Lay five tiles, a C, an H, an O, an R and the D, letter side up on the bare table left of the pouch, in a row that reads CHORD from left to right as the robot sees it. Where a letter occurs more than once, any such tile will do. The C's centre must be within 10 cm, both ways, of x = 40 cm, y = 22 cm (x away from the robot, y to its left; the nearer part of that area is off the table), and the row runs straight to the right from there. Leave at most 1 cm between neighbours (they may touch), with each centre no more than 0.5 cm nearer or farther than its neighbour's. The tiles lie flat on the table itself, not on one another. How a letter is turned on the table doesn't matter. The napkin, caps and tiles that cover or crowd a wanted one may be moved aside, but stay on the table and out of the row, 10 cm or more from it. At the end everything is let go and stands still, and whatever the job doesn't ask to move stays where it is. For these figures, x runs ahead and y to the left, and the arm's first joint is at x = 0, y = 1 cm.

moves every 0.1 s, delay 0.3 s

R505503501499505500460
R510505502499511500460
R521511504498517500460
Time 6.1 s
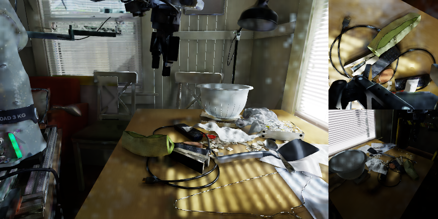C516 R499514391487598512467485593088e396403377

R532516507497522499463
R546524510497526499473
R557530513496528500483
R569537515496531500493
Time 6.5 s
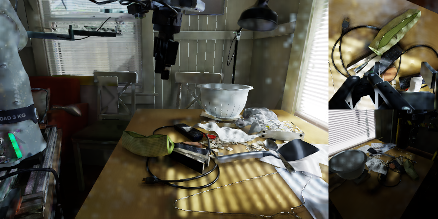C516 R501516391488599512476486596059e399403378

R578542517495532500500
R583545518495534500500
R586547519495535501500
R586547519496535500500
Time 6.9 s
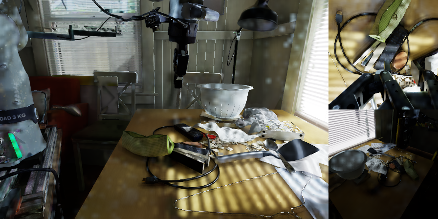C516 R515523393493599511504489599037e412405382

R587548519496535500500
R580549517495535500500
R573550516495535500500
R561550513495533499500
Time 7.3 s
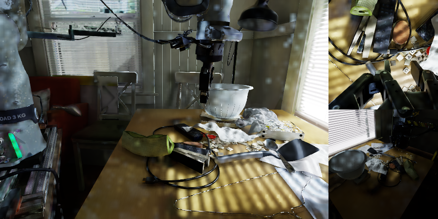C516 R537536397496600508538494592037e434413390

R552549510495532499500
R540544507496530499500
R531540505496528499500
R523533503497525498500
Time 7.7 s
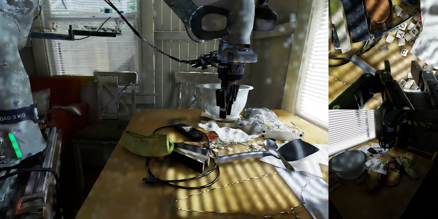C516 R554551401497600505567498574037e451427397

R518528503497522498500
R514522502498515498500
R512518502499509499500
R510514502499505499500
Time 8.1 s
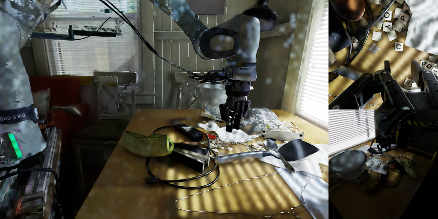C516 R561563402498600501585501553037e459437402

R509511501500503499500
R508509501
R507507501
R507506501
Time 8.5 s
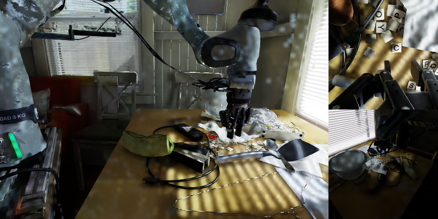C516 R563569403498600500589502546037e462442403

R506505501
R506504501
R506503501
R506502501
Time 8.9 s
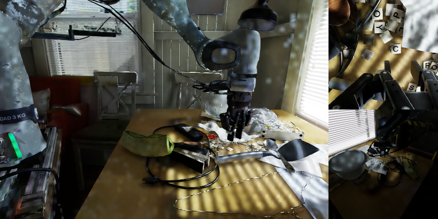C516 R564571403498600500589502545037e462443404

R505501501
R505501500
R504501500
R503501500
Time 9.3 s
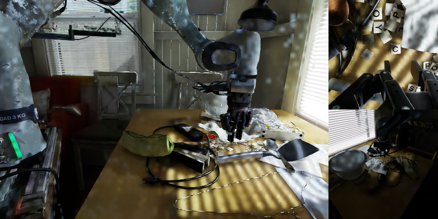C516 R564571403498600500589501545037e463444404

hold
hold
hold
hold
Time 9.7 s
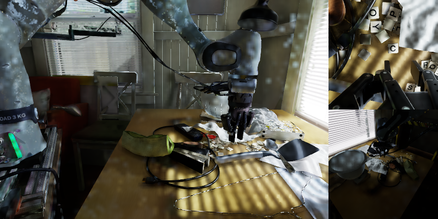C516 R565571403499600500590501544037e463444404

hold
R497507500500499500494
R495515501500498500493
R495515501500497500495
R494518502500496500500
R493517503500496500500
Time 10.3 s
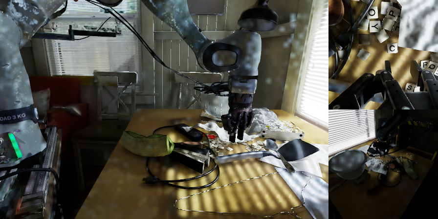C516 R565572403499600500590500544033e463445404

R493516504501495500500
R494511503501496500500
R494509503501496500500
R495508503501497500500
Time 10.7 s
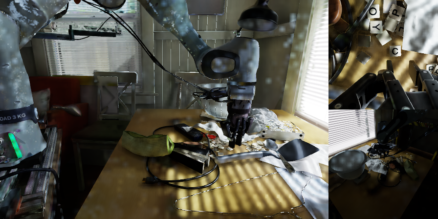C516 R565577403500600499589501545031e464447405

R495508503501497500500
R495508503502497500500
R496508503502497500500
R496509503502497500500
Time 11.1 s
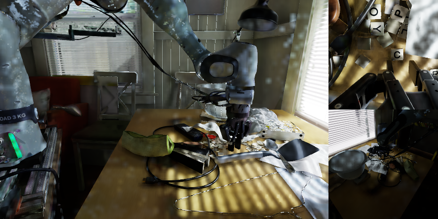C516 R564580403500600499589501546031e465449405

R496506502501497501500
R496506502501497501500
R496506502501497501500
R496506502501497501500
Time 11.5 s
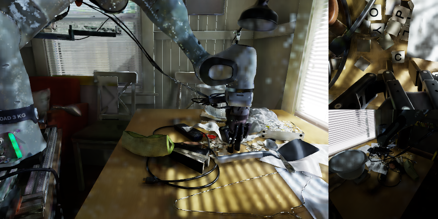C516 R564582403500600499589501546031e466450405

R496506502501497501500
R496506502501497501500
R496506502501497501500
R496506502501497501500
R495503502501497501500
R494501502501497501500
R494501503501497501500
R493501504501497501500
R493501504501497501500
R493501504501497501500
R493501504501497501500
R493501504501497501500
R493501503
R493501503
R493501503
R493501503
R494501502
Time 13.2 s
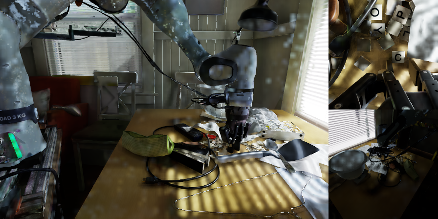C516 R564582403500600499588501547031e466450405

R495501501
R496501499
R498501498
R499501498
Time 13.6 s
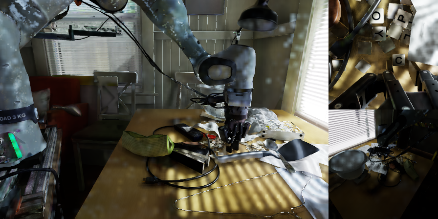C516 R563582404500600499588501548031e465449405

R499501498
R500501498
R500500498
R500499498
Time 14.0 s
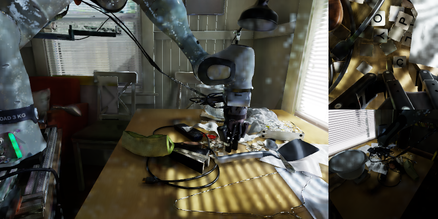C516 R562582404499600500588501548031e465449405

R500499498500500500469
R500499497500500500469
R501500498500500500472
R503500498500500499482
R503500498500500499482
R503500498500500499482
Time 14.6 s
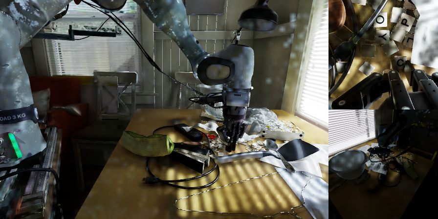C516 R562582404499600500588501548018e465448405

R503500498
R503500498
R503500498
R503500498
R503495498
R503490498
R502477498
R502464498
R500444499500501499490
R496430500
R476428508499502501490
R457431516498502502490
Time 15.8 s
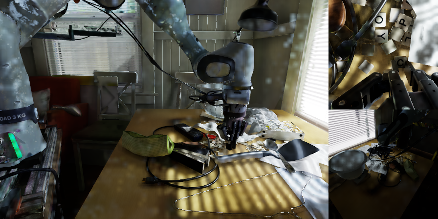C516 R562579405500600501588500548017e463446405

R436451525497503502490
R423469531497504502490
R417483533497504501490
R418489531498505499490
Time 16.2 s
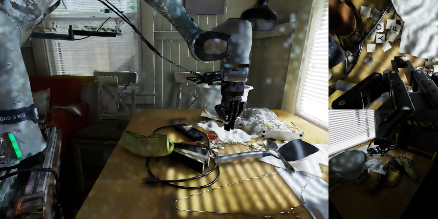C516 R558561409501600502587498549017e456435405

R420490529498505498490
R423488529498505498490
R425486529499505498490
R427485530499505498490
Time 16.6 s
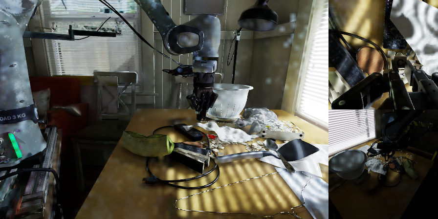C516 R535559424498600501588501548017e442422408

R428485531499506497490
R430486532500506497490
R430487533500506497490
R431488534501505497490
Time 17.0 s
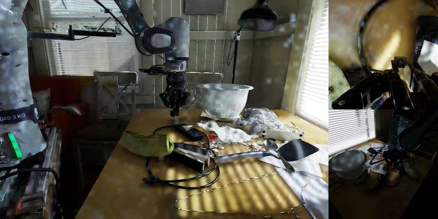C516 R511559436497600500589503546017e430415407

R438496532501505498490
R446503530501505498490
R464517521501506498490
R479529515500506497490
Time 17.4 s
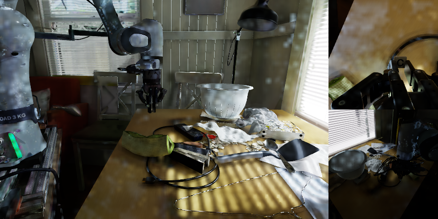C516 R488558449498600499590503545017e420410405

R495534508500506498490
R504538506500506498490
R510535506500505498490
R513532506500504498490
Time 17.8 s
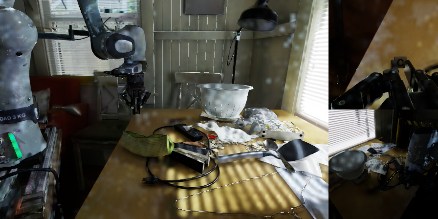C516 R472564455498600500590502543017e417410407

R515525506500503499490
R517520507500503499490
R518515508
R518512508
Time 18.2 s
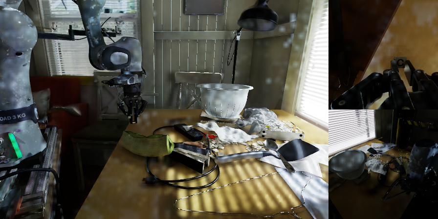C516 R469574455499600499591501541017e421414415

R517509508
R517508508
R517506508
R517505508
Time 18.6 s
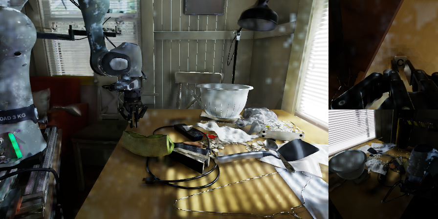C516 R469579455498600499592502540017e424417419

R517504508
R517503507
R516502507
R516501507
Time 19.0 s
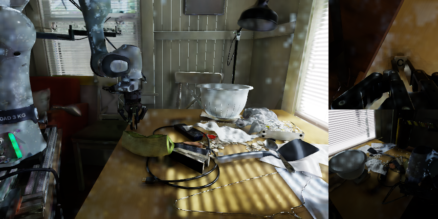C516 R469580455498600499592502540017e425418420

R516501507
R516500507
R515501506
R510501504
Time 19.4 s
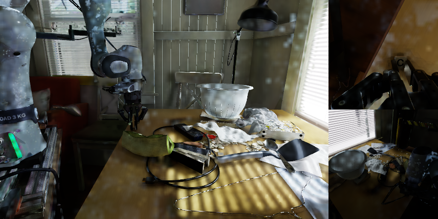C516 R470581456499600499592502540017e425418421

R505501501
hold
hold
R499499498
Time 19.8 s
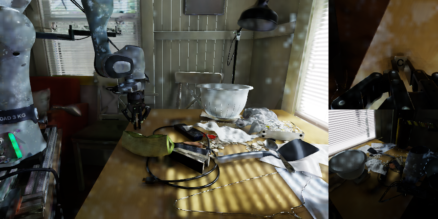C516 R474581457500600500592500538017e426419421

R499499499
R499499499
R498499499
R498499499
R498499500
R498499500
R498499500
R498498500
R499498500
R499498500
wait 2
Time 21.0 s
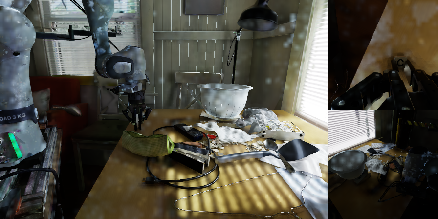C516 R474581457500600500592501538017e427419422

hold
hold
hold
hold
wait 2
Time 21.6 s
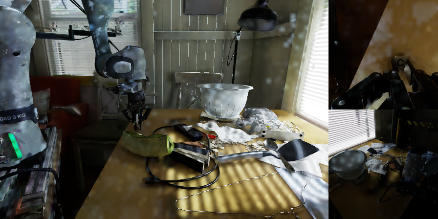C516 R474581457500600499592501538017e426419422

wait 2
R499500499500500500514
R499500499500500500514
R499500500500500500514
R500500500501500500507
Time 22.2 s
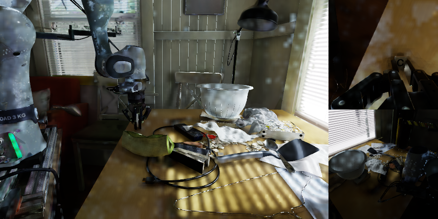C516 R474581457499600500592501538017e426419422

R500494500
R501488500
R501476500
R501466499
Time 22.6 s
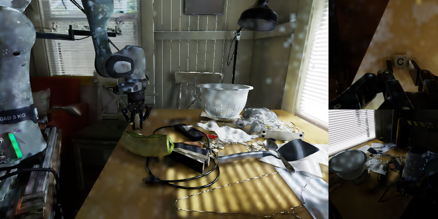C516 R474581457499600500592501538032e426419421

R503451498500496500500
R504440497500492499500
R521440488500489499500
R538443480500488499500
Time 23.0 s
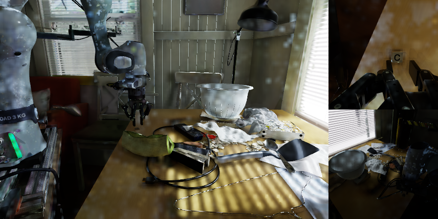C516 R474575457499600500592501539032e423416417

R557462470500485499500
R572480465499483499500
R582494463498481499500
R586503465497479499500
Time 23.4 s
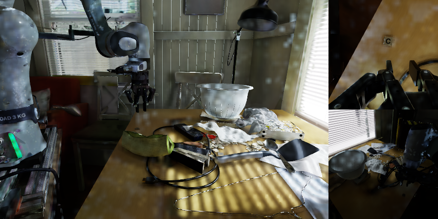C516 R480558455499600501588500548032e417409406

R588508468497478500500
R589511470497477500500
R590513471497476500500
R590514471498476500500
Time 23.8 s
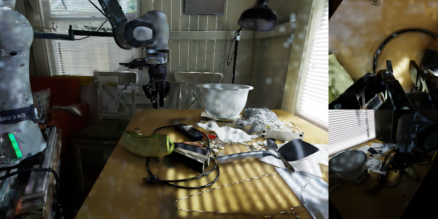C516 R500552442500600502577499564032e421409402

R590514472498475500500
R590515472498475501500
R590515472498475501500
R591516473498475501500
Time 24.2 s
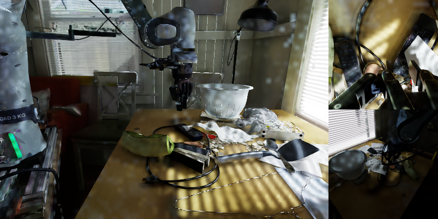C516 R523551430501600501560498580032e432415404

R591517473499475501500
R591518472499476501500
R587523474499477501500
R582527476499477501500
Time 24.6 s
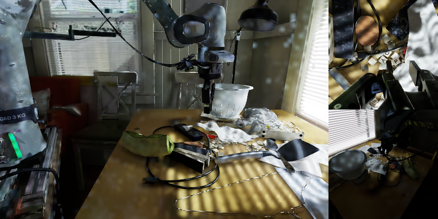C516 R546551419501600500538499593032e445424405

R569539482500478501500
R557550487500479501500
R541556492500481501500
R530557496499483500500
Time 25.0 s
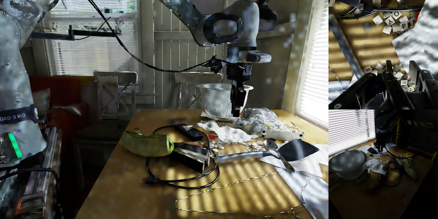C516 R567551409500600500515500599032e458436402

R521551498499485500500
R517545498499486500500
R515537497500490499500
R514532496500494499500
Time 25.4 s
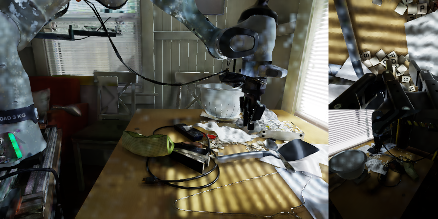C516 R577563406499600500496500600032e467449400

R513528495499497498500
R512526495
R511524496
R511523496
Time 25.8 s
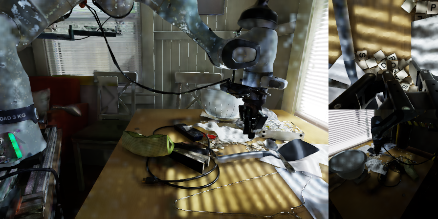C516 R578570406498600501487499599032e470456399

R510522496
R510521495
R510520495
R510519495
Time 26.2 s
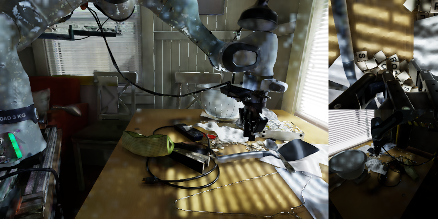C516 R578572406498600500487499599032e470458399

R510518495
R510518496
R510518496
R508516496
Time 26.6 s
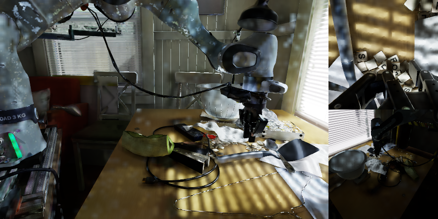C516 R579573406498600500487500599032e471458399

R506512497
R504505499
R502500501
R500497501
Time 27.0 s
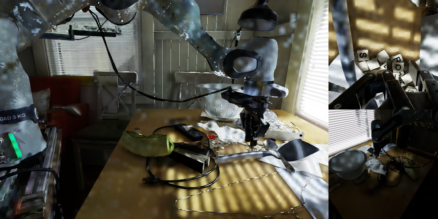C516 R580577405499600500486500599032e472461398

R499496501
R497498500
R496498500
R496499500
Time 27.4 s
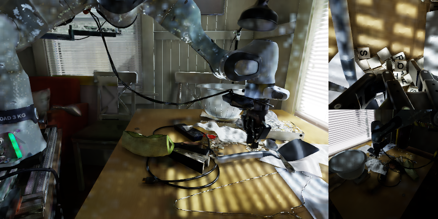C516 R582578405500600500485500599032e472463398

R496499500
R496499500
R496499500
R496499500
R496499500
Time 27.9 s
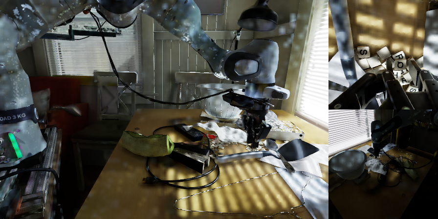C516 R582578405501600500486500599032e472463398

R496499500
R497498500
R497498500
R498498500
R498498500
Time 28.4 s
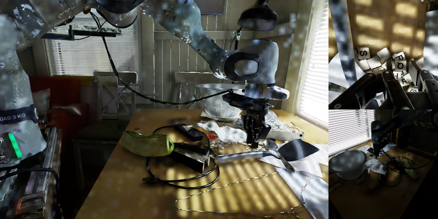C516 R582578405500600500486501599032e472463398

hold
hold
hold
hold
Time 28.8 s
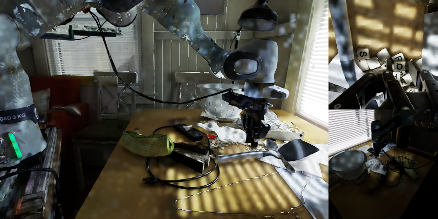C516 R581578405500600500486500599032e472462398

hold
R501503499
R501506499500499500500
R502509499
R502511499500498500500
R503511500
R504512500
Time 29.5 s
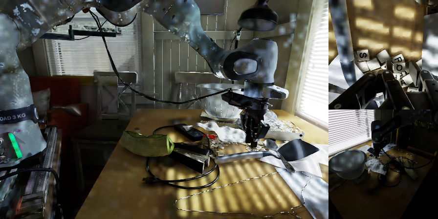C516 R580578405500600499486500599032e472462398

R505513500
R505511501
R506510501
R507508501
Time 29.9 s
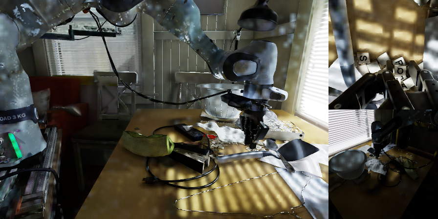C516 R580579405499600499486501599032e472462398

R507507501
R508507501
R508507501
R508506501
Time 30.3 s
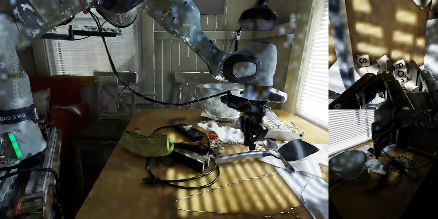C516 R579580404498600499486501599032e472463398

R508505501
R507503501
R506503500
R504503500
R502503499
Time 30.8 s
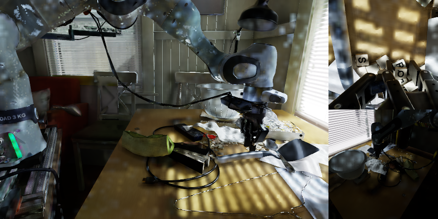C516 R580581405499600499485501599032e472464398

R500502500
R499502500
R499502500
R499502500
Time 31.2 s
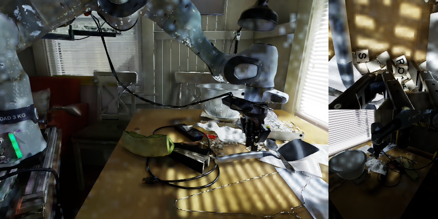C516 R581581405500600499484501599032e473465398

R499501500
R499499500
R499499500500500500468
R499499500500500500468
R498500500500500500471
R497500501500500501481
R497500501500500501481
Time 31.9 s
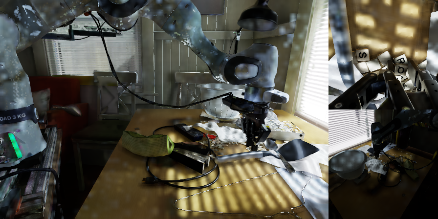C516 R582581405500600499484501599024e473465398

R496500501500500501481
R497500501
R497500501
R497500501
R497500501
R496498500
R496495500
R495489499500505501490
R494483498500510501490
R490477494500516501490
R485471489500521501490
R477471482500525501490
R471473476500528501490
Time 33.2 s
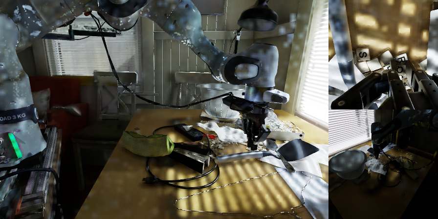C516 R582581405500600500488500599019e473464398

R469481476500530500490
R470488477499531500490
R474494483499532499490
R478498487499532499490
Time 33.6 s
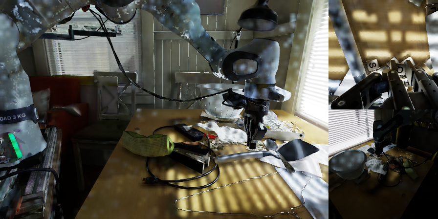C516 R577577399499600500513500599019e471458398

R484498492499532499490
R488498494499531499490
R493495496499530498490
R496494497499528498490
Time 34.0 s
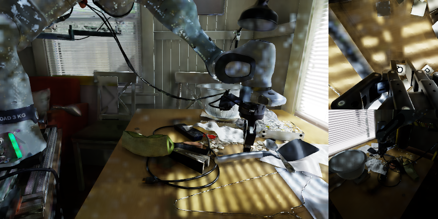C516 R572580395498600500538500593019e469454398

R497494497499525498490
R498494497499523498490
R498495497499516499490
R498496497499511499490
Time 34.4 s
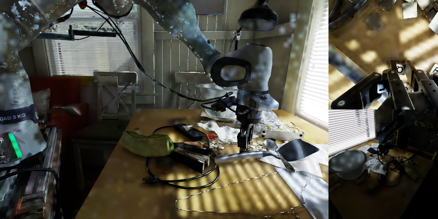C516 R569582395498600501561501579019e469454400

R498496497499507499490
R498496497499505499490
R498496497499504499490
R498496497499504499490
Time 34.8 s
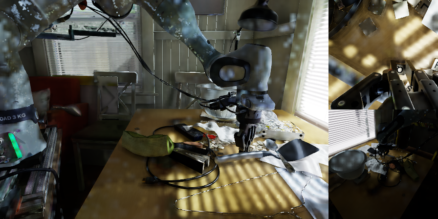C516 R569582395499600501571500571019e469454401

R498496497499504499490
R498496497499503499490
R498496498
R498496498
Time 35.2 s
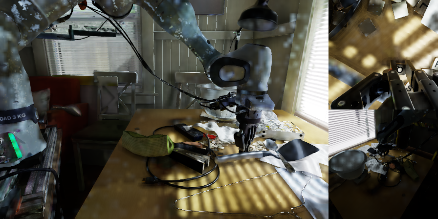C516 R569582395499600501572500569019e469454401

R498496499
R498496499
R499496500
R500496501
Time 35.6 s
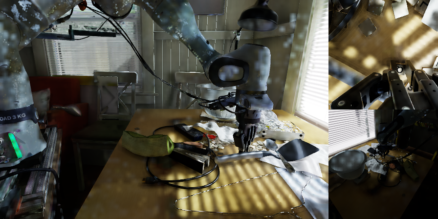C516 R569582394499600500573501568019e468454402

R501496503
R501497503
R501498502
hold
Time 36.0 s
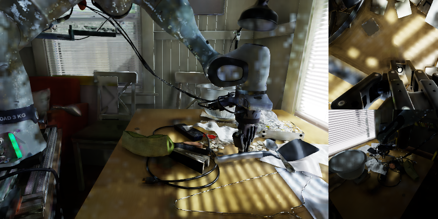C516 R569581394499600500574501567019e468453402

hold
hold
hold
R500500500500500500515
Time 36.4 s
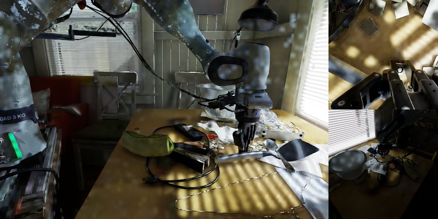C516 R569581394500600500574500568019e468453402

R500500500500500500515
R500500500500500500515
R500500500500500500507
R500496501
R501491501
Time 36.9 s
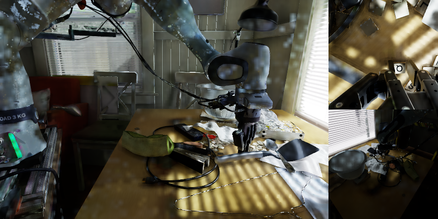C516 R569581394500600500574500568030e468453402

R504484503
R506478504
R514478510500505501500
R521481515500510502500
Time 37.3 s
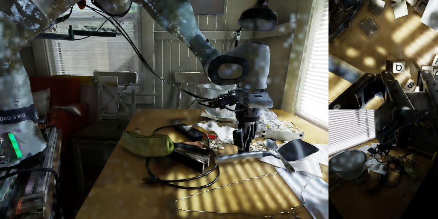C516 R569580394500600500574500568034e468452402

R529488518499517502500
R535496519498521502500
R536505517498525502500
R534513516498527502500
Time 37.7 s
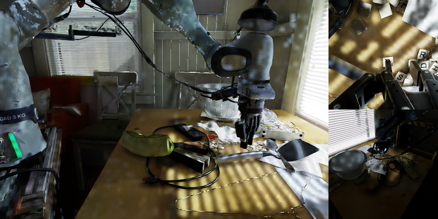C516 R573572398501600502579498561034e467452402

R530517513498527501500
R526519511498526501500
R520518508498523501500
R516517507498520501500
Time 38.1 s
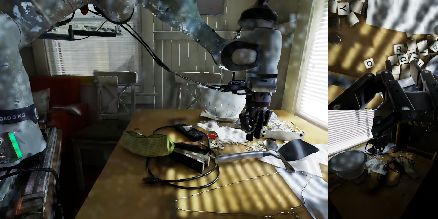C516 R581571402500600502591499540034e470458403

R512515505498513501500
R510514504499507501500
R507512504499503502500
R506510503
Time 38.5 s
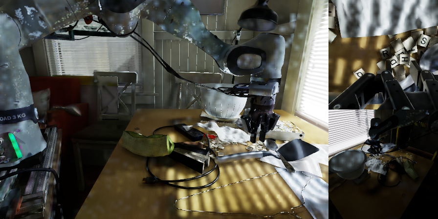C516 R585574404501600501598499518034e472466403

R505509502
R505508501
R504508500
R503507500
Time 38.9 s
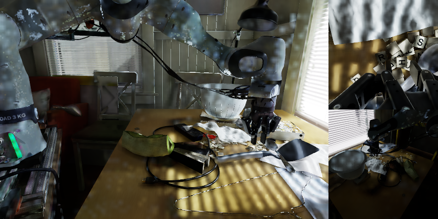C516 R587576405501600500599499513034e473470403

R502507500
R502506501
R504504501
R505501502
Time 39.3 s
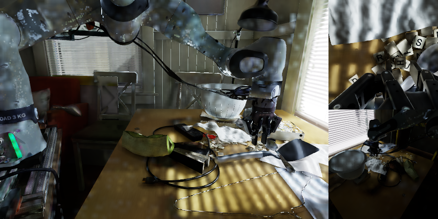C516 R587576405500600500599500513034e473472403

R506497503
R504495503
R503495502
R501497501
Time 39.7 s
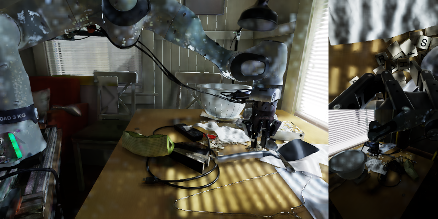C516 R587579405498600500599502513034e474475402

hold
hold
R498501499
hold
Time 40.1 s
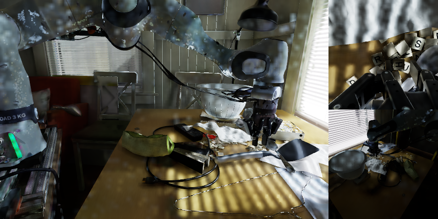C516 R588578406499600500599501513034e474475402

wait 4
R499503500500498500500
R499505499500496500500
R500508499500494499500
R500509499500492499500
R501510500500493499500
R503509500500495498500
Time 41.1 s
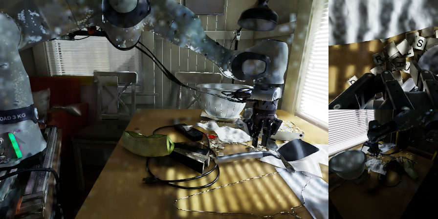C516 R588578405499600500599501514034e474476402

R504507501500496498500
R505504501501496498500
R505503502501497498500
R505503502501497498500
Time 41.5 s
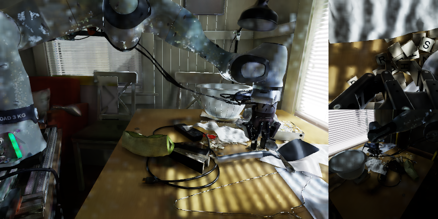C516 R587581405498600500598502517034e474476402

R505503502501497498500
R505503502501497498500
R504503501501498498500
R503503501
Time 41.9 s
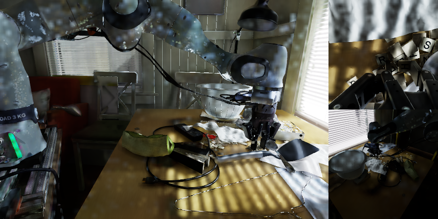C516 R587581405498600499598502518034e474477402

R502503500
R501502500
R500502500
R500502500
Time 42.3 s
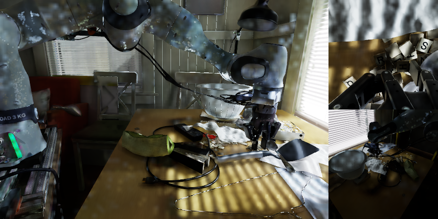C516 R588581405499600500598501520034e474477402

R500501500
R500500500
R500500500499499500466
R500500500499499500466
R499500500499500500469
R499501499499500500479
R498501499499500500482
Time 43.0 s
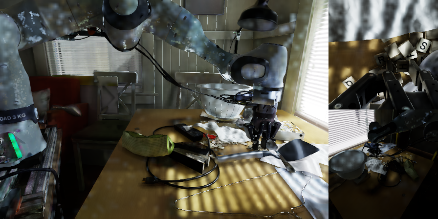C516 R588581405500600501598500520025e474477402

R498501499499500501482
R498501499499500501482
R498501499
R498501499
R498501499
R498501499
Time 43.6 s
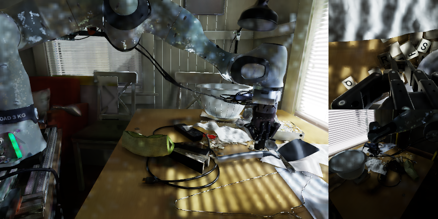C516 R588581405500600500598500520017e474477402

R498495499
R498490499
R497476499
R497463500500499501490
R493443501
R487428502
R462428510500498503490
R439434517500498504490
R415454524499498504490
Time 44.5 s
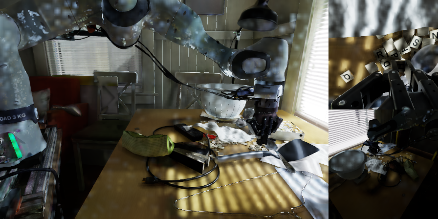C516 R590574405502600500598498521017e473472402

R401471527499498503490
R387489524499498505490
R374505514499500507490
R369514506499501508490
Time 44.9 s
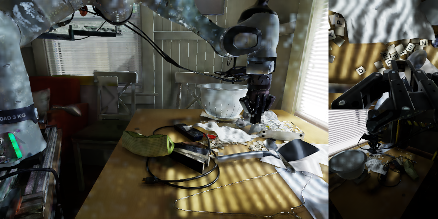C516 R583556414505600501597495525017e466454408

R373511504499502507490
R382501509500501504490
R392489516
R398483520501501500490
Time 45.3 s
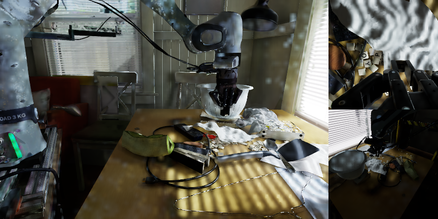C516 R557557426502600500595498530017e451435415

R401481521502501500490
R404483521
R406484520502501500490
R408485519
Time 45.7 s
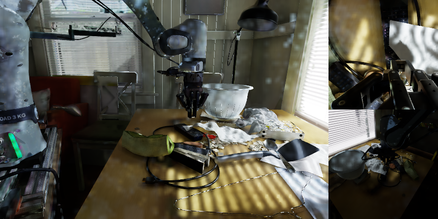C516 R528560435500600498594501533017e437422415

R409486520503502500490
R417494518503502500490
R425501516503502501490
R444516510503502501490
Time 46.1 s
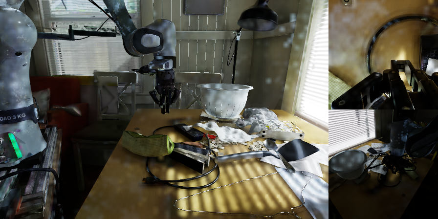C516 R502558445500600497593501537017e424413411

R460528505502503501490
R478534500502503500490
R491537498501503500490
R500534496
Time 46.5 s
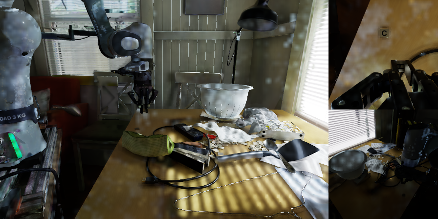C516 R480561453500600499592500540017e417410409

R505531495
R507524496
R509519498
R509514500
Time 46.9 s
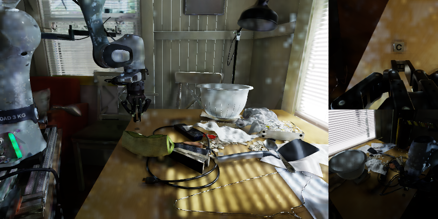C516 R474572454500600500591500540017e419413416

R509510500
R509507500
R509505500
R509504500
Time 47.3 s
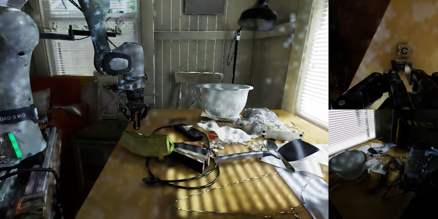C516 R473578453500600499591500541017e422417421

R509503499
R509502499
R509501499
R508500499
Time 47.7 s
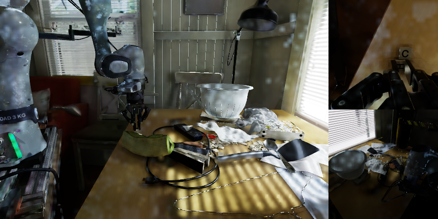C516 R473581454500600499591500541017e424418422

R508499499
R508498499
R509498499
R508498498
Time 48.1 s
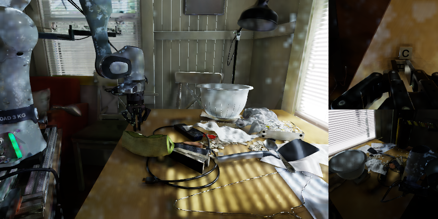C516 R473581454500600499591500541017e424419423

R505499498
R502500499
hold
hold
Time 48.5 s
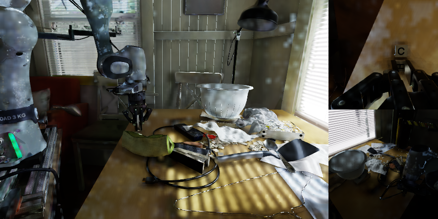C516 R475581453501600500592499538017e425419423

R498500500
R498500500
R498499500
hold
hold
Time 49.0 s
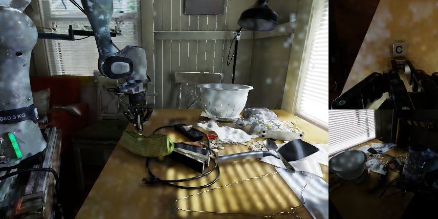C516 R476581453500600500593499538017e425419423

hold
R499499500500499500514
R499499500500499500514
R499499500500499500514
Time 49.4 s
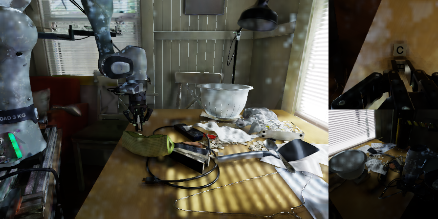C516 R476581453500600500593500538017e425419423

R500499500500500500506
R500493499
R500487499
R500474500
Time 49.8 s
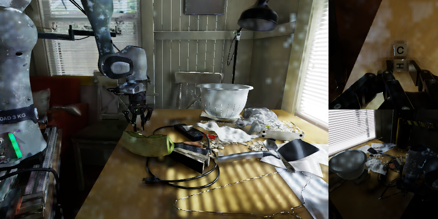C516 R476581453500600500592500538032e425419423

R500463500
R501447499500502499468
R501436497500505499468
R516437486499508498472
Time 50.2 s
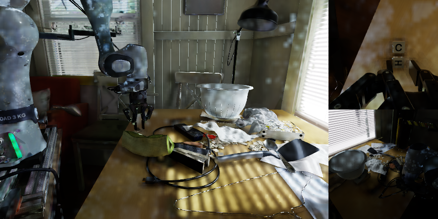C516 R477577453500600499592500539032e422417420

R531442477500510498482
R550461467499511497491
R564478462498512497500
R573491461497513496500
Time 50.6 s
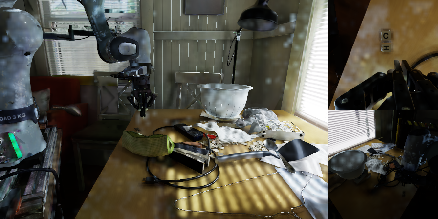C516 R482563452501600498593500536004e417411412

R578499461495512495500
R581505462494512495500
R583508464494512496500
R584509465494512496500
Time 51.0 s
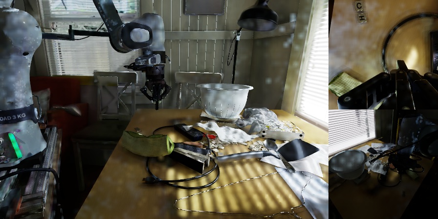C516 R499554441504600497597497524000e419409405

R585509465494512496500
R581512467494512496500
R576516469494512496500
R562527476495511496500
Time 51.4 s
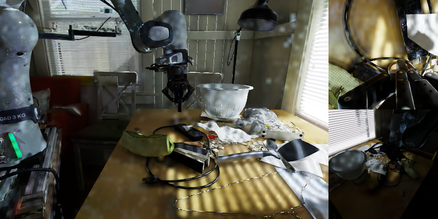C516 R521553428508599493599493511000e427415411

R550538481495511496500
R535546489496510497500
R525549495496511497500
R518545499497510496500
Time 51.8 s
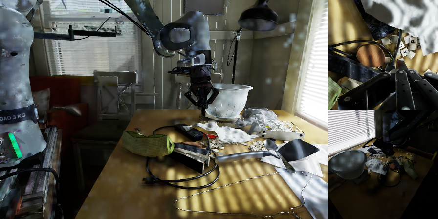C516 R541555418511599487599489500000e437423417

R515540501498509495500
R512533501499507496500
R511527500500505496500
R510522500501504497500
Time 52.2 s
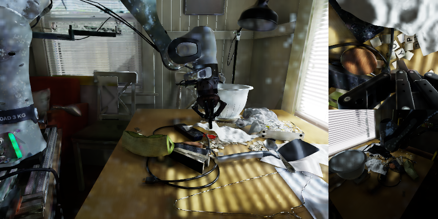C516 R546566415510598482599488492000e444433423

R510519500501503497500
R509516500501503497500
R508515500501502497500
R507514501502502497500
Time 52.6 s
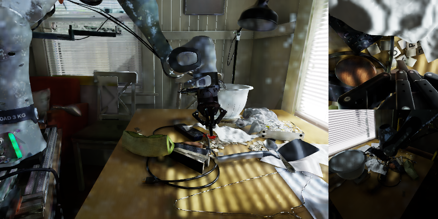C516 R547572415511597480599487489000e447438426

R506513501502502498500
R506512501502502498500
R507510501502502498500
R506510501502502498500
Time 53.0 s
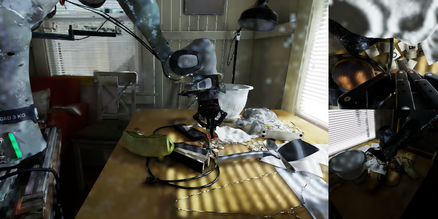C516 R548574415511597480599487489000e448439426

R506509501501502498500
R505509500501502498500
R505508500
R503506499
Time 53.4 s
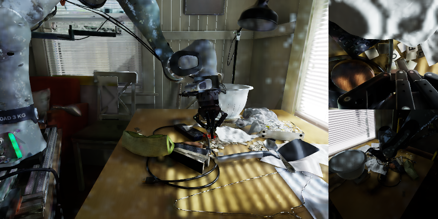C516 R548575415511597480598487489000e448440426

R502503500
hold
hold
hold
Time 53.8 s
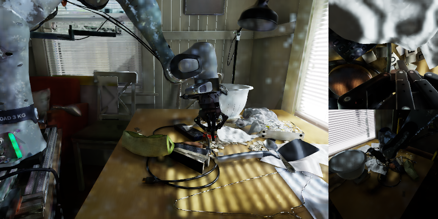C516 R549577415512597481598485487000e450441426

hold
R499499499
R499499499
R499499499
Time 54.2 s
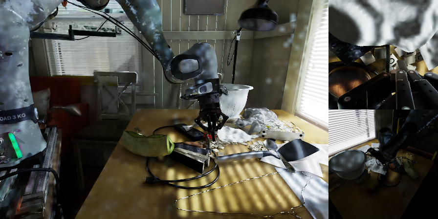C516 R550578415512597481598485487000e450441426

R499499499
R499499499
R499499499
R499499499
R499499499
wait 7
R498502499
R497504499
R496507499
R496510499
R497511500
R499513501
R500511502
R501510502
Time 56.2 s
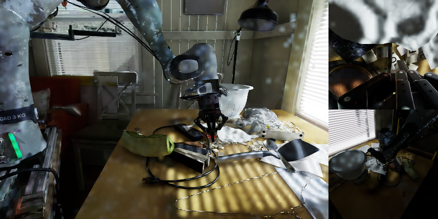C516 R549578415512597480598486487000e450441426

R502508502
R502507502
R502507502
R502507502
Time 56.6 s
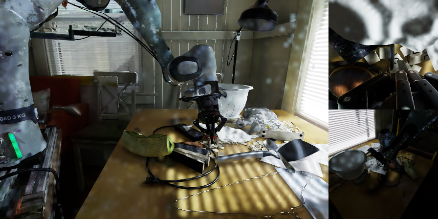C516 R548579414511597480598486487000e450442426

R502507502
R501505502
R501503502
R501502502
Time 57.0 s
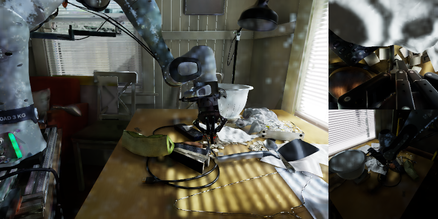C516 R548580415512597480598485487000e450442426

R501502502
R500502502
R500502502
R503503498499499499500
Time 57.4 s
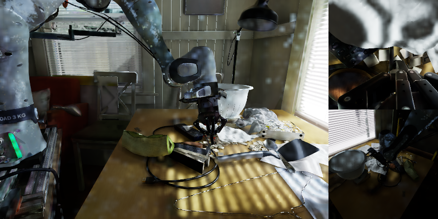C516 R549581415512597480598485487000e451442426

R505504495497499498500
R507504492496499497500
R508505488495499496500
R509505485493500496500
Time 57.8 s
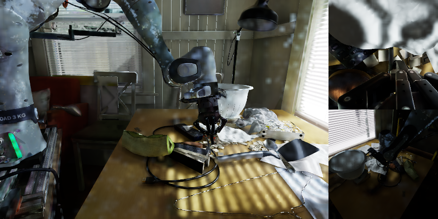C516 R549581415513597480598484487000e451443426

R508505482492500496500
R508505481491500496500
R507505479491500496500
R506505478492500497500
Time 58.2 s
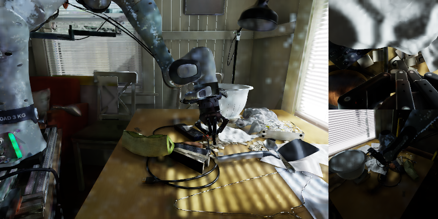C516 R551581414516597480597481487000e451443427

R506505476493500498500
R505505475493500499500
R504505475494500500500
R504505475495499501500
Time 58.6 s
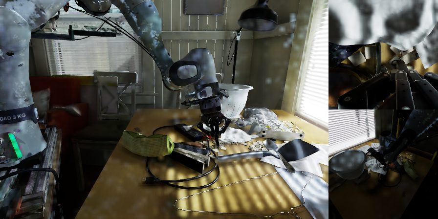C516 R553581411519595476597477487000e451445429

R504505475495499501500
R504505474495499501500
R504505474495498501500
R504505475496498502500
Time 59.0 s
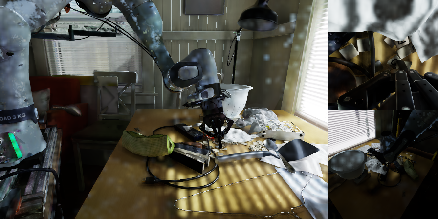C516 R555580408520595475596476487000e451446428

R504505475496498502500
R504505475496498502500
R504505476496498502500
R503505478496497502500
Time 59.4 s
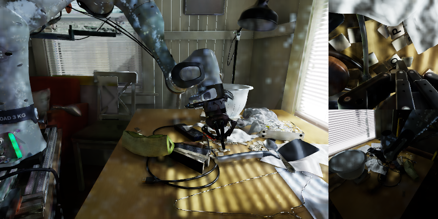C516 R556580404521594474596475486000e453446427

R502505480496497502500
R502505482497497502500
R502505482497498502500
R502505482497498502500
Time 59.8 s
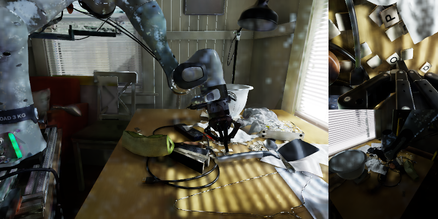C516 R558580400521594473596475486000e454447426

R501505483497498502500
R500505486497497502500
R499505489497497502500
R499505491497497502500
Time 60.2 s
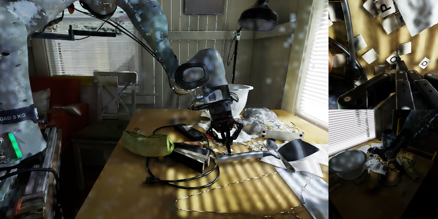C516 R559580397521594473596475486000e455447425

R498505492497498502500
R498505492497498502500
R498505492497498502500
R498505492497498502500
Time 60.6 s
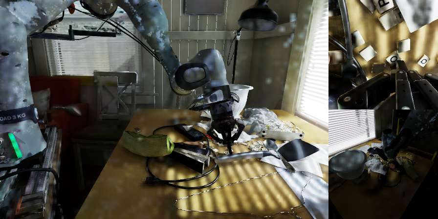C516 R559580396521594473596475487000e455447424

R498505492497498502500
R496505495497498502500
R494505499497498502500
R492504502497498502500
R490504506497498502500
R488504509497498502500
R487504511497498502500
R486504510497498502500
R485504508497499502500
R484504507497500502500
R484504506497500502500
R484504503497500502500
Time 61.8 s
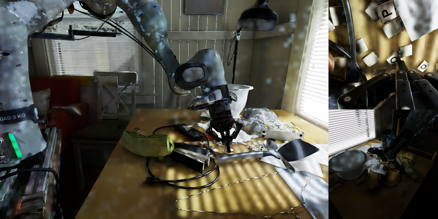C516 R559580399521594473596475488000e455447425

R485504501497500502500
R486504499497500502500
R486504499498500502500
R486504498498500502500
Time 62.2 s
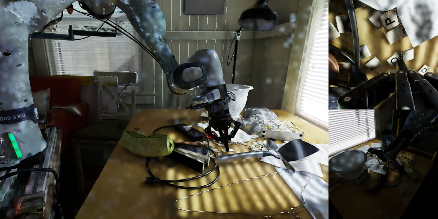C516 R558580401522594473596475489000e454447426

R486504498498500502500
R486504498498500502500
R486504498498500502500
R486499498498500502500
R486495498498500502500
R487491499498500502500
R488488500498500502500
R488488501497485505500
R489487501497470508500
R490487501497458511500
R491486500498453512500
R491486499499450512500
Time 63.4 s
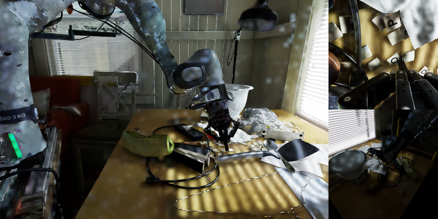C516 R558580402522594473597476495000e454447426

R491486499499448512500
R491486499499448512500
R491486499499447511500
R492487499498447511530
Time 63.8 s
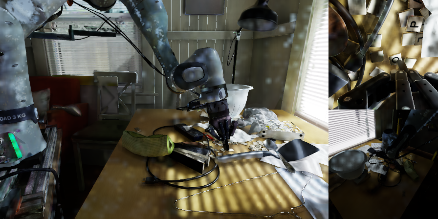C516 R558580403522596481591487539000e457443417

R492487499498447511530
R492488498497447511526
R494489498496447512517
R495491496496447512508
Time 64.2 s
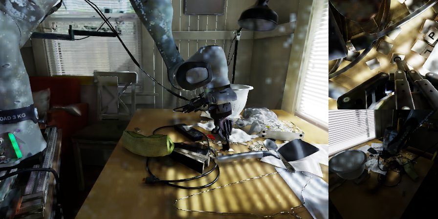C516 R558580403519598493561494579008e460440404

R496492496496447512500
R496494495496447511500
R498497494496447511500
R498500494496462508500
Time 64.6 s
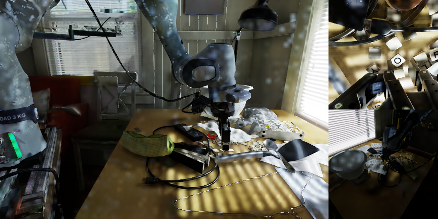C516 R557579404511599500514498599029e462439394

R499502493496476506500
R498502493496487504500
R497501493496492503500
R497500493496495503500
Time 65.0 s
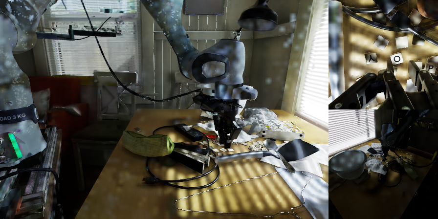C516 R557578404503600503470498595030e463440388

R496499491496496502500
R498498492497497502500
R498499494498498501500
R499499495
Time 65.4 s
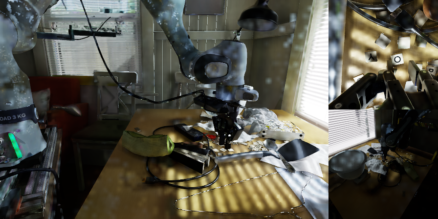C516 R557579404501600502464499593030e464441388

R499499497
R499499498
hold
hold
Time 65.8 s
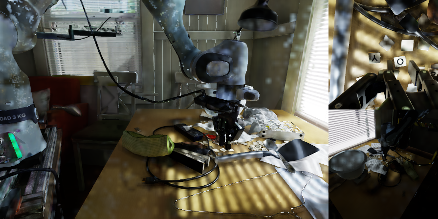C516 R557579403500600500461500592030e464441387

hold
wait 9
R498502501500499500500
R497505501500497500500
R497505501500497500500
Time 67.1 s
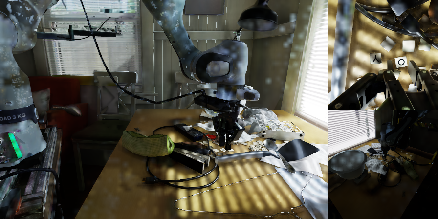C516 R557579403500600500461500592030e464441388

R497508501500495500500
R497510500500494500500
R498509500500495499500
R500511501500497499500
R502512501
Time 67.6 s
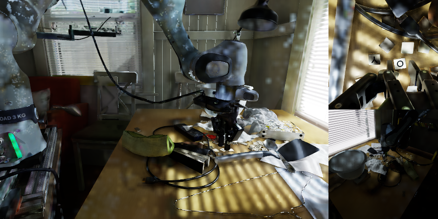C516 R556579403499600499459500591030e464441388

R503511501
R504510501
R504509501
R505508502
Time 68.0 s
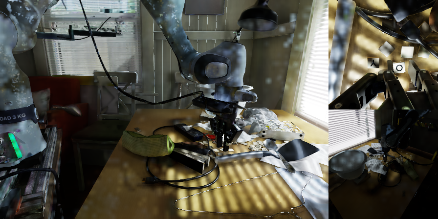C516 R554580403498600499456500590030e464441388

R505508502
R504508501
R503506501
R502503501
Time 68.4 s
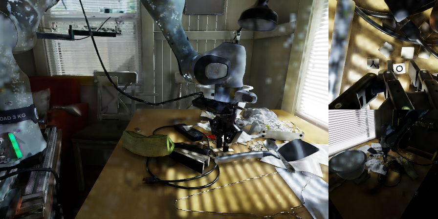C516 R555581403499600499456500590030e464441388

R502502501
R502502500
R501502500
R501501500
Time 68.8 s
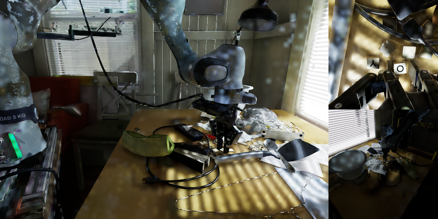C516 R555582403500600499455501590030e465442388

R501499500
R501499500501500500470
R501499500501500500470
R501499500501500500473
R500500500500500501482
R500500500500500501482
R500500500500500501482
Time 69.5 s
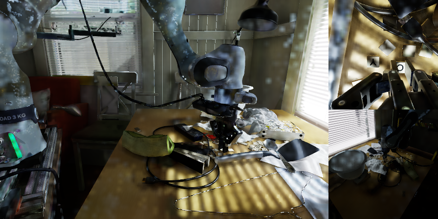C516 R556582403500600499455501589018e465442388

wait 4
R499495500
R499490500
R498477500501505500490
R498464501501510500490
R494445502501516500490
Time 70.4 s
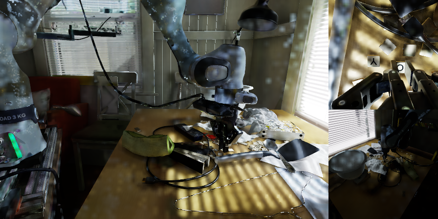C516 R556582403500600499455501589017e465442388

R490430504501521501490
R471427513500524501490
R451430523500527501490
R428451532500529501490
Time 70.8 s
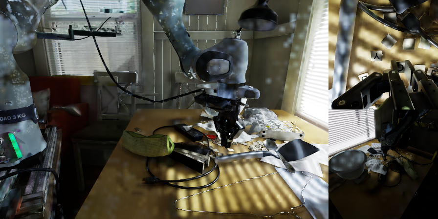C516 R557575403500600500462500593017e462439388

R412468536499531501490
R405482536499533501490
R405488535500534499490
R407489534500535498490
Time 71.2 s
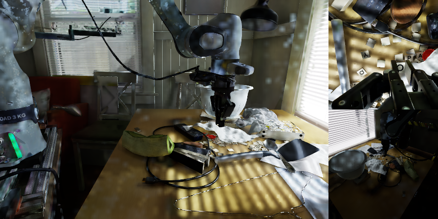C516 R549559410499600500486500599017e453428390

R409489532500536497490
R410487531501537497490
R411487531501537497490
R412487531501536497490
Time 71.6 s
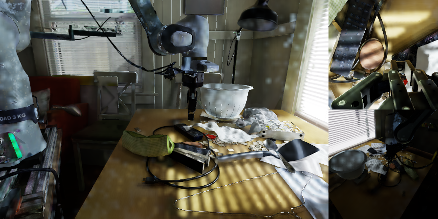C516 R525558424497600499516502599017e441418396

R413487531501536497490
R420495528501535497490
R427503525502534497490
R445517516502533497490
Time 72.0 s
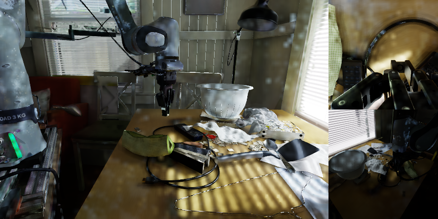C516 R502558437497600498548503588017e429412399

R460529509501531497490
R475534502501529498490
R486537500501527498490
R493534498501524498490
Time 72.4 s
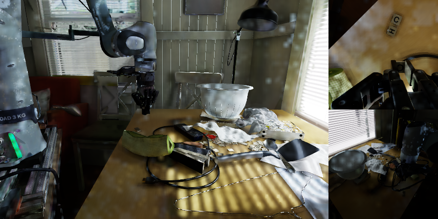C516 R483561448498600499573502568017e423410401

R496529498500522498490
R497523499500516498490
R499517501500510498490
R500512502501506498490
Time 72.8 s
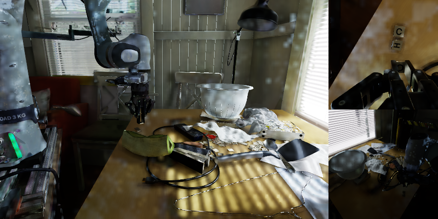C516 R478572448498600500587502549017e428413406

R501509501501505498490
R501506500501504498490
R501504500501504498490
R501502500501503498490
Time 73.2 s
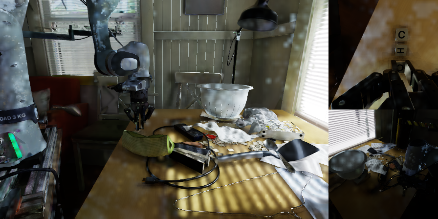C516 R477578448498600499591502541017e432416410

R501501500500503498490
R501500500500503498490
R501499500500503498490
R500498501501503498490
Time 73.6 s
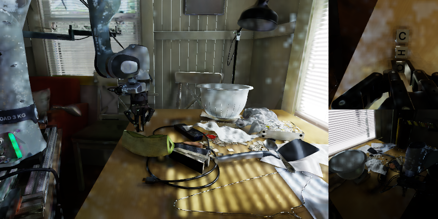C516 R477580448498600500591502541017e434418411

R500497500501503498490
R500497500501504498490
R500497500501504498490
R499497499500503498490
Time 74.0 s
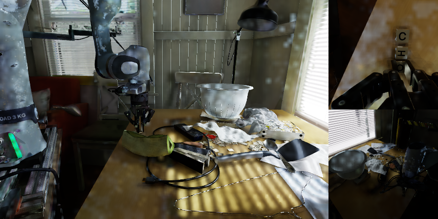C516 R477581449498600499591502541017e434418412

R498498499
R497498498
R497498498
R498498498
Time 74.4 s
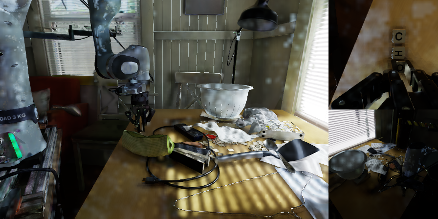C516 R478581449499600500592501539017e434418412

R500497498
R500497499
R500497500
R500497500
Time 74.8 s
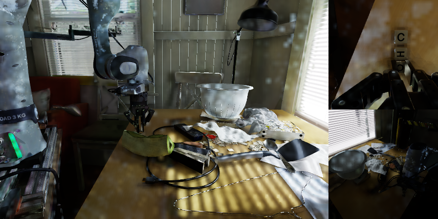C516 R477581449500600500592500538017e433418413

R499498500
hold
hold
hold
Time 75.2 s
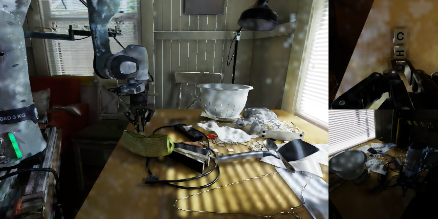C516 R478581449500600500593500538017e433418412

hold
hold
R500500500500500501514
R500500500500500501514
R500500500500500501514
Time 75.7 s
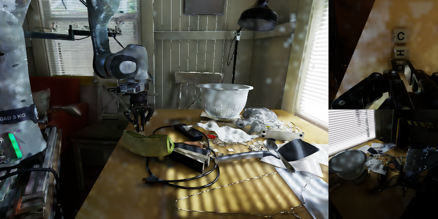C516 R477580449500600500592500538017e433418412

R500499500500500501507
R500494500
R501488500
R501475500
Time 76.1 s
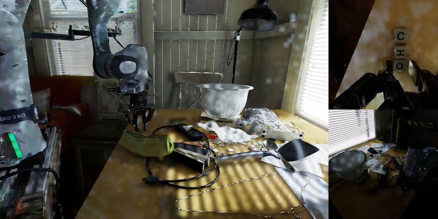C516 R477580449500600500592500538032e432418412

R502464499
R505448498501499500468
R507437495501498499468
R526440486501497498472
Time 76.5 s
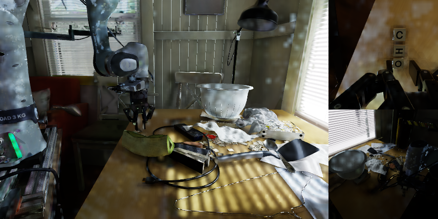C516 R478577449500600499592500538032e430416410

R545447478501496497482
R564467469500496497491
R578485466500495497500
R585498467499494497500
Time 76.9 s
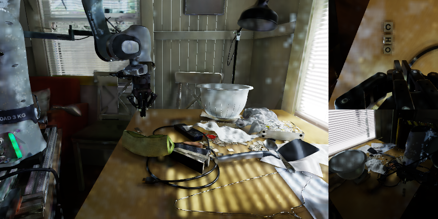C516 R483561448501600500592499539004e422409402

R588506470499494497500
R590511473499493497500
R591513474499493497500
R592514475499493497500
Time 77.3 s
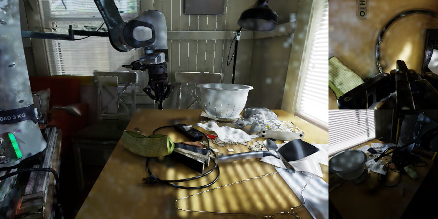C516 R503552436507600501591494542000e422408397

R593514475499493497500
R593514475499493497500
R593514475500493497500
R594514475500493497500
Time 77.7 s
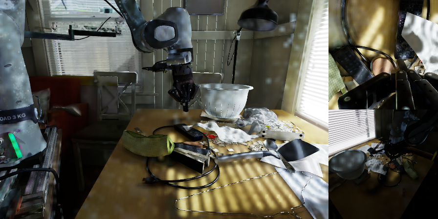C516 R527552426512599500588490547000e433414398

R594515475500493497500
R589518478500494497500
R584521482501494497500
R571533488501493498500
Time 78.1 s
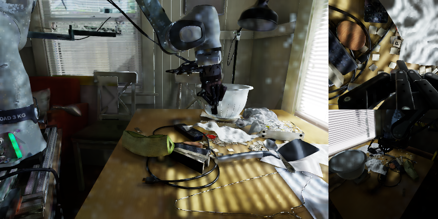C516 R552551415517599499585486552000e445422397

R559543492501493498500
R543551498501494498500
R531554502502494498500
R523549505502495497500
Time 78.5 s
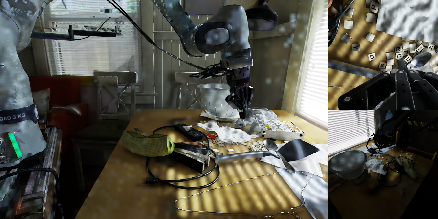C516 R573553406521598499582483555000e456432396

R518544506502495496500
R515536505502496496500
R512531505502497497500
R511526504502497498500
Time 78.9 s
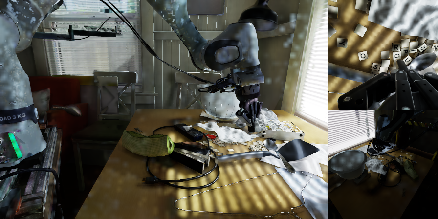C516 R579565404521598499579483559000e464442395

R511523504502498498500
R510520504502498498500
R509519504502498498500
R509518504502498498500
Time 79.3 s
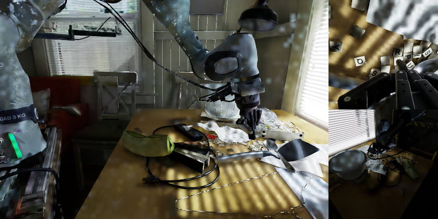C516 R581572404523597499578482560000e466447396

R508517503503498498500
R508516503503498498500
R507515503502498498500
R507514503502498498500
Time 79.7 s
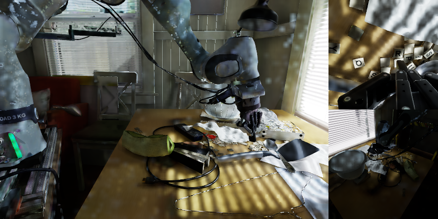C516 R581573404523597499578482560000e467448396

R507513504502498498500
R507513504
R507513504
R506512503
R505509502
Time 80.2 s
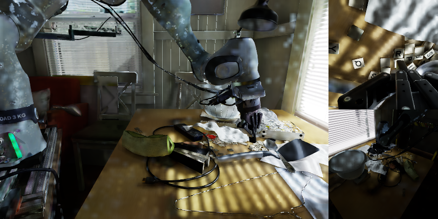C516 R582574404523597500578481560000e468450395

R503504501
hold
R500498501
R499497500
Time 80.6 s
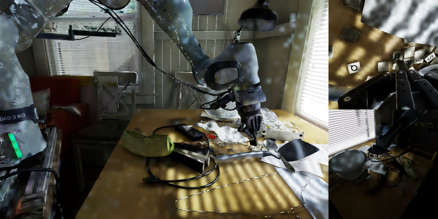C516 R583578405524597502577480561000e469452395

R498498500
R497499500
R497499500
R497499500
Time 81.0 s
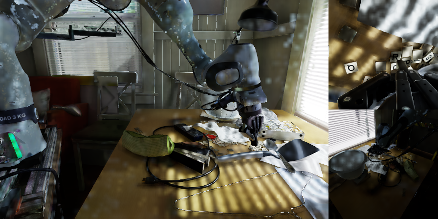C516 R584578405525597502576479561000e469452395

R497499499
R497499499
R497499499
R497499500
R497499500
R497499499
R497499499
R498499500
R498499500
R499499500
R499499500
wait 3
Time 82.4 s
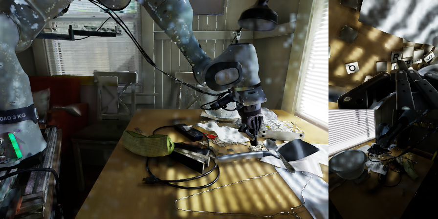C516 R583577405525597502576479561000e469452395

hold
R502503501
R504505502
R505505502
R507508502
R508510503
R509510503
R510512503
R510513503
R510512503
R511510503
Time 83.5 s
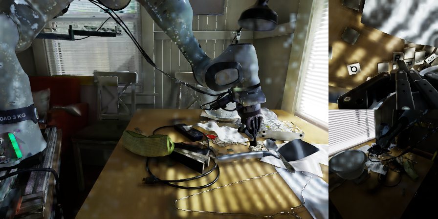C516 R583578405524597502577480561000e469452395

R511508503
R511507503
R511507503
R511507503
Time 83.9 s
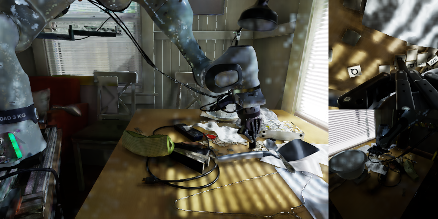C516 R582579405524597502577480561000e469453395

R510506503
R507504502
R505502501
R501502500
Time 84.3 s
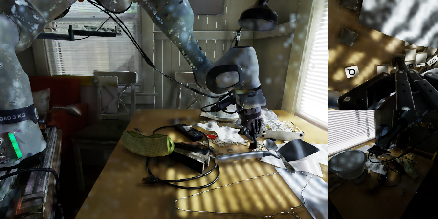C516 R584580405524597502577480561000e470454395

R499502500
R498502499
R498502499
R498502499
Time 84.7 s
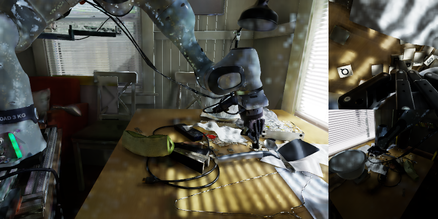C516 R586581406525597502576479561000e471456396

R498502499
R498502499
R498502499
R498502499
R498502499
R495500499
R492499499
R490499498
R487499498
R484499498
R482499497
R479498497
R478498496
R477498496
R477497496
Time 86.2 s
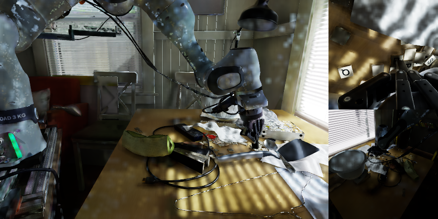C516 R585581406525597502576479561000e470456396

R477497496
R477497496
R477496496
R477496496
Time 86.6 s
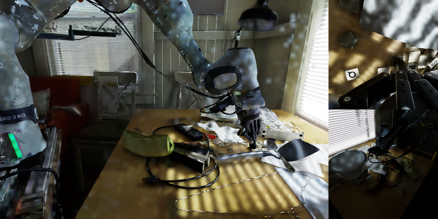C516 R583581406525597502577479561000e470454396

R477495496
R477495496
R477495496
R478495497
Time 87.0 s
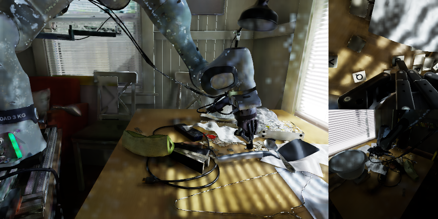C516 R580581405525597502577479561000e469452396

R478495497
R479495497
R479495496
R479495496
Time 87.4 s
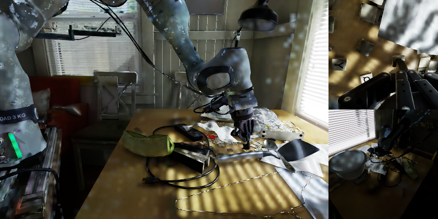C516 R577581405524597502577479560000e468449396

R479494496
R479495496
R481495497
R484495497
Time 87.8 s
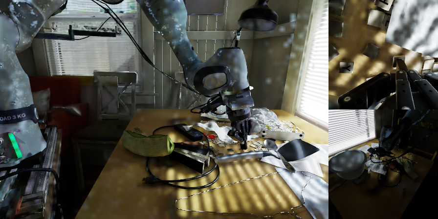C516 R574581405524597502577479560000e467448396

R486495497
R488495497
R500500500500500500500
R500500500
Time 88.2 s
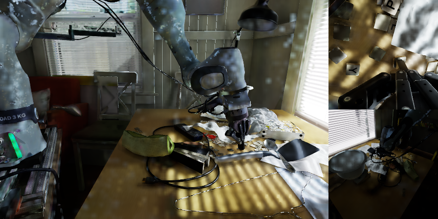C516 R572581404524597502577479560000e466446396

hold
hold
hold
hold
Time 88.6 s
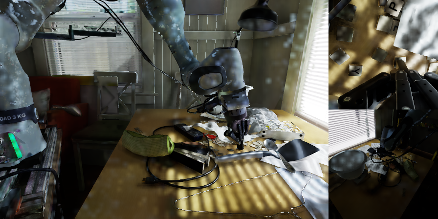C516 R571581404524597502577479560000e466446396

hold
hold
hold
hold
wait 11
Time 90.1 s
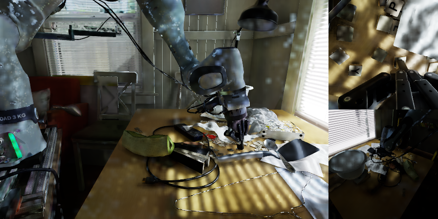C516 R571581404524597502577480560000e466446396

R500498500
R500495500
R500492500
R500488500
R499490501499502507532
R498491501499505514532
R500492502499507519528
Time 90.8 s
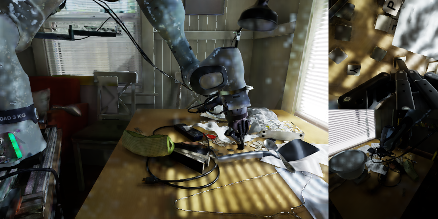C516 R572580405524597502577480560000e466446396

R504495503499509521519
R506499502499507514509
R508503500499505507500
R507505499499504502500
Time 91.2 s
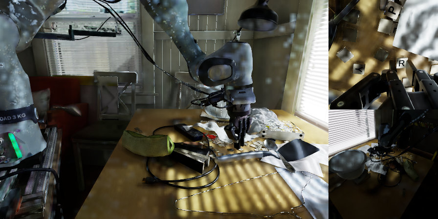C516 R569578405509600501581492558026e466447396

R505504498499504501500
R504500497499504500500
R503498497499503500500
R502497497
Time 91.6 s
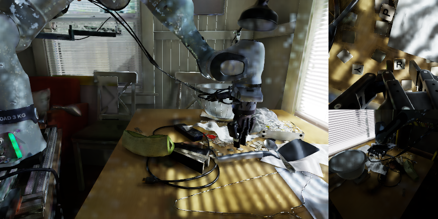C516 R570579406500600501583500556032e468452397

R501498498
R500499498
hold
hold
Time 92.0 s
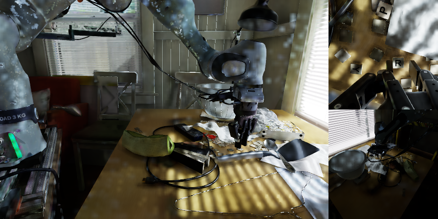C516 R571579406499600501584500554032e469453397

hold
hold
R501503498499498500500
R502505498500497500500
R503505498
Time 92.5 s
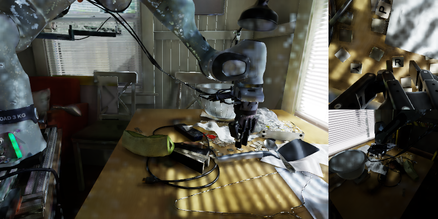C516 R571578405499600500584500554032e469453397

R504507498500496500500
R506508498501495499500
R505507499501495499500
R505507499501496499500
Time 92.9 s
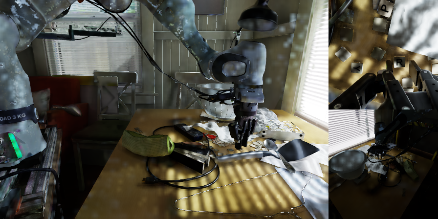C516 R571579405499600499584501555032e469453397

R505507500501497499500
R505506501501497499500
R505504501502497499500
R505503501502497499500
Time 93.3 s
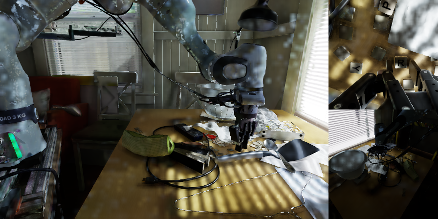C516 R571581404499600499583502556032e470455397

R504503500502497499500
R504503501502497499500
R503503501502497499500
R503503501
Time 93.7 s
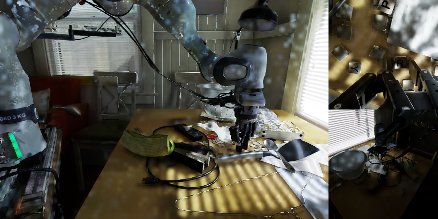C516 R572582404499600499583502556032e470455397

R502503501
R502503502
R502503502
R502503502
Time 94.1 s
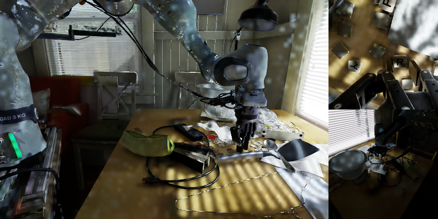C516 R572582404499600499581501558032e470456396

R501503502
R501501502
R501499502
R500499502500501500468
R500499502500501500468
R500499502500501500472
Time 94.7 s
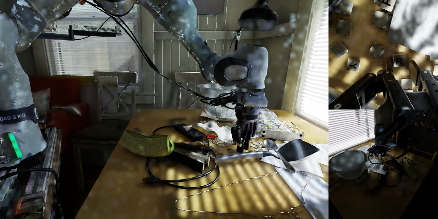C516 R573582404499600500581501559032e470456396

R499500502500501500481
R499500502500501500482
R499500502500501500482
R499500502500501500482
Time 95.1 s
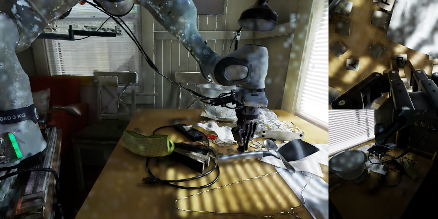C516 R573582404500600500581500559017e470456396

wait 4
R499494501
R499489501
R498475500
R498461498
R494441498500502500490
R488425497499503501490
R462426504499504502490
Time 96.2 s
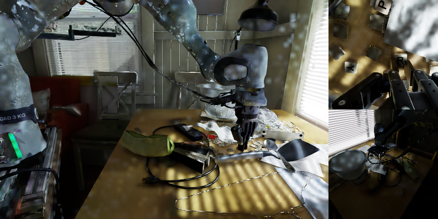C516 R573581405500600500581500558017e470455396

R437432510499504503490
R412453517499504504490
R397470520499504504490
R391482520499504502490
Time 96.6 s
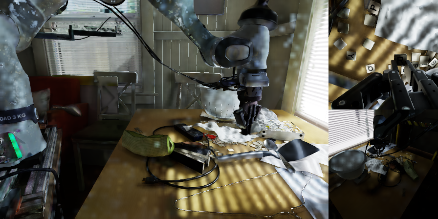C516 R574565408503600501583497556017e465446397

R390488518499505501490
R391488516498505500490
R393486515498505500490
R395485515498504499490
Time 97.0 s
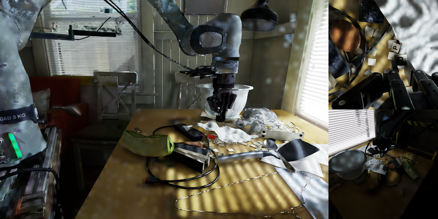C516 R551559419500600501585500553017e453429400

R397484515499504499490
R399484515499504498490
R400485516500504498490
R408491515500503498490
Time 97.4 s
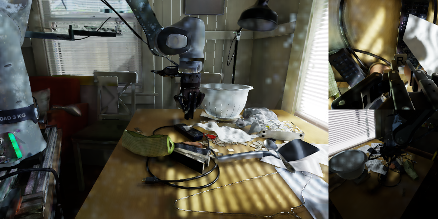C516 R524559429498600501588501548017e439418402

R415498513500503499490
R435512507500503499490
R452525503500503498490
R471532498500503498490
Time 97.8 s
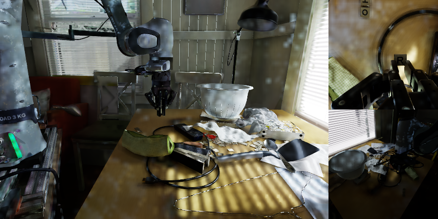C516 R494559439498600500590501543017e426411401

R484535496
R492533496499502500490
R496530498
R497524500
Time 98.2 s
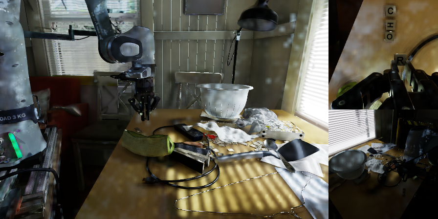C516 R483566441500600501591500541017e424410403

R499519502
R500514502
R501511502
R501507502
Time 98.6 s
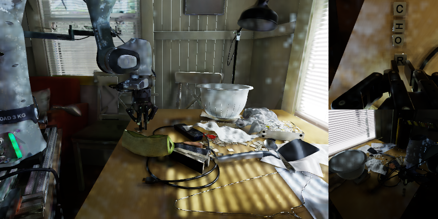C516 R481576440499600500592501539017e430415408

R501505502
R501503502
R501502501
hold
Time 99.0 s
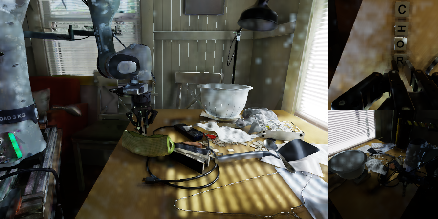C516 R481580441499600500592501539017e433417410

hold
hold
R501498501
R501498501
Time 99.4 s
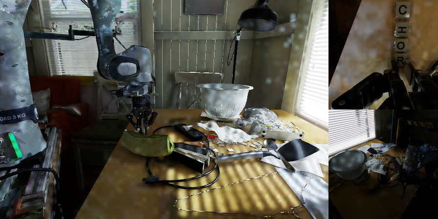C516 R481581441500600499592501539017e434418411

R501498500
R500498499
R500498499
hold
hold
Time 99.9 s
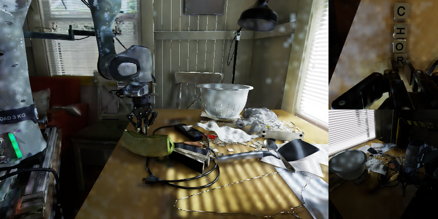C516 R481581441500600500592500539017e434418411

hold
hold
hold
hold
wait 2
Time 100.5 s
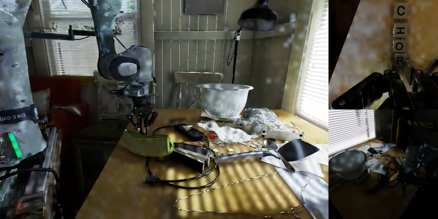C516 R481581441500600500592500539017e434418411

hold
R499500498
R498500498
R498500498
R498500498
R498500499
R498500499
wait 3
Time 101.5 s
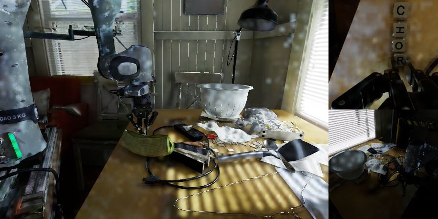C516 R481581441500600500592500539017e434418411

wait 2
R500500500500501500514
R500500500500501500514
R500500500500501500514
R500500500500501500506
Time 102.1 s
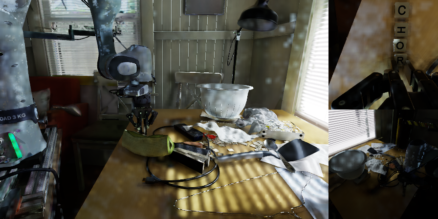C516 R481581441499600500592500539017e434418411

R500494500
R501488500
R501475500
R501464499
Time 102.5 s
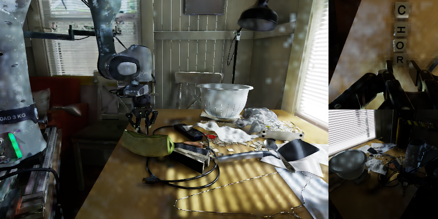C516 R481581441499600500592501539031e433418410

R504448498500499498468
R507436497500498497468
R527439490500496496472
R546446483500496496482
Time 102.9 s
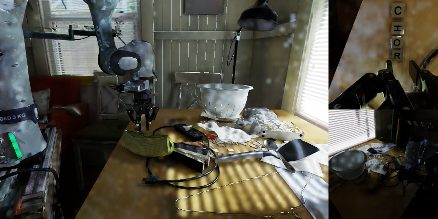C516 R482575441499600500592501538029e429414407

R566466475499495495492
R581484471499495495500
R590498470498494495500
R594507471497493496500
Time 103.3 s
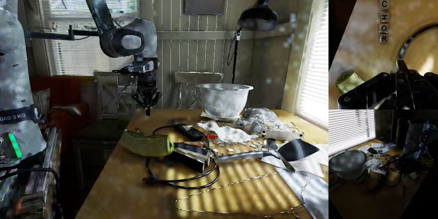C516 R489557439502600502591498541000e420408398

R596512475497493496500
R598515477498492496500
R599515478498492496500
R599516477498492496500
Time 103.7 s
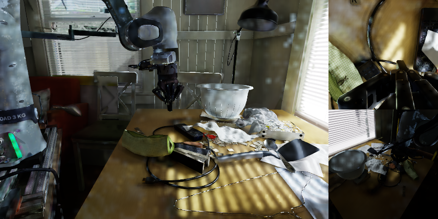C516 R512551428507600502589492545000e425410396

R599515478498492496500
R599516479498492496500
R599516480499492496500
R599517480499492496500
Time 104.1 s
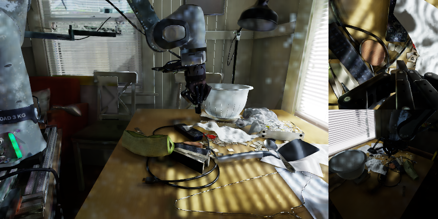C516 R538551418512599502585488552000e438416398

R595520482499492496500
R590523483499492496500
R576534488500493496500
R564545492500493496500
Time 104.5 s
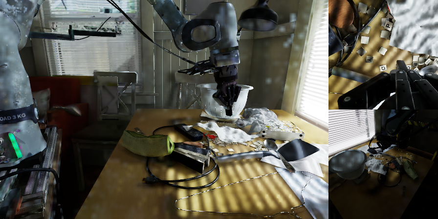C516 R563551409517599502580485557000e451427398

R547553497500493497500
R535556500500494497500
R525551503500494496500
R521545504500495495500
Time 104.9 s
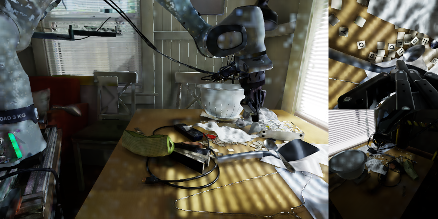C516 R582555402521598503576482562000e462439395

R517538504500496496500
R515533504500497496500
R513528503500498497500
R512525503500499497500
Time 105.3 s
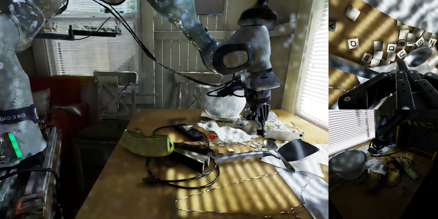C516 R586567401522598504573482566000e467449395

R511523503
R511521503
R510520503
R510519502
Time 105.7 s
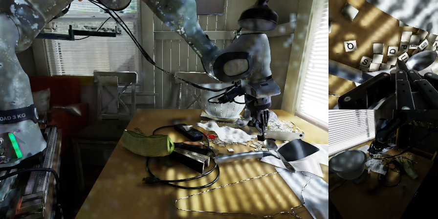C516 R587571401522597504572481567000e469452395

R509518502
R509518502
R509517503
R509516503
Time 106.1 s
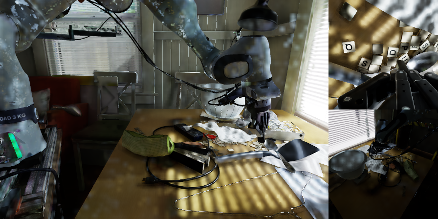C516 R588573401522597504572481567000e470454395

R508515503
R508515503
R508515503
R507514502
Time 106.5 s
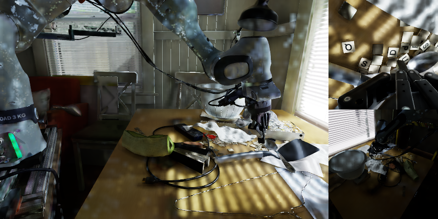C516 R588573401522597504572481567000e470454395

R505510501
R504505500
R502500500
R501497500
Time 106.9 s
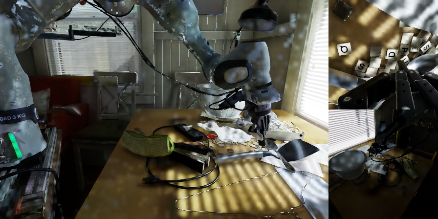C516 R589577402524597504572480567000e471456395

R499497501
R498498501
R497499500
R497499500
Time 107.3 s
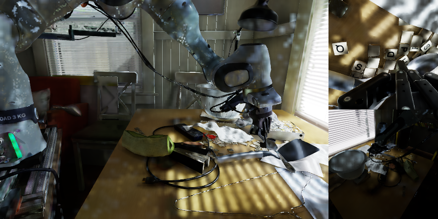C516 R591578402525597504571479567000e471458395

R497499500
R497499500
R497499500
R497499500
R497499500
R497499500
R497499500
R497499500
R497499500
R497499500
R497499500
R497499500
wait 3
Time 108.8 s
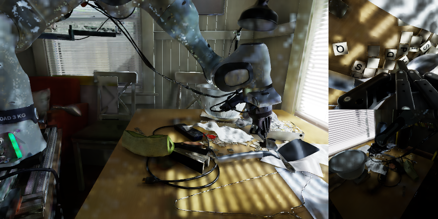C516 R590577402524597504571479567000e471458395

hold
hold
hold
R500503499
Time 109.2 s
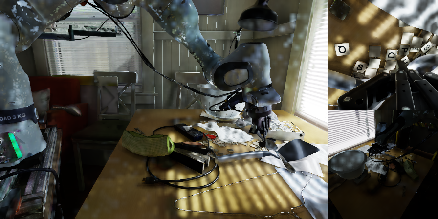C516 R590577402524597504571480567000e471457395

R500506499
R499508499
R500510499
R501511499
R503511499
R505509500
R506508500
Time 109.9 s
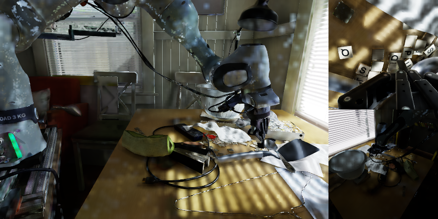C516 R588579402523597504572480567000e471457395

R507507500
R507507500
R507506500
R507506500
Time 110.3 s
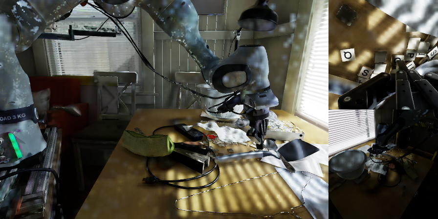C516 R587580402522597504572481567000e471457395

R507506500
R507505500
R506503500
R505502500
R504502500
R502502500
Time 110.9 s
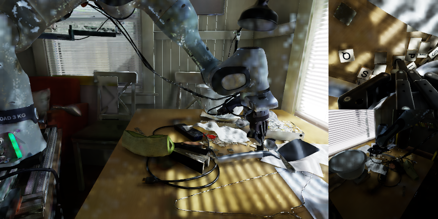C516 R588581402524597504571480567000e471458395

R501502499
hold
R499502499
R499502499
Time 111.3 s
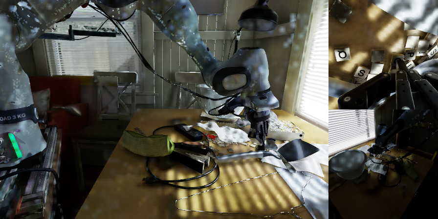C516 R589581402525597504571479567000e472459395

R499502499
R496500500
R494499501
R492499502
R489499503
R487499504
R485499506
R482498507
R480497508
R477497509
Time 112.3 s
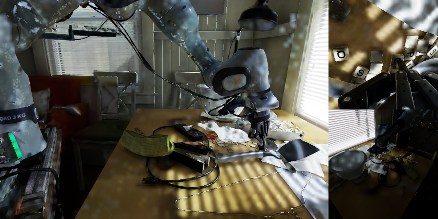C516 R590581402525597504571479567000e472459395

R475497510
R474497510
R473497509500500503500
R473497507500500503500
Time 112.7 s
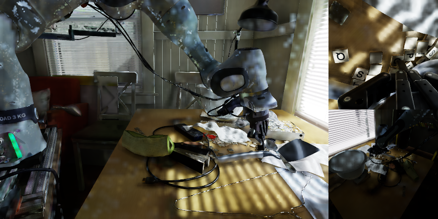C516 R589581403527596504570478567000e471458395

R472497506500501503500
R471496504500501503500
R471495503500501503500
R470495501500501504500
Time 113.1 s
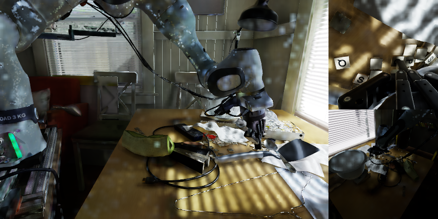C516 R587581405527596504570477568000e471457396

R471496500500501504500
R471496499500501503500
R472496499
R472496499
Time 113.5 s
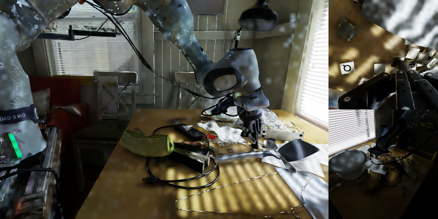C516 R585581405527596504570478568000e470455397

R471496499500500503500
R471496499500500503500
R471496498500500503500
R474496499500500503500
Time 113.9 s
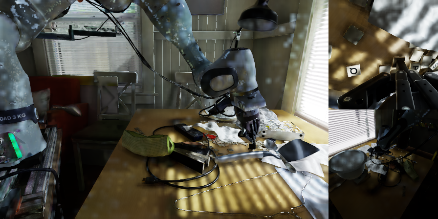C516 R582581405527596504570477567000e469453397

R476496499500500503500
R478496500500500503500
R480496500499500503500
R500500500500500500500
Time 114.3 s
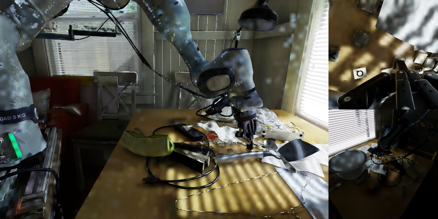C516 R580581405527596504571477567000e468451397

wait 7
R500498500
R500495500
R500492500
R500488500
R499489500499503505532
R498491500499506511532
R497492499498509516529
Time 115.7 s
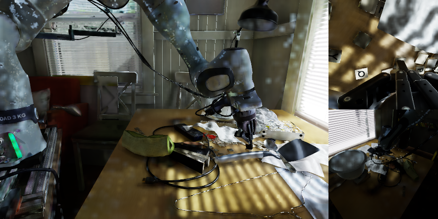C516 R579580405527596504571477567000e468451397

R499494500498511518519
R501497500497511518510
R502501499496512518500
R503503498496509513500
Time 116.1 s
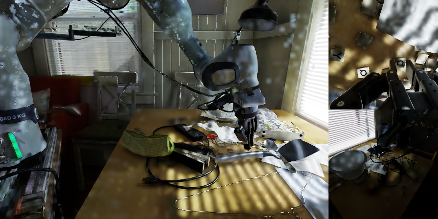C516 R578579405517598504575484564026e468452397

R505503498496506507500
R504502497497504504500
R502500497497504502500
R501497496497504502500
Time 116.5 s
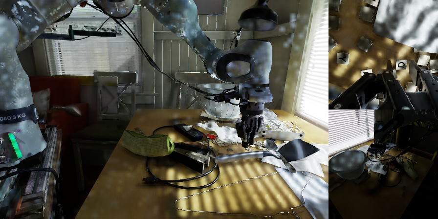C516 R578578405502600503581497558032e470457398

R500496496497503502500
R499496497498502502500
R499498497
R499500497
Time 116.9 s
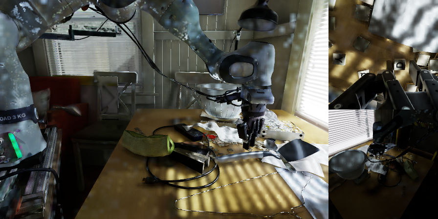C516 R578579405500600502583499556032e471460398

R499501497
hold
hold
hold
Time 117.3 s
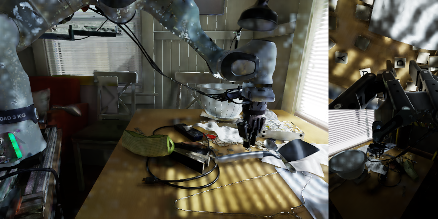C516 R578578405499600501583500555032e471460398

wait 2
R501502502
R501505503500501499500
R501505503
R502507504
R503508504500501499500
R504507503
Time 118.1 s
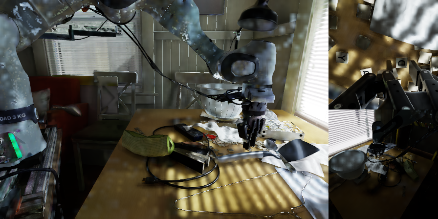C516 R578579405499600500583501555032e471461398

R504508502
R504508501
R504506501
R504504501
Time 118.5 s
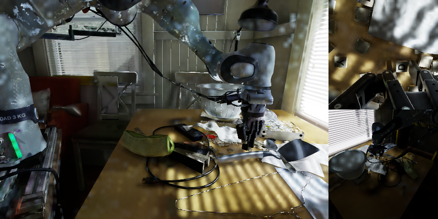C516 R578581405498600500584502555032e472462399

R504503500
R504503500
R503503500
R503503500
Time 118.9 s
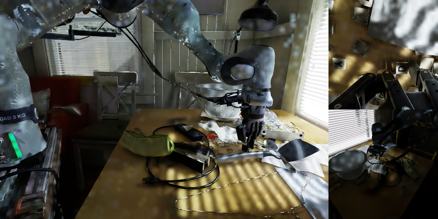C516 R578582406498600500584502555032e472463399

R502503500
R501503500
R500502500
R500502500
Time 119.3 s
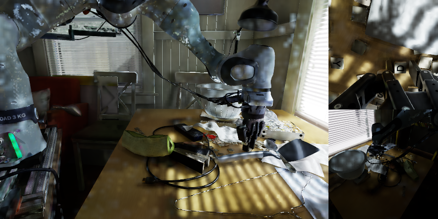C516 R579582406499600500584501555032e472463399

R500501500
R500499500
R500499500500501500468
R500499500500501500468
R499499500500500500471
R499500501500500500481
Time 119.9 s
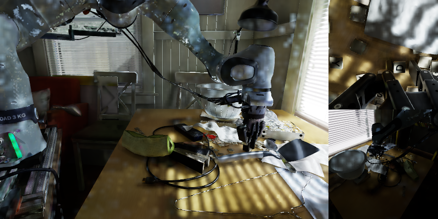C516 R579582406500600500584501554030e472463399

R499500501500500500482
R499500501500500500482
hold
hold
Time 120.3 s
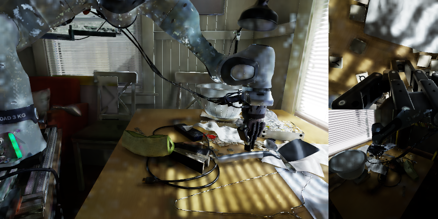C516 R579582406500600499584500554017e472463399

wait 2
R498495501
R498490501
R497477500
R497464500500501501490
R494445500
R489430500501502502490
R466428505501503503490
R444431510501503504490
R419451516500503504490
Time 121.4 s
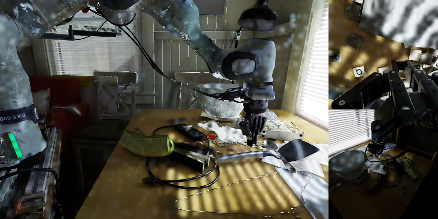C516 R582575406502600499584498554017e471459400

R403468519500503504490
R394481520500503503490
R391488518500503503490
R391489516500503502490
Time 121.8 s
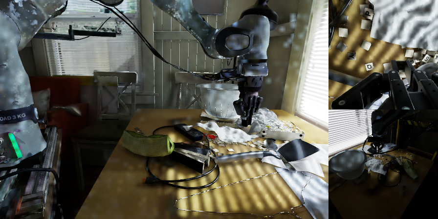C516 R573559411502600500586498551017e463444401

R393487515
R395486515500502501490
R396485515500503500490
R398485516
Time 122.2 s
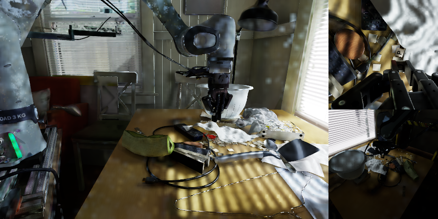C516 R548559420500600500588500548017e450428405

R400485516501503500490
R401486516
R403486516501503500490
R412494514
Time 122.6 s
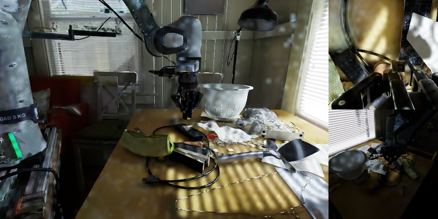C516 R522559428500600499589501545017e436417404

R420503513502502499490
R439517508502502499490
R455528504
R473532500501502500490
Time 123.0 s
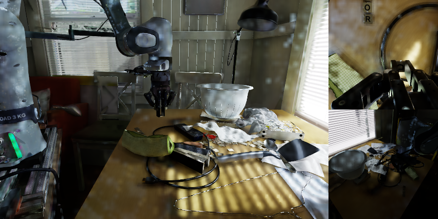C516 R497559436499600499591501542017e425410402

R484535500
R491532501500503501490
R495529501
R497523501
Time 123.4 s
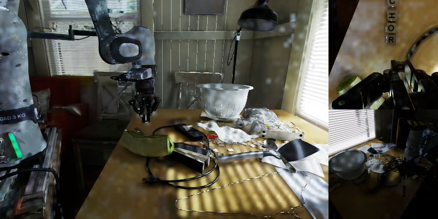C516 R484567438500600500591500540017e423410403

R499518502
R501513503
R501510503
R501507502
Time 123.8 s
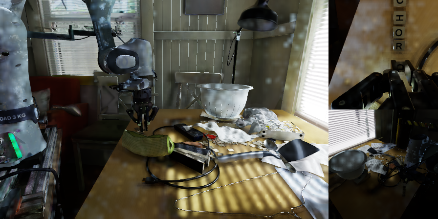C516 R482576437500600499593500538017e428414409

R501505502
R501504502
R501502502
R501501502
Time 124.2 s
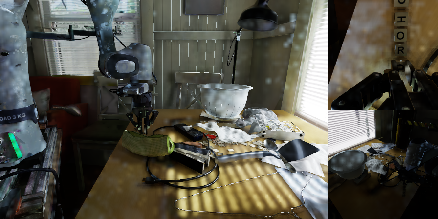C516 R482580438500600499593500537017e431417412

R501500502
R501499502
R501499502
R501498502
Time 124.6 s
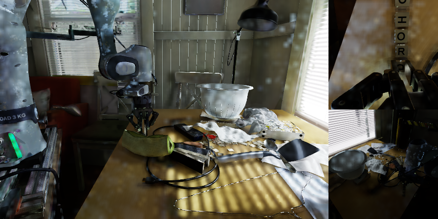C516 R482581438500600498593500537017e432418412

R501498501
hold
hold
R498499500
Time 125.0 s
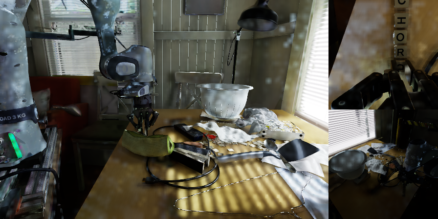C516 R482581438500600499593500538017e433418412

R498499500
R498499500
R498499500
R498499499
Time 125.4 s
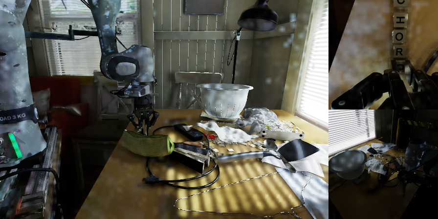C516 R483581438500600500592500539017e433418412

R498499499
R498499499
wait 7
R500499500500500500514
R500499500500500500514
R500499500500500500514
R500499500500500500506
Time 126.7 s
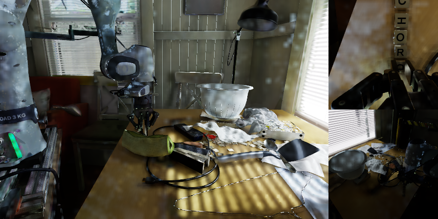C516 R482581438499600500592501539017e433418412

R500496500
R499492499
R500483499
R500476499
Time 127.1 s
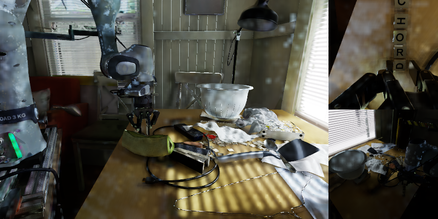C516 R482581438499600500592501539032e433417411

R499464500
R498456502
R497457503
R496461503
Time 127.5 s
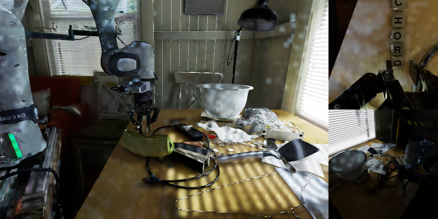C516 R483577438499600500592501538032e430415409

R496470502
R497478501
R498486500
R499491500
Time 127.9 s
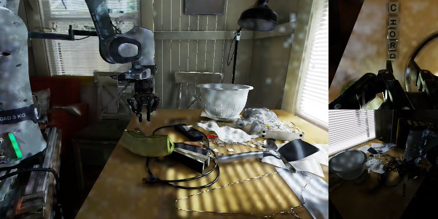C516 R483565440498600501592501539032e422410403

R500495499
R500498499
hold
hold
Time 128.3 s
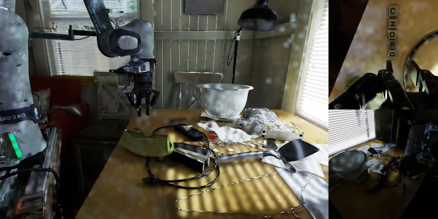C516 R482560441498600501592501539032e418407399

hold
hold
hold
hold
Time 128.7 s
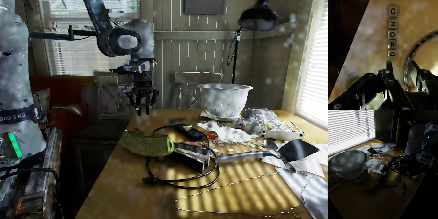C516 R482559441498600501592501539032e417407399

hold
hold
hold
hold
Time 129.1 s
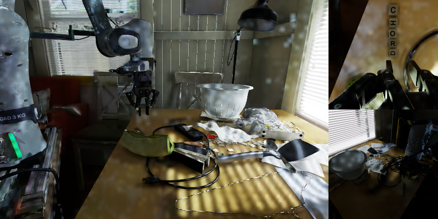C516 R482559440499600500592501539032e417407399

hold
hold
hold
hold
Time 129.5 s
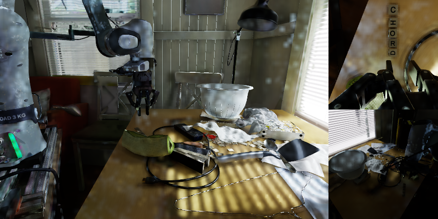C516 R482559440499600500592501539032e417407399

hold
hold
hold
hold
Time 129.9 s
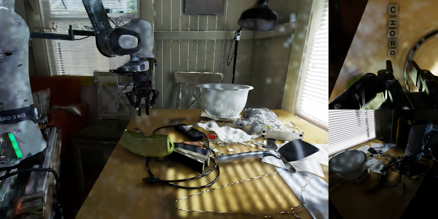C516 R482559440499600500592501539032e417407399

hold
hold
hold
hold
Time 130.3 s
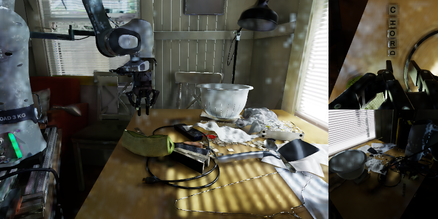C516 R482559440499600500592501539032e417407399

done
